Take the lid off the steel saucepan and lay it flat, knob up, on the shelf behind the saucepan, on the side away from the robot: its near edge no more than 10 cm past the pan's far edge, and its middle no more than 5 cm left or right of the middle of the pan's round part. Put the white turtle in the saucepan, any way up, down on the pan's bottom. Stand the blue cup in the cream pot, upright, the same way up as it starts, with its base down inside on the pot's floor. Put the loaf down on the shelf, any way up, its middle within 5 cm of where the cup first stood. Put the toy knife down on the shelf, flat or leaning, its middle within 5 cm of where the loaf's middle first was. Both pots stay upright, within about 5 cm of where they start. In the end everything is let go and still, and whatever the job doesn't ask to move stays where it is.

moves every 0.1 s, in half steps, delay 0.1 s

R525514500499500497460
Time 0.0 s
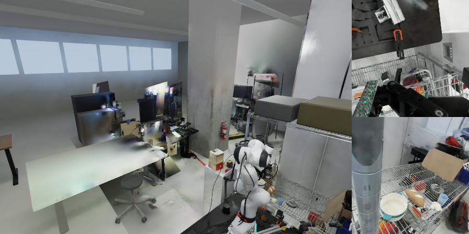C517 R685758598479597510454481587084e626649506

R553528500500500496460
R578540500499500493460
R594550495498498492464
R600554497498498492473
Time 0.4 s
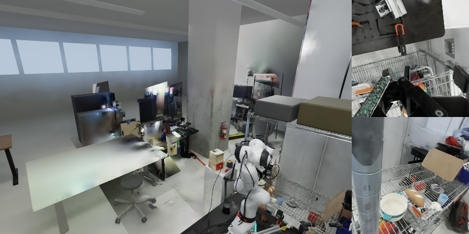C517 R690761598481598511455481587058e629648509

R581544499497496494482
R581542499498496492491
R585542499498496492500
R592546499499496490500
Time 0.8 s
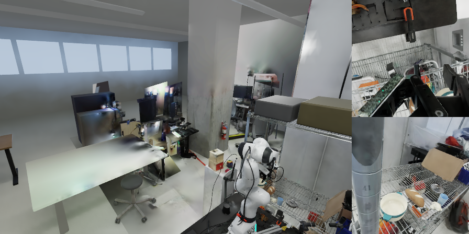C517 R701768598484598510454483587036e637647516

R577538497498496492500
R580542497498496492500
R584544497498496492500
R593546497499496490500
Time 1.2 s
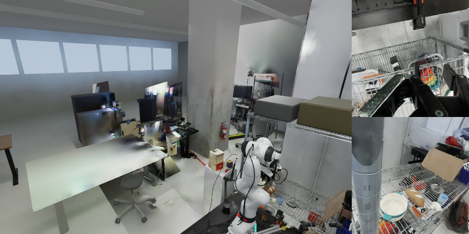C517 R712773598488599510453486587036e644647522

R578540496498496492500
R580542497498496492500
R583544499498496492500
R592548499498496492500
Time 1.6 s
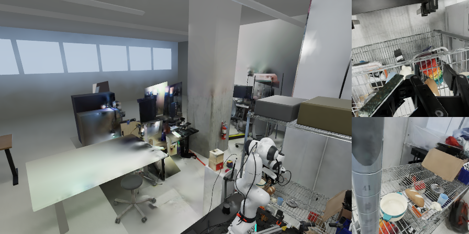C517 R723779598492599510453488587036e652648528

R577540497498496492500
R581544495498496492500
R584546497498496492500
R592550496498496492500
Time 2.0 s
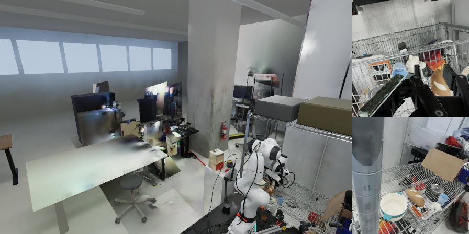C517 R734784598496599509453490587036e660651533

R576542495498496492500
R580544497498496492500
R583546496498496492500
R592550496499496490500
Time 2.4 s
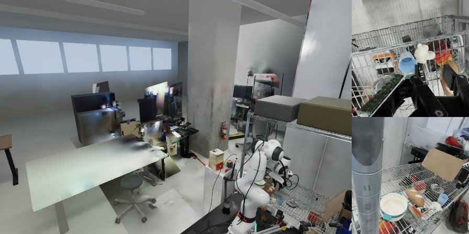C517 R744790598499600509452492587036e668654537

R578542496498496492500
R581546495498494492500
R583548496496494491500
R592550496496494491500
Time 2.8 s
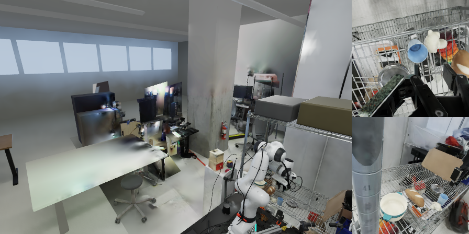C517 R755796598503600509452494587036e676659542

R575542496498496492500
R579546498498496492500
R577544497498496492500
R575542496498496492500
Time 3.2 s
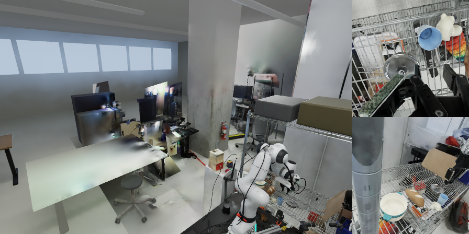C517 R764801598506599508452496587036e682663545

R569540495498496492500
R558534496498494495500
R549528495498494495500
R540524495498496495500
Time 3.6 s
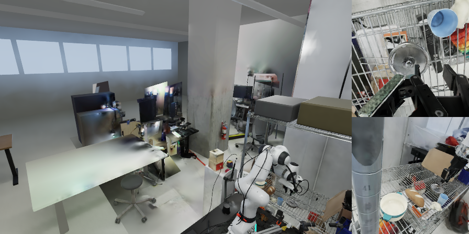C517 R774806598509599508451498587036e688669548

R535520494497496496500
R529518493497496496500
R526516494497496496500
R524516493497496496500
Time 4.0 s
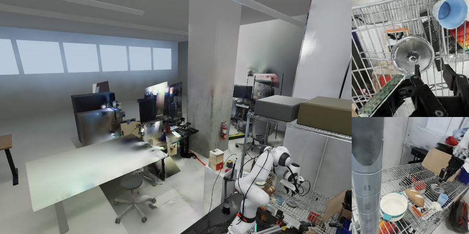C517 R778808598510599508451498587036e691672549

R525516491497496496500
R523514492
R517512491
R512510491
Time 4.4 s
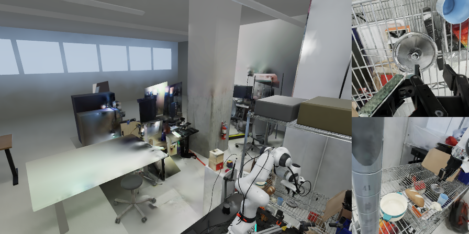C517 R781809599511599507451499587036e692674549

R508508491
R508506491
R508506491
R505506491
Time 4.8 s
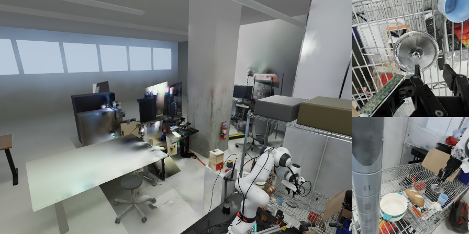C517 R781810598511599507451499587036e693674550

R503504495
hold
hold
hold
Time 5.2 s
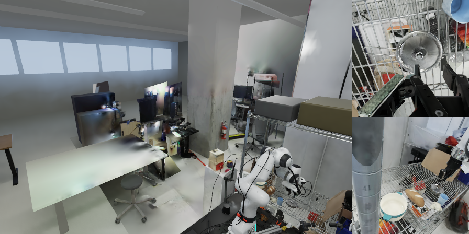C517 R782810597512599507450500586036e693675550

hold
R502520497
R507540492
R510558490500502500500
R515566490
R515564494
R515552497
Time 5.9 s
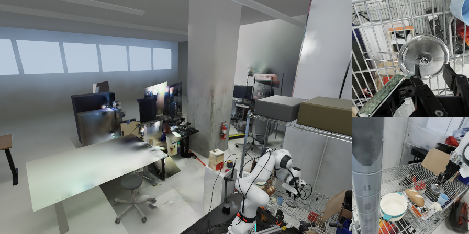C517 R783817595512599506450501587036e696678551

R511534501
R510524506
R509518508
R507518508
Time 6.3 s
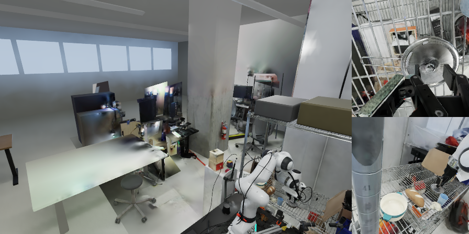C517 R784823595512599506450501587036e699683552

R507520508
R505522507
R505520507
R503516506
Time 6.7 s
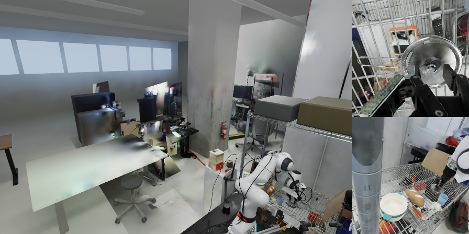C517 R785826595513599505450502587036e700685552

R502514505
R500508504
R499506506
R497506505
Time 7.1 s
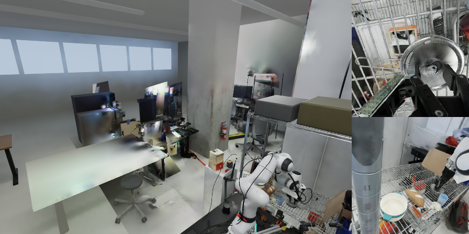C517 R786827595513599506450502587036e701686553

R497506505
R498506503
R498506503
R498506503
R498506503
R496506503
R496504503
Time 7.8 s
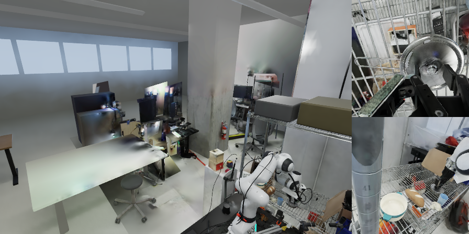C517 R786827596513599506450501587036e701686552

R496504503
R496504503502502501464
R496504503502502501464
R496506500502502501467
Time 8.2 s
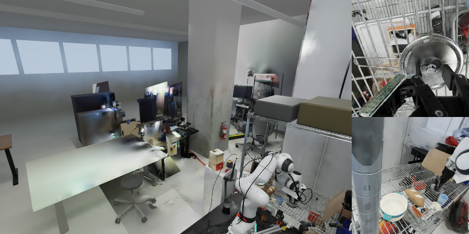C517 R786827596513599507450500587029e701686552

R494506499499500502476
R493508496499500502484
R493508496499500502485
R493508496499500502484
R493508496
R493508496
R493508496
R493508496
R495486497
R497462498
R519438515
R544412532
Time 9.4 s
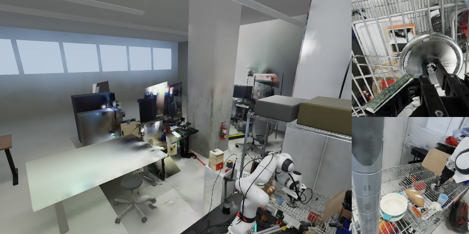C517 R787827596513599507451500587016e701686552

R564414545
R575428551
R571450549
R573488550
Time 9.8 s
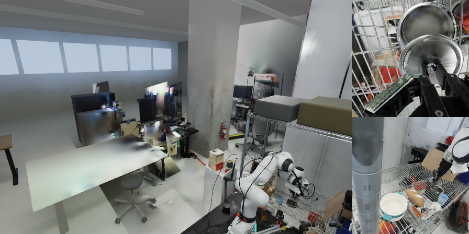C517 R795818603513599509450499587016e702687553

R576516552
R574528548
R563544540
R549548532495504502490
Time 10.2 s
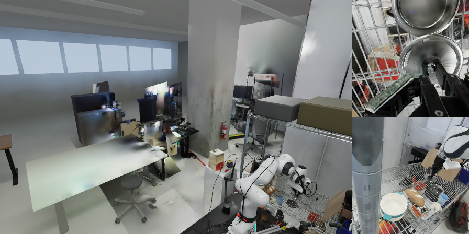C517 R804820609512599509449498586016e706697555

R537544523495504502490
R530536519496504500490
R524518514496506500490
R517508510496506500490
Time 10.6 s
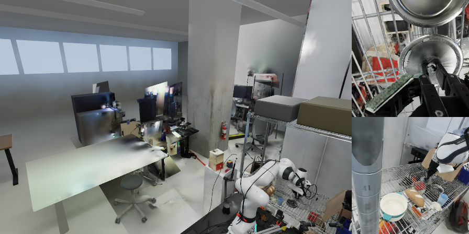C517 R809830612512599509449499586016e709709557

R512502507495506502490
R509498505495506502490
R506498501495504502490
R504498500495504502490
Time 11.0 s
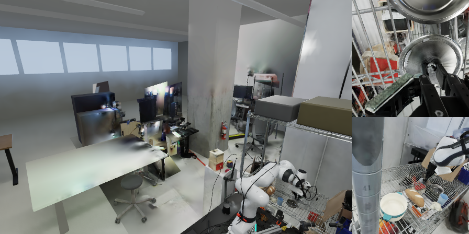C517 R810834613513599509449499586016e710714558

R503498499495504502490
R501500498495504502490
R499502497495504502490
R497502496495504502490
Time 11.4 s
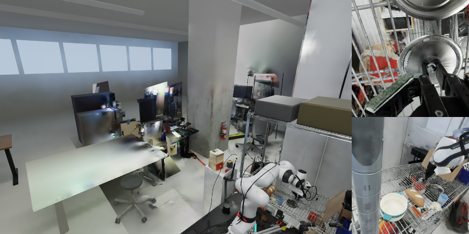C517 R811834614513599509449499586016e710715558

R496502495494504503490
R496502495494504503490
R496502495494504503490
R496502495494504503490
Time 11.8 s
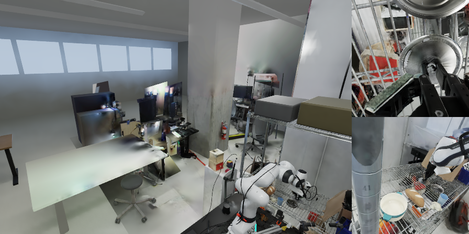C517 R811834614513599509449499586016e710716558

R494502494495504502490
R495502493495504502490
R495502493495504502490
R491478492494504503540
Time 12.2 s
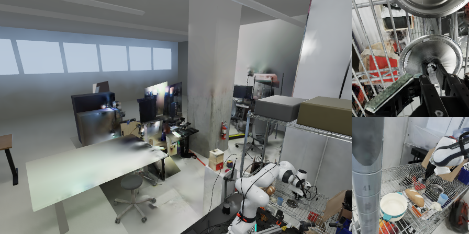C517 R812834614513599509449499586016e710716558

R487454490494504503540
R455428482493504505540
R424402471492502507540
R399398464491500509540
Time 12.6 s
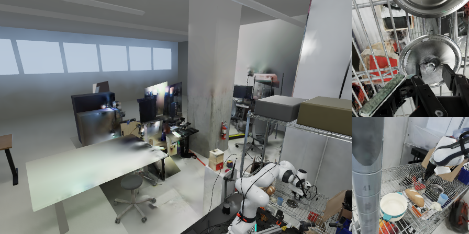C517 R811834614513599509449498586033e710715558

R381400459491500509540
R377414454491500509533
R375426449492498507525
R376432447490498506516
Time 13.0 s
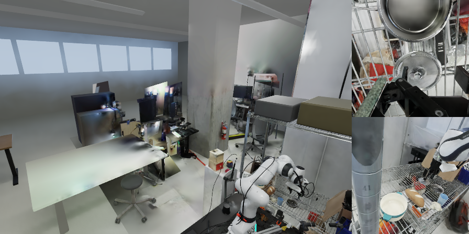C517 R799824612508599507448498585073e705699557

R381434447491498504507
R382434448491498504500
R384432449492498502500
R387434448492498502500
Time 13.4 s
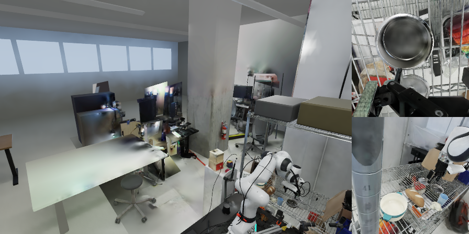C517 R785820608504600505446498584084e700687555

R387440448492498502500
R385448447492498502500
R390456447492498502500
R405480453493498501500
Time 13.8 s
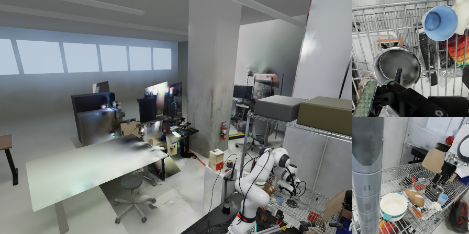C517 R772817604501600503445498583084e694678553

R424498460
R442508465
R457510471
R469502478497500498500
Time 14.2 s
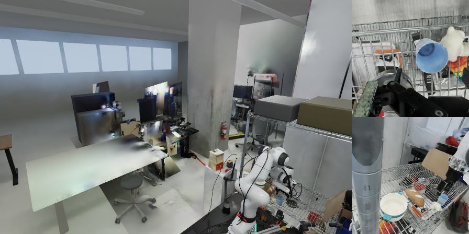C517 R760820600499600502443498582084e690674553

R482500483
R492498489
R499500490
R500502491
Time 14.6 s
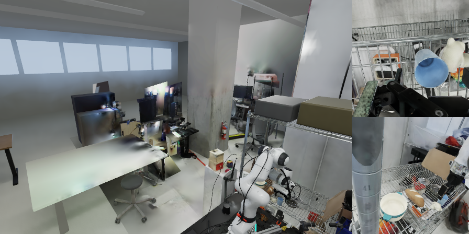C517 R757823598498600501443498582084e690674553

R502504492
R501504494
R503500495
R505494496
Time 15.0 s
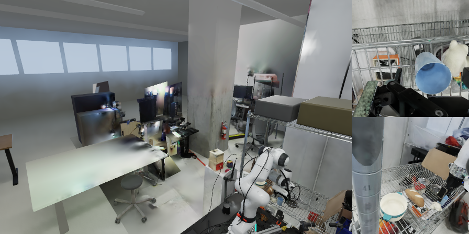C517 R756826598498600501443498582084e692676554

R506488497
R506484497
R508482498
R506482497
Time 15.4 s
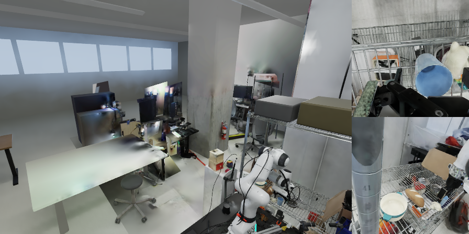C517 R756827598498600501443498582084e692676554

R505484496
R502486492
R499488493
R498494492
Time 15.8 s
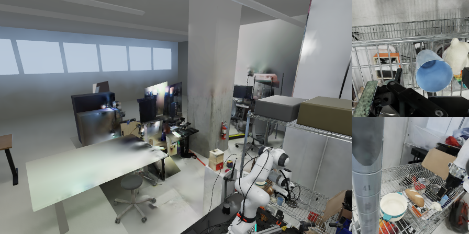C517 R757826598500600501443499582084e692676554

R493496492
R491500492
R491500495
R494500499
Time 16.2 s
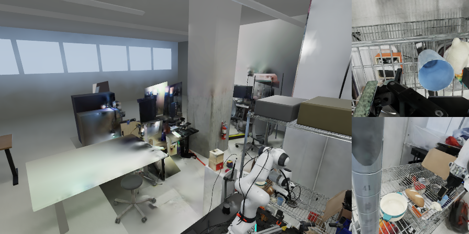C517 R757825597500600501443499582084e691675553

hold
hold
hold
hold
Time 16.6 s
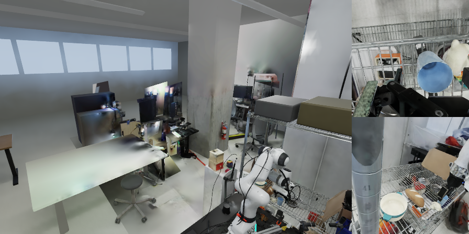C517 R757825597500600500443500582084e691675553

hold
hold
R500500500500500500460
R500500500500500500460
R500500500500500500460
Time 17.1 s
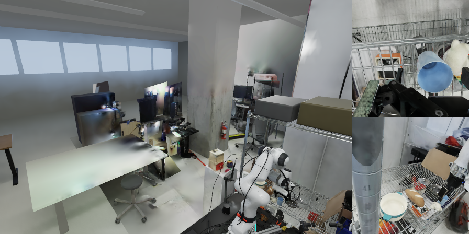C517 R757825597500600500443500582077e691675553

R500500500500500500460
R500500500500500500460
R500500500500500500460
R500500500500500500460
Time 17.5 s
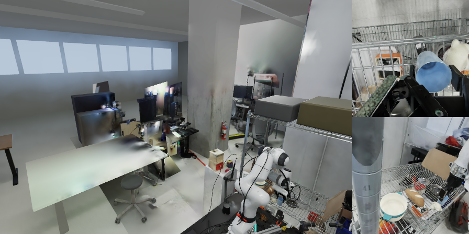C517 R757825597500600500443500582049e691675553

R500500500500500500460
R500500500500500500460
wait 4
R499474502
R499448502
R492412523
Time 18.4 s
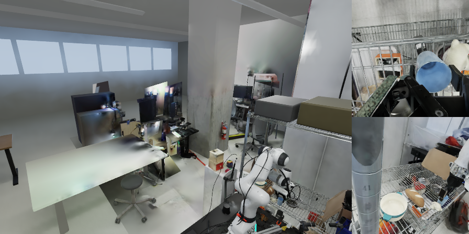C517 R757824597500600500443500582049e690674553

R485384542
R472384574
R464394597
R465426604
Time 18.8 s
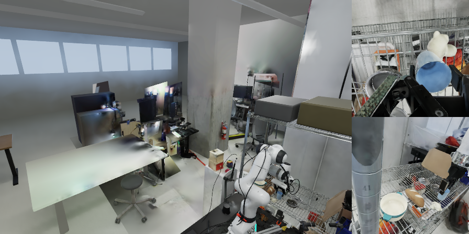C517 R755809604500600500443499582049e684668551

R471456601
R479476596
R484490594
R486496598
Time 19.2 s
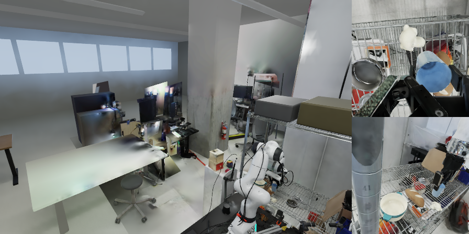C517 R749800617500600500443500582049e678665553

R488500603
R489508606
R490514609
R489518610
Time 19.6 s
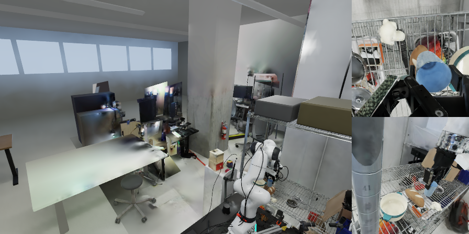C517 R744797631500600500443500582049e676667558

R490526611
R490532611
R490538611
R491552607
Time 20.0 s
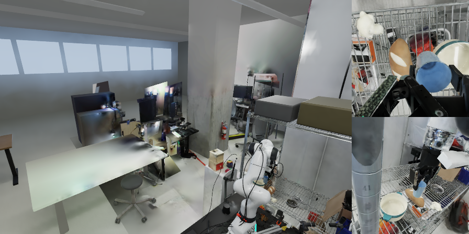C517 R739797645500600500443500582049e676671564

R490564604
R493574599
R497588583
R501594567
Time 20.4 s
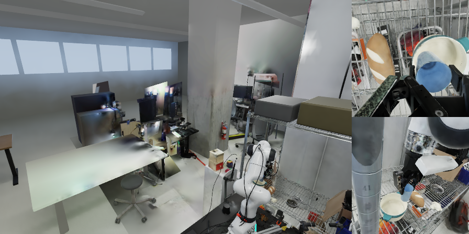C517 R736803658500600500443500582049e677679571

R505592553
R508582543
R511564538
R510556531
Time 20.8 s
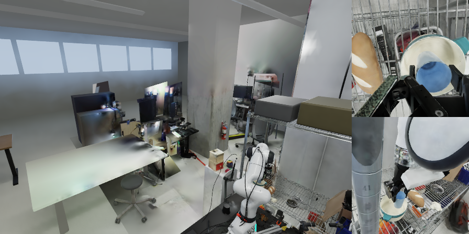C517 R735813663500600498443501582049e679687577

R510550526
R510548524
R508546523
R508546523
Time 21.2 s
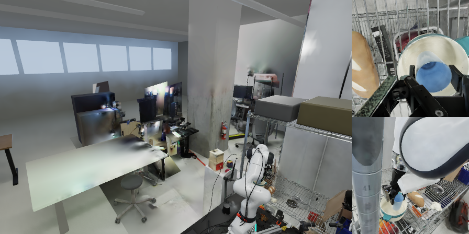C517 R735817664499600498443501582049e680691578

R508544523
R508542523
R509538521505502498490
R509536521505502498490
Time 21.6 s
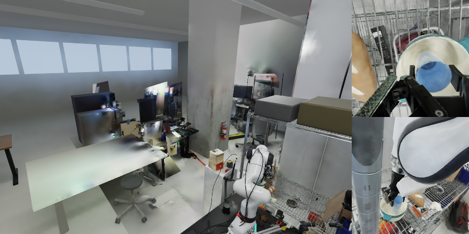C517 R735820664499600497443502582049e680693579

R509532521505500498490
R509530521505500498490
R507528520505500498490
R507526520505500498490
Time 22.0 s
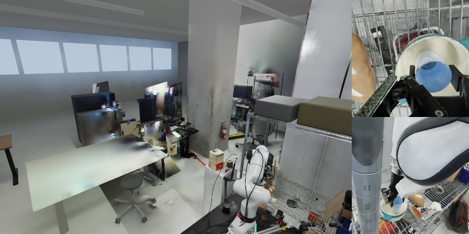C517 R735821664499600497444502583049e680694580

R508526518505500498490
R508526518505500498490
R507524516
R505518512
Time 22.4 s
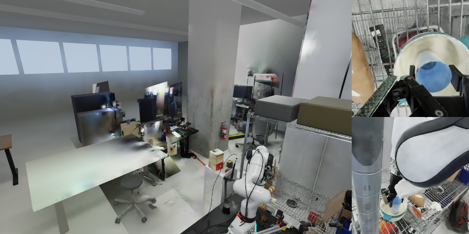C517 R735822666500600498444501583049e681695580

R502508508
hold
R503496499
R500498496
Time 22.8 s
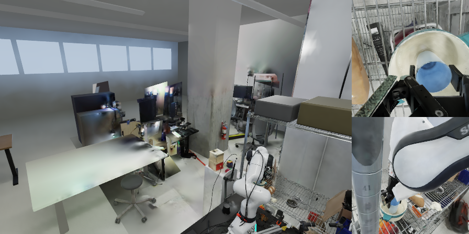C517 R736824667500600500444500583049e681697581

R500498496
R497498496
R497498498
R497498498
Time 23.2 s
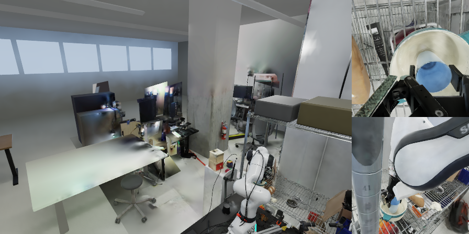C517 R736824667500600500444500583049e682697581

R497498496
R497498496
R497498496
R497498496
R497498496
R497498496
R497498496
R497498496
R497498496
R499498497
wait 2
R501470494500496500535
R501444489500494500535
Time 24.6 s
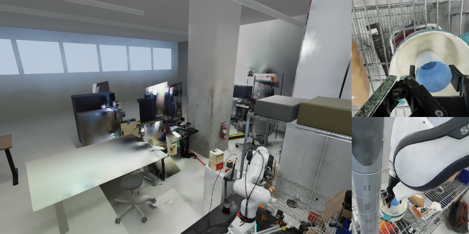C517 R736824667500600500444500583049e681696580

R505442462500478500535
R510450432499462502528
R513474407499452502519
R514492398499446502510
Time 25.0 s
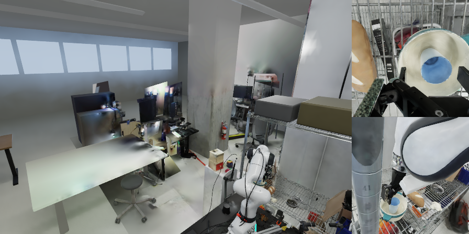C517 R737818663501600500435501576078e681691577

R514504398501444503500
R511508403502444501500
R511506407503444502500
R511502410503442502500
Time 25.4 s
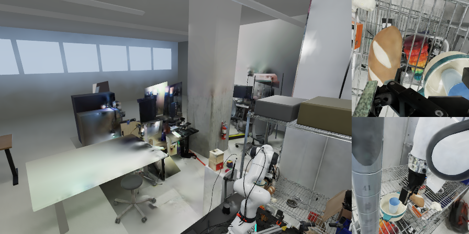C517 R740818650500600498419501559084e684685571

R511500410504442500500
R515500412504442500500
R515500412504444500500
R517500413504444500500
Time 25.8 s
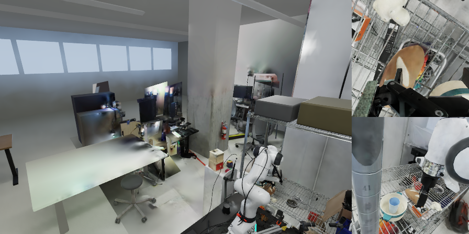C517 R742820634500600498405500531084e688680563

R518500414504444500500
R520500415504444500500
R522504416505444498500
R522508416505444498500
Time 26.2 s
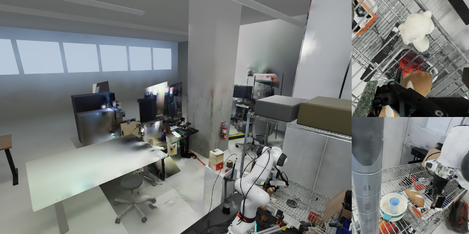C517 R745822620499600497400499503084e691677556

R520524431505452498500
R518534448505460498500
R515538465505470498500
R515538481507476499500
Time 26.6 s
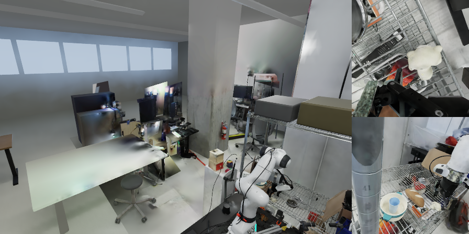C517 R746826608500600497402499480084e693676551

R516530495507484499500
R518532505505492498500
R519530511505496498500
R520532513
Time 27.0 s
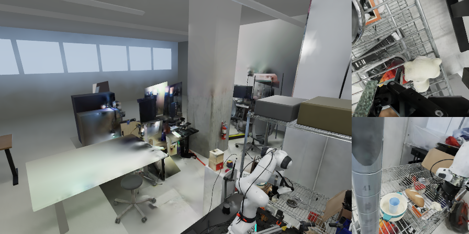C517 R745830604499600498404499472084e695677550

R522532514
R524532514
R527532513
R529532514
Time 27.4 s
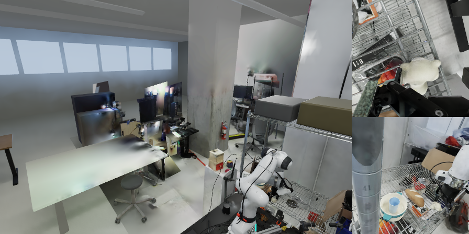C517 R744833605499600498404498472084e696679551

R532526513
R532522513
R532516513
R532514513
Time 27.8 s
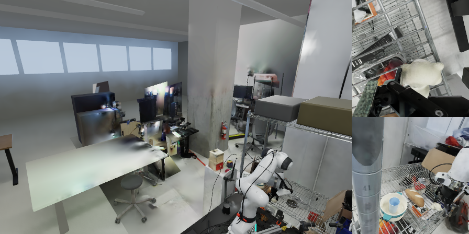C517 R744835605498600499404498472084e697680551

R532512513
R532512513
R526512510
R518510508
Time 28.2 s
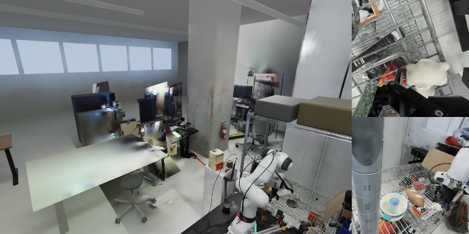C517 R746835605499600500404499472084e698681551

R509508505
R503502504
hold
R497496501
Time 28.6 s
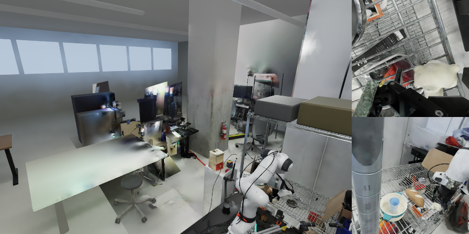C517 R748837606500600500404500472084e699683552

R497496498
R497496496
R497496496
R497496496
R497496496
R497496498
R497496498
R497496498
R497496498
R497496498
R497496498
R497496498
R497496498
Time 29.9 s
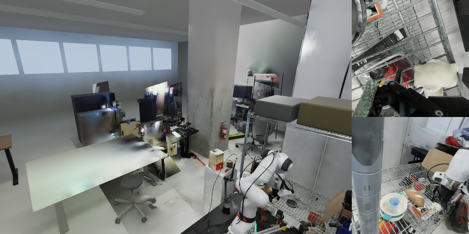C517 R748837606500600500404500471084e699683552

R498496499
hold
hold
hold
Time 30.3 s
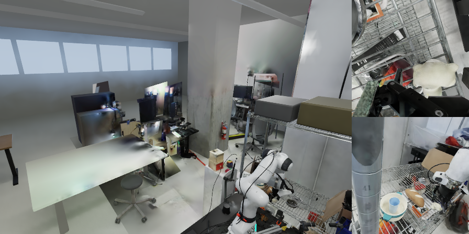C517 R748836606500600500404500471084e699683552

hold
hold
R500502500499500502460
R500502500499500502460
R500502500499500502460
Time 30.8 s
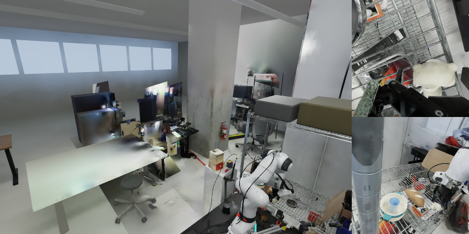C517 R748836606500600500404500471077e699682552

R500502500499500502460
R498506499499500502460
R497510498499502502460
R497510498499502502460
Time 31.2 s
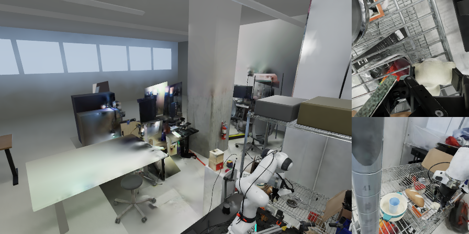C517 R748835606501600500404501471050e698682552

R497510498499502502460
R497510498499502502460
R497510498
R497510498
R497510498
R497510498
R502482497
R507454495
R533442486
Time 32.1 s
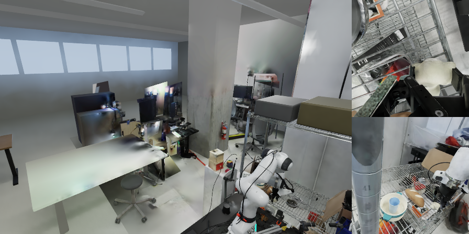C517 R748835606500600500404500472050e698682551

R559430480
R583426475
R570438482
R573450481
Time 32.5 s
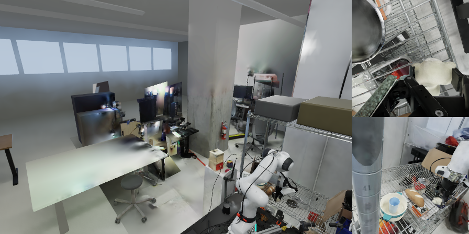C517 R755829603500600498404499473050e698680549

R576460483
R586464482
R573470488
R577476490
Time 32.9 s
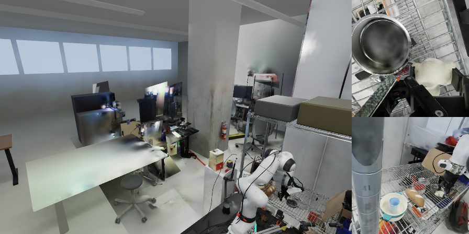C517 R765824598500600498404500473049e700679545

R573482493504496500490
R572486494504496500490
R566486496504496500490
R558488498
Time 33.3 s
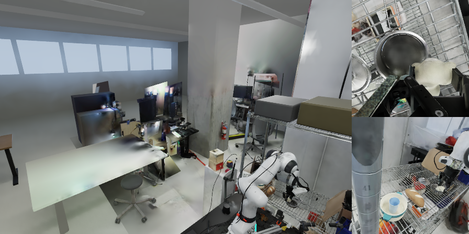C517 R775822595500600498404500473049e702681543

R547488501
R541494505
R534498505
R531500506
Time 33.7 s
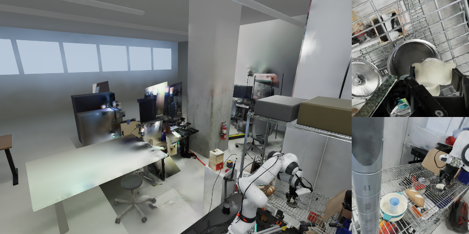C517 R780822593500600498404500472049e704683542

R531502506
R532502504
R532502504
R528498504
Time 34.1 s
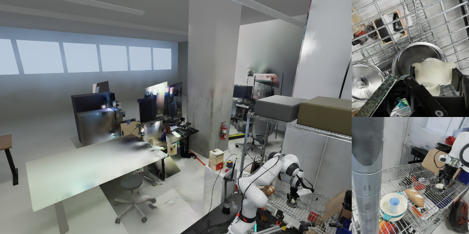C517 R782824592500600498404500472049e706685542

R522496506
R518492505
R515490506
R512490507
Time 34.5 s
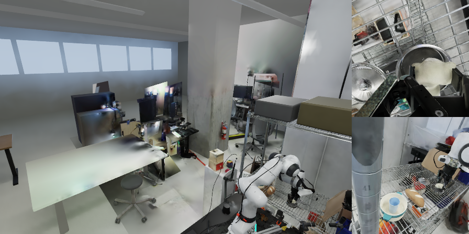C517 R784824592500600499404500472049e707687542

R507494504
R503498502
hold
hold
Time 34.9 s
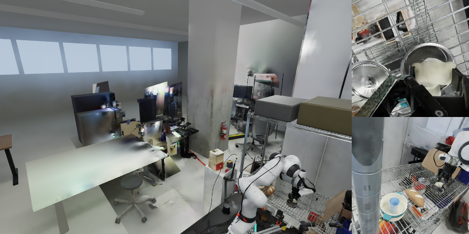C517 R786823593500600500404500471049e707687541

hold
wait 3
R500512500
R499522502
R499530502
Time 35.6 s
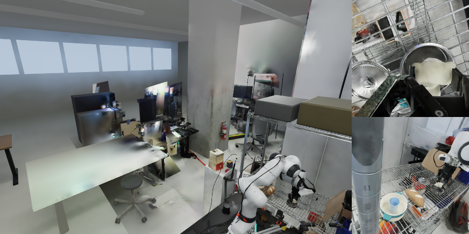C517 R785824593500600500404500471049e707687541

R501530503
R505528503
R509524505
R511522504
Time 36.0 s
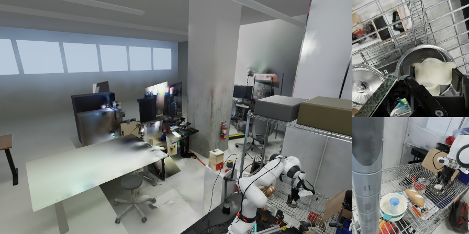C517 R784828593498600499404498471049e708689541

R511522504
R511524504
R511520504
R511514504
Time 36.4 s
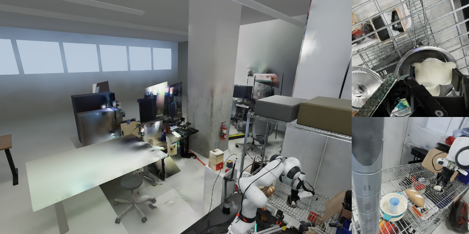C517 R784830593497600500404497472049e709691542

R511510501501500494490
R511506501501500494490
R509504500
R505502498
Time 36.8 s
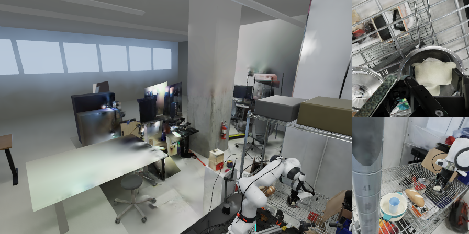C517 R785831593498600501404499472049e710692542

hold
hold
hold
hold
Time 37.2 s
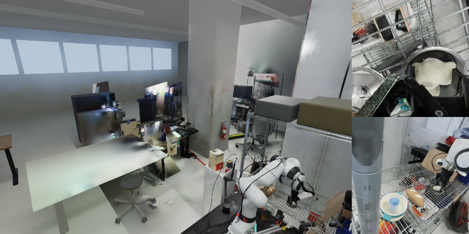C517 R786832594500600501404500472049e710693542

hold
hold
R495474504498504499535
R492450509498508499535
R477442533498524499535
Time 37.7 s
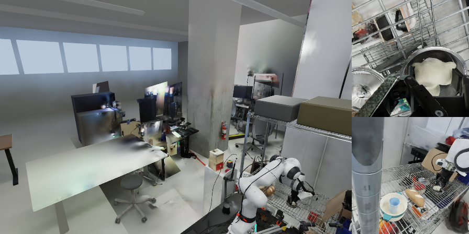C517 R786831594500600501404500472053e709692543

R462438552499538502528
R442448566498548503519
R433460570497554505510
R430466568496556507500
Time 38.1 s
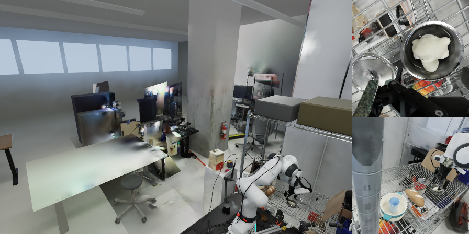C517 R784825603503600502401503487083e706689546

R432470565498558508500
R435470562498558508500
R436470561498558508500
R438470562498558508500
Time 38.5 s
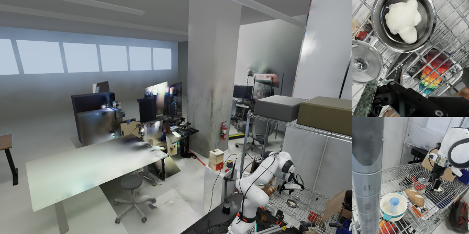C517 R776823615503600502401503514084e701687554

R437470563498558508500
R438470566498558508500
R441472568496558507500
R443480569496558507500
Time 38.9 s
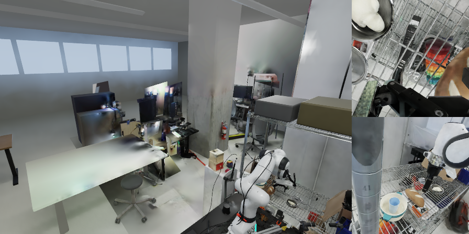C517 R768820626503600502408502540084e696686560

R445488570496558507500
R454514554498548508500
R465536538498538508500
R477552524498528508500
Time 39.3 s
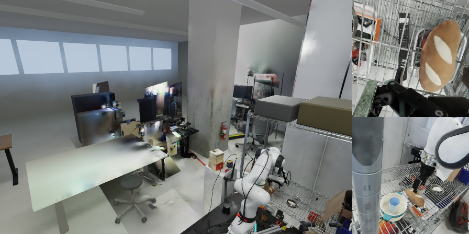C517 R761819637503600501421502561084e692687566

R487556515499522506500
R494544515499516506500
R497536514500510504500
R499530513503508504500
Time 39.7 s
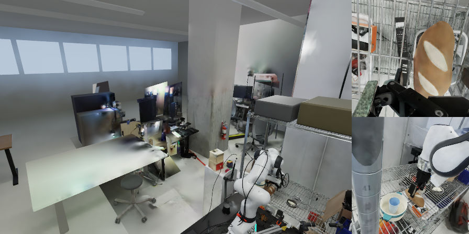C517 R758826638501600499427502568084e692691569

R500526512503506504500
R499526511503506504500
R497526510503506504500
R497526510503504504500
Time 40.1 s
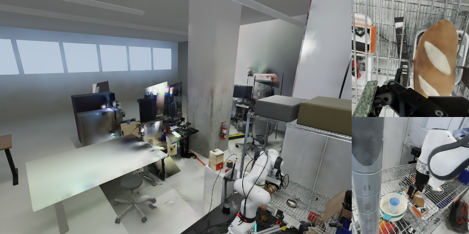C517 R759829638501600499427502568084e693693570

R497526510503504504500
R497520510501504503500
R497514510501504503500
R497510510501504503500
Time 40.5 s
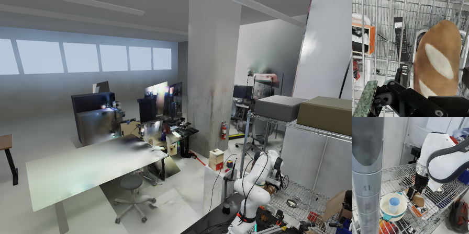C517 R759832638501600499427501568084e693695570

R497506510503504504500
R497506510503506504500
R498506508
R497504505
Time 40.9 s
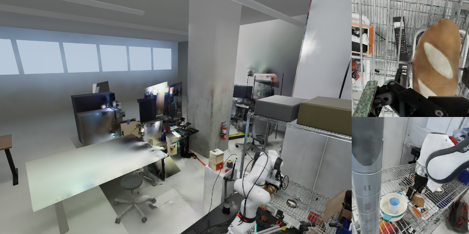C517 R759832639501600500428501569084e693696571

R496504503
hold
hold
hold
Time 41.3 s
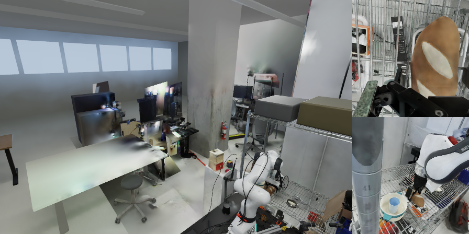C517 R759833640500600501429500570084e693696571

R498498499
R498498499
R497498498
R497498498
R497498498
R497498498
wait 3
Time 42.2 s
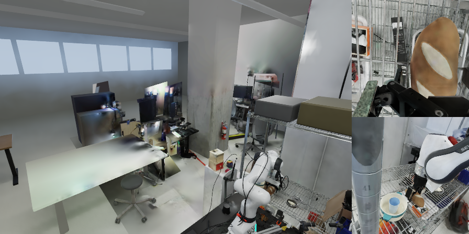C517 R758833640500600500429500570084e693697571

hold
R501498498500500500460
R501498498500500500460
R501498498500500500460
R501498498500500500460
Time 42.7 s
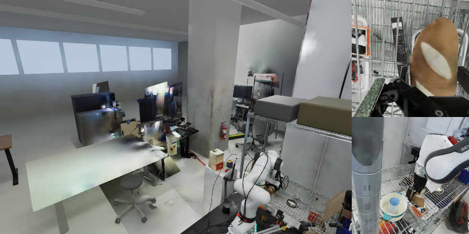C517 R758833640500600500429500570068e693697571

R501498498500500500460
R499498497500500500460
R499498497500500500460
R499498497500500500460
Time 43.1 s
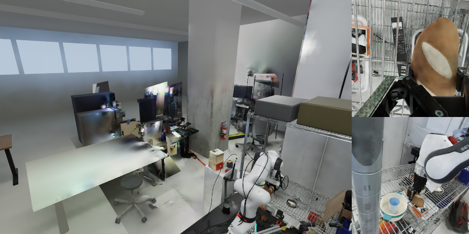C517 R758833640500600500429500570053e693696571

R499498497500500500460
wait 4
R499472490
R500444484
R499440456
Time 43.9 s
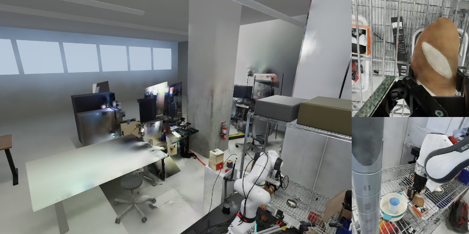C517 R759832640500600500429500570053e693695570

R499444428
R495456406
R493472418
R494484416501494498490
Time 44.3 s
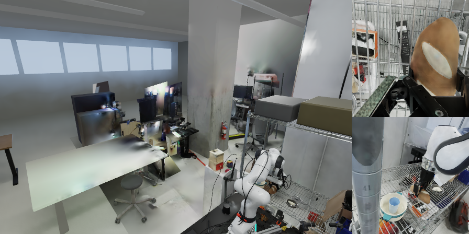C517 R760825631499600499431500572052e693688566

R496492417502494497490
R499498412504492497490
R502498428505492496490
R504504427505494496490
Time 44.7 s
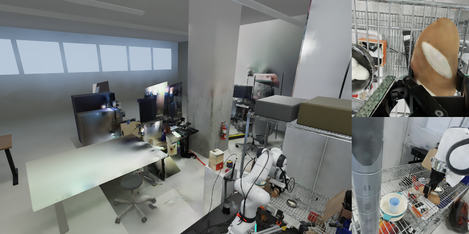C517 R759824618498600498430500572052e693682561

R506506432506494494490
R506510437506494494490
R506508444506494494490
R507506456505494496490
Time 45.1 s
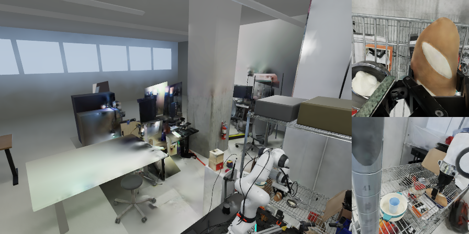C517 R759826607498600498430500572052e694680556

R507510474505494496490
R509512489506494494490
R509516500506494494490
R510518506504494493490
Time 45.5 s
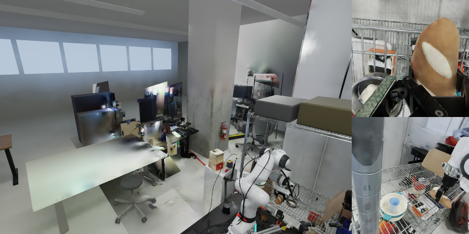C517 R758828601497600498430499572052e694679555

R512520507504494493490
R515524506504494493490
R517528507504494493490
R517528507504494493490
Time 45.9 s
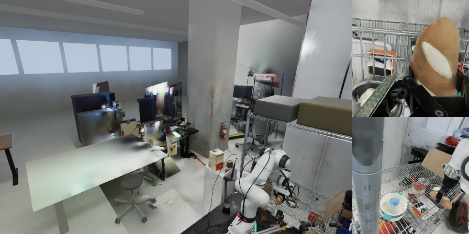C517 R757829601497600498430499572052e695679555

R518522508504494493490
R520518509504494493490
R520512509504494493490
R520510509504494493490
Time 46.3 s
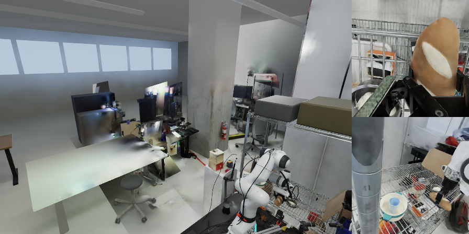C517 R757831601497600498430499572052e695680555

R520510509503494495490
R517510507503496495490
R513510505
R510506506
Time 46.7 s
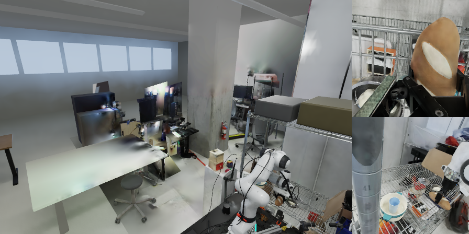C517 R759832601500600500429500570052e696681555

R506504506
R503502504
hold
hold
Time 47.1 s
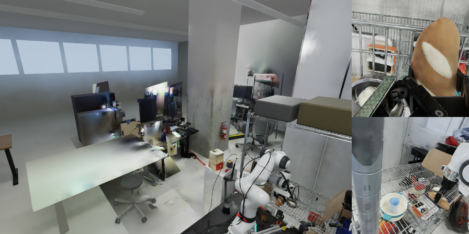C517 R760832602501600500428500570052e696682556

hold
hold
hold
hold
R498498499499500502522
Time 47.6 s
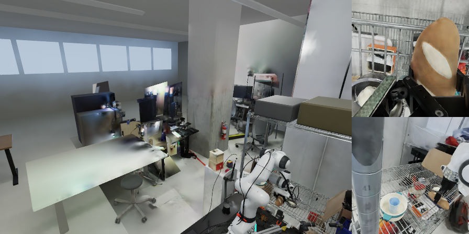C517 R760832602501600500428500570052e696682556

R498498499499500502522
R498470499499500502522
R498442499499500502515
R485416469502502501507
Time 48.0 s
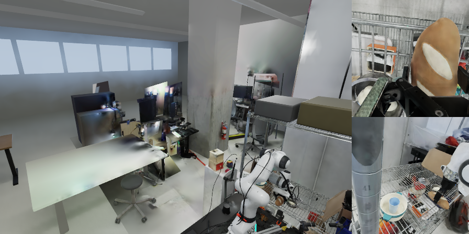C517 R760832602501600500428500570071e695681555

R468398434504506500500
R452408406506506501500
R442426387507506499500
R438444385508506498500
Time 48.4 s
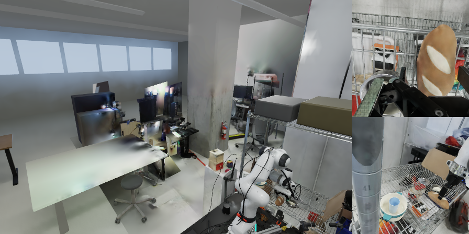C517 R759823596501600502430499572074e692674551

R446460417508504498500
R446466424508504498500
R448468425511506497500
R447466418511506497500
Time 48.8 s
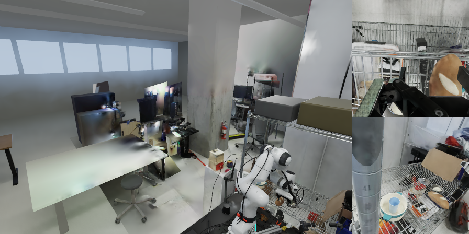C517 R754820583502600505433498574074e688667543

R457468430509504496500
R459464426507504495500
R457462425509504496500
R452462418510504494500
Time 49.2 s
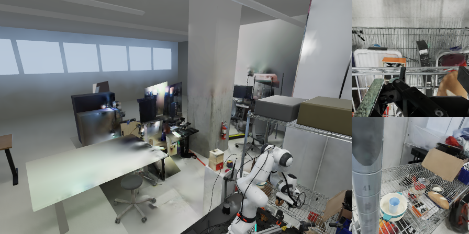C517 R749819572503600508435495576074e686663537

R460464432507504495500
R460464427507504495500
R460464425508504493500
R456464418508504493500
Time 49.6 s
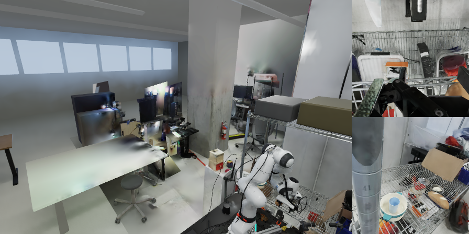C517 R744817561503599513438492578074e684660529

R464466429506502494500
R464466425504502493500
R465464423505504491500
R461464414505504491500
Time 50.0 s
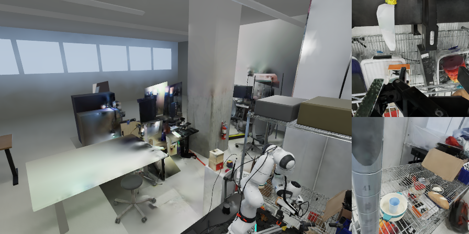C517 R739815551504598517440489579074e680657522

R469468428504502493500
R471470424501502494500
R474470433501502494500
R473470437
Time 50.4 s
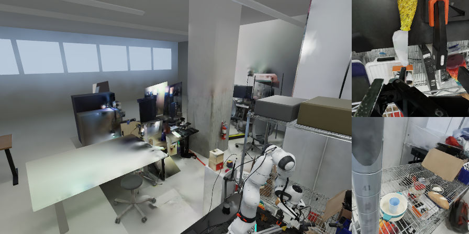C517 R735814541507598521443487581074e676655516

R475470442502500497500
R477472451502500497500
R481472464
R485478473
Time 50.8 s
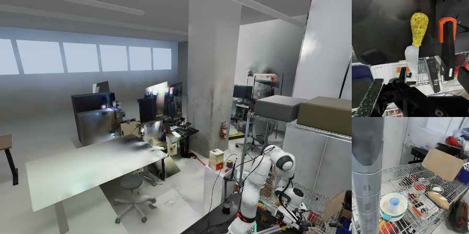C517 R731813532508597522444486582074e673653515

R488484480
R489488482501498498500
R490492481
R492494477502500497500
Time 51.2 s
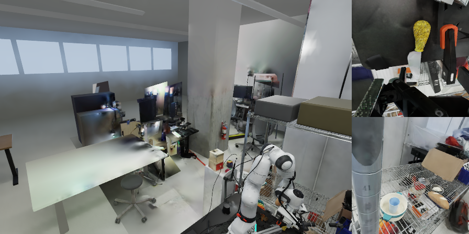C517 R730813530509597522444486582074e672653514

R495494476
R498494483
R501492489
R504490493
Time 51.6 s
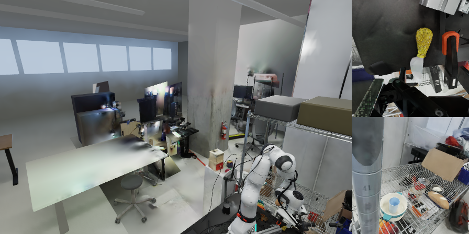C517 R728813528509597523445486583074e672653514

R506490494
R506490494
R506490494
R506490494
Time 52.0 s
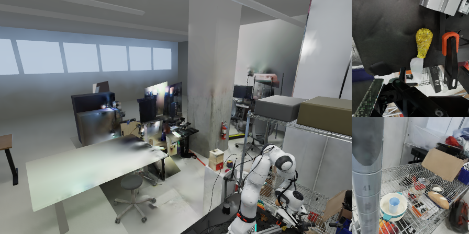C517 R728813528509597523445486582074e672653513

R506490494
R507492492
R507492492
R506500490492502498460
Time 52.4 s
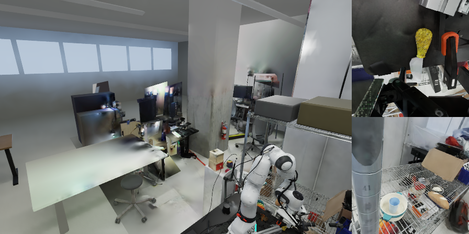C517 R728813528509597523445485582074e672653513

R504508489486506497460
R505526487484508496463
R503540490484508496472
R500548500488508498481
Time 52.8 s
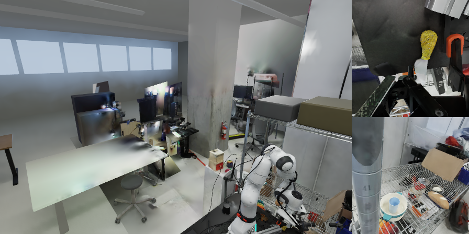C517 R728814525511598518446491583048e673654512

R501542507493506501490
R505540507497506501500
R510536506
R510532506
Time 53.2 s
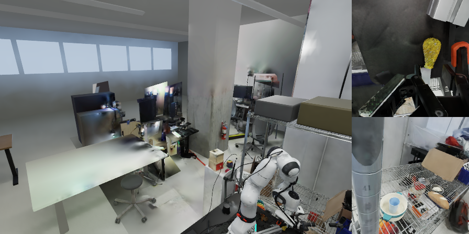C517 R727819525512598514447495585034e681658507

R508530507
R508530507
R509528508
R509524508
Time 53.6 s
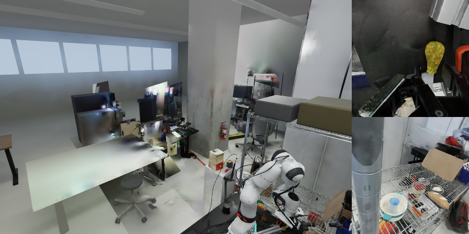C517 R727823525512598513448495586034e686662501

R510520510
R509516509
R509510508
R509508508
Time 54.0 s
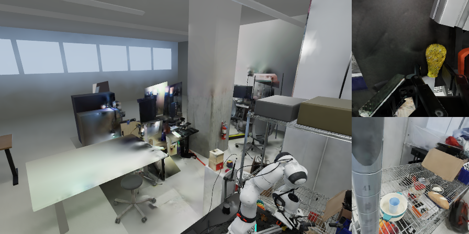C517 R727825525511598514449494586034e689665498

R510504506
R509504505
R506504506
R504504505
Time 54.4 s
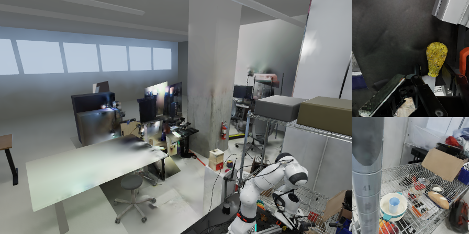C517 R728825525512598513448495585034e690666497

R502502505
hold
hold
hold
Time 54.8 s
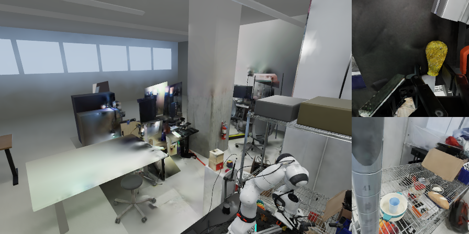C517 R728826526512598513448495586034e691667496

hold
hold
R498500499500500500466
R498500499500500500466
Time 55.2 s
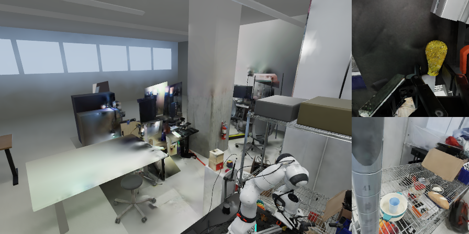C517 R729826526512598513449495586032e691667496

R497500501502500501469
R496500503502500501478
R496500503502498501480
R495500502502498501480
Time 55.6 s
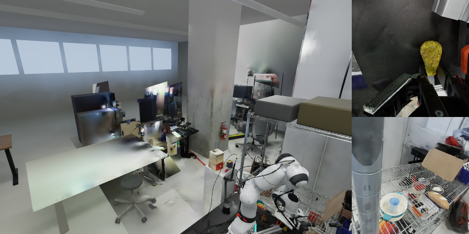C517 R729825526513598513449495586020e691667496

R495500502502498501480
R496500500
R496500500
R496500500
R496500500
R497472501
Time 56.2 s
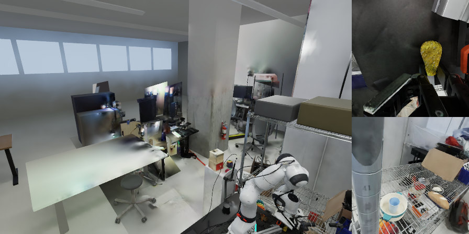C517 R729825526513598513449495586020e690666497

R496444503
R503404520499506502490
R514366533494512499490
R525366562490516494490e319400672
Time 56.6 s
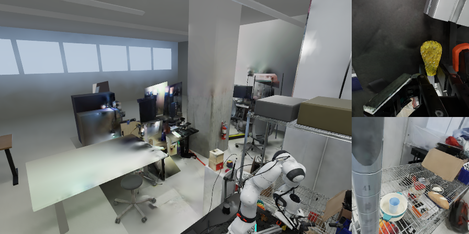C517 R727823527509598518450489586020e685661504

R528376585489518491490
R522402592491520492490
R512436564494516494490
R515464559497518496490
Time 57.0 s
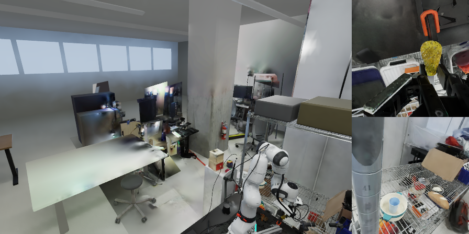C517 R731809540511599513456493589020e668651522

R522482563499520497490
R528488580499522497490
R529490571500518496490
R535496581500518496490
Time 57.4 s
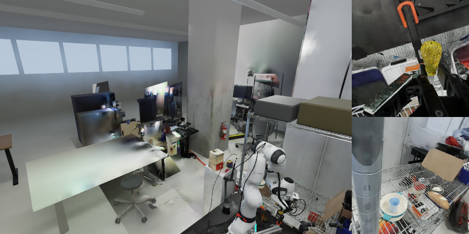C517 R731806549511599510464495593020e664650524

R540502589503520495490
R547508600503522495490
R542510585503518495490
R544512589503518495490
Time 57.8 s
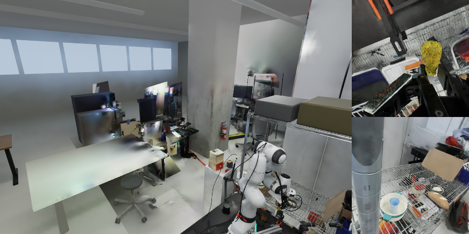C517 R732806558512599508471496596020e666651526

R544514593503518495490
R548514603503520495490
R542512588503516495490
R541514590502516497490
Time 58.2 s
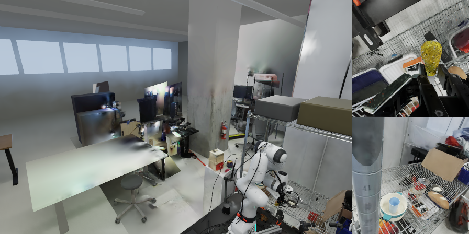C517 R736808571513599507481495598020e671654532

R543516591502516497490
R546516599499518497490
R538514583499514497490
R538516588499516497490
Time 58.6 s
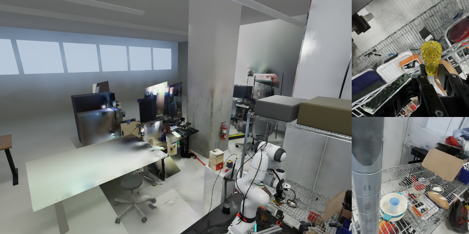C517 R738810582514599507489494599020e674657539

R539518590499518497490
R543518600499520497490
R537516585499514497490
R537516589499514497490
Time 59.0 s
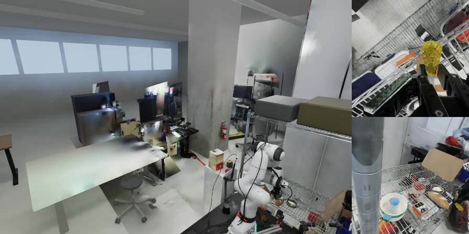C517 R741812593514599506498495600020e675660547

R538518592499516497490
R541518603500520496490
R535516589500516496490
R532518594500516496490
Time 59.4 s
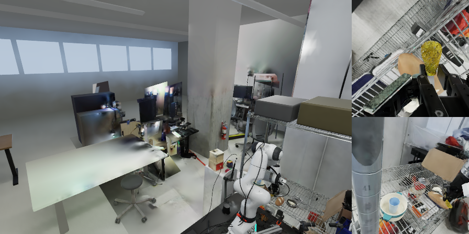C517 R744814604515599504506495600020e677664554

R533520596501518498490
R536520607501522498490
R532518591501516498490
R531522595502516497490
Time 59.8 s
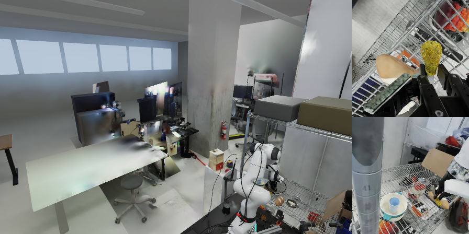C517 R747815615516599502514495599020e677669560

R531524600502518497490
R533526608502520497490
R528524594501516498490
R526538593501514498490
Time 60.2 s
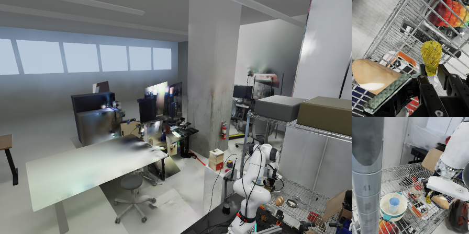C517 R750818626517599501523495597020e678675567

R524546584501514498490
R523552582502514497490
R522550576500512496490
R517540564502508497490
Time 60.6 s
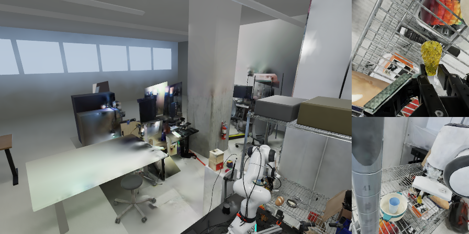C517 R753823635517599500530495595020e679682573

R510538552
R508534539
R506532531
R504528530
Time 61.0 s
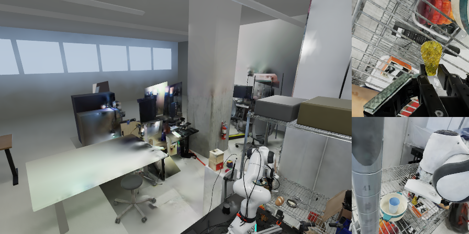C517 R754828639518598499532495595020e680688577

R502526529
R502526529
R502524529
R502520529
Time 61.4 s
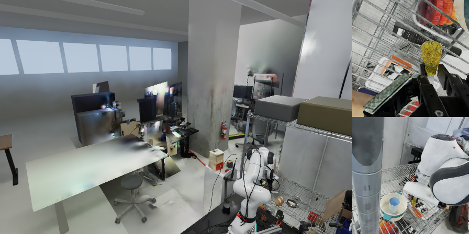C517 R754831639517598498532496595020e681691578

R500518528
R500512528
R500510528
R500506528
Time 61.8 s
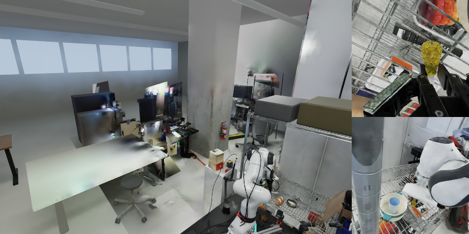C517 R754833639517598498532497595020e681693579

R500506528
R500506528
R499506527
R501506523
R502504517
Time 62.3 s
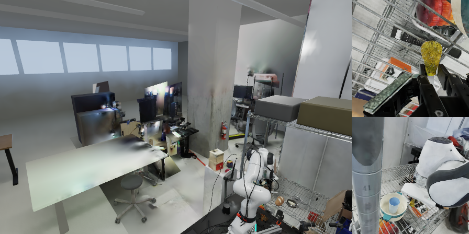C517 R754833641517599499533495594020e681693579

R504504509
R505502503
R504500497
R502498497
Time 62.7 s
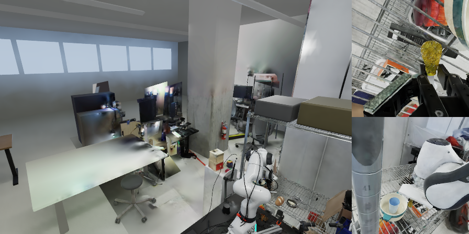C517 R754834643518598500533494594020e680695581

R499496497
R497498498
R497498498
R497498498
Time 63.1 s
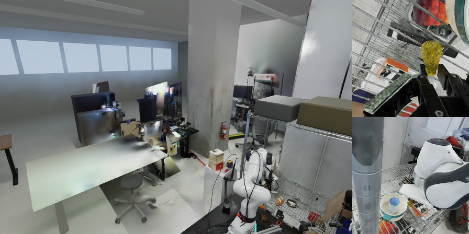C517 R755834643519598500532494595020e680695581

R497498498
R497498498
R497498498
R497498498
R497498498
R497498498
R497498498
R497498498
R497498498
R498476499499502502518
R498454499500502500518
R492420493499502502518
R485392482497500501511
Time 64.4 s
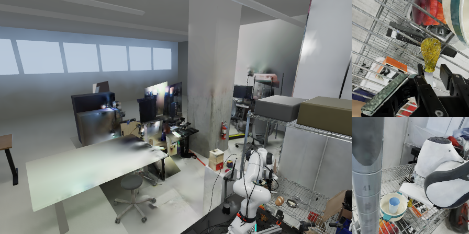C517 R755832644519598501532493594031e679693580

R471378466
R459374450494500503500
R455394445494500503500
R455414445492500502500
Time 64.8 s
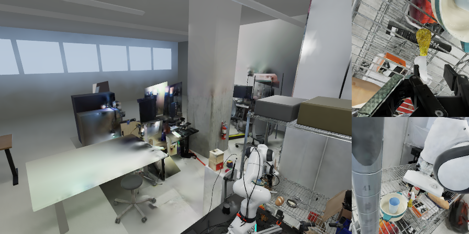C517 R753816642519598503532491594038e676682575

R467448456493500501500
R479472468491500500500
R490488476491500500500
R498494483492500498500
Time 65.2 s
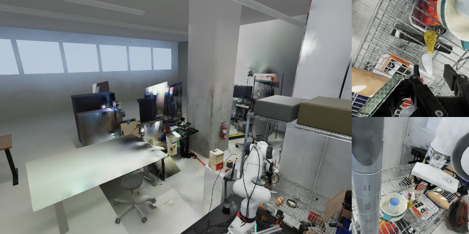C517 R748808638518598503533491594038e672674570

R503496486492500498500
R504494489492500498500
R505492491494500499500
R502492497
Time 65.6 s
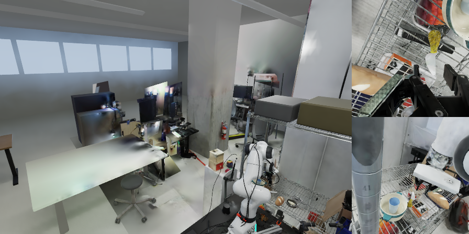C517 R748808637518598501532493595038e671674570

R503494499
R503496502
R503500504
R503502504
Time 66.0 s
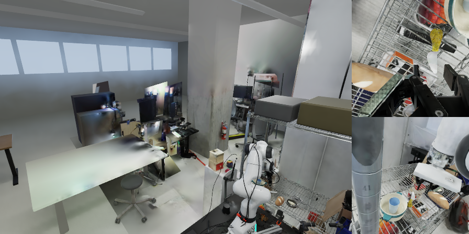C517 R748807636518598499532495595038e670673570

R503502504
R503502504
R501504503
R501504503
R501504503
R501504503
R501504503
R501504503
R501504503
R501504503
R501504503
hold
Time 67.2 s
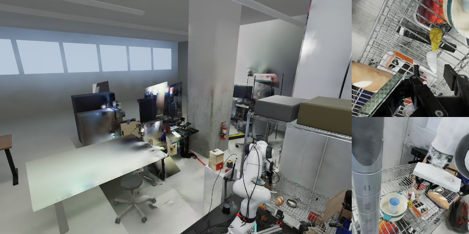C517 R748807636518598499532495594038e671673570

hold
hold
hold
hold
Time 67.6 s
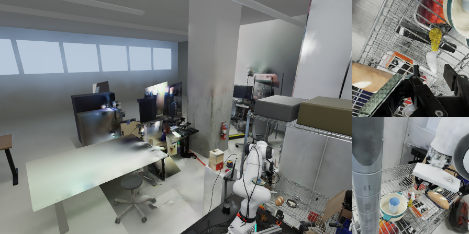C517 R749808636518598499532495594038e671674570

hold
hold
hold
hold
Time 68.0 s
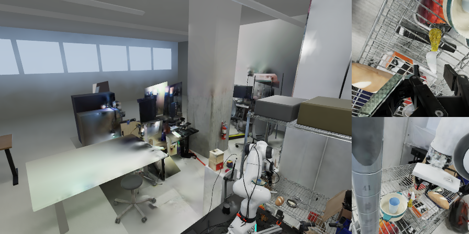C517 R749808637518598499532495594038e671674570

hold
hold
hold
hold
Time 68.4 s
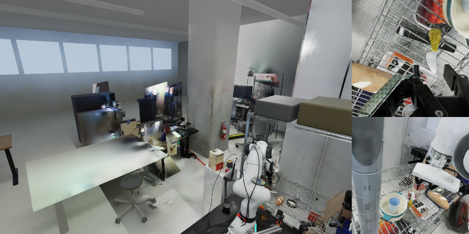C517 R749808637518598499532495594038e671674570

hold
hold
hold
hold
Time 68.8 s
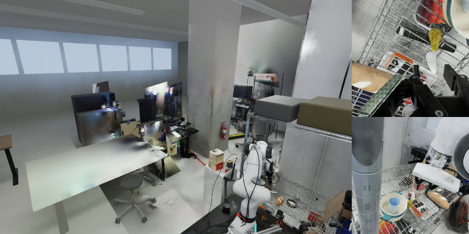C517 R749808637518598499532495594038e671674570

done
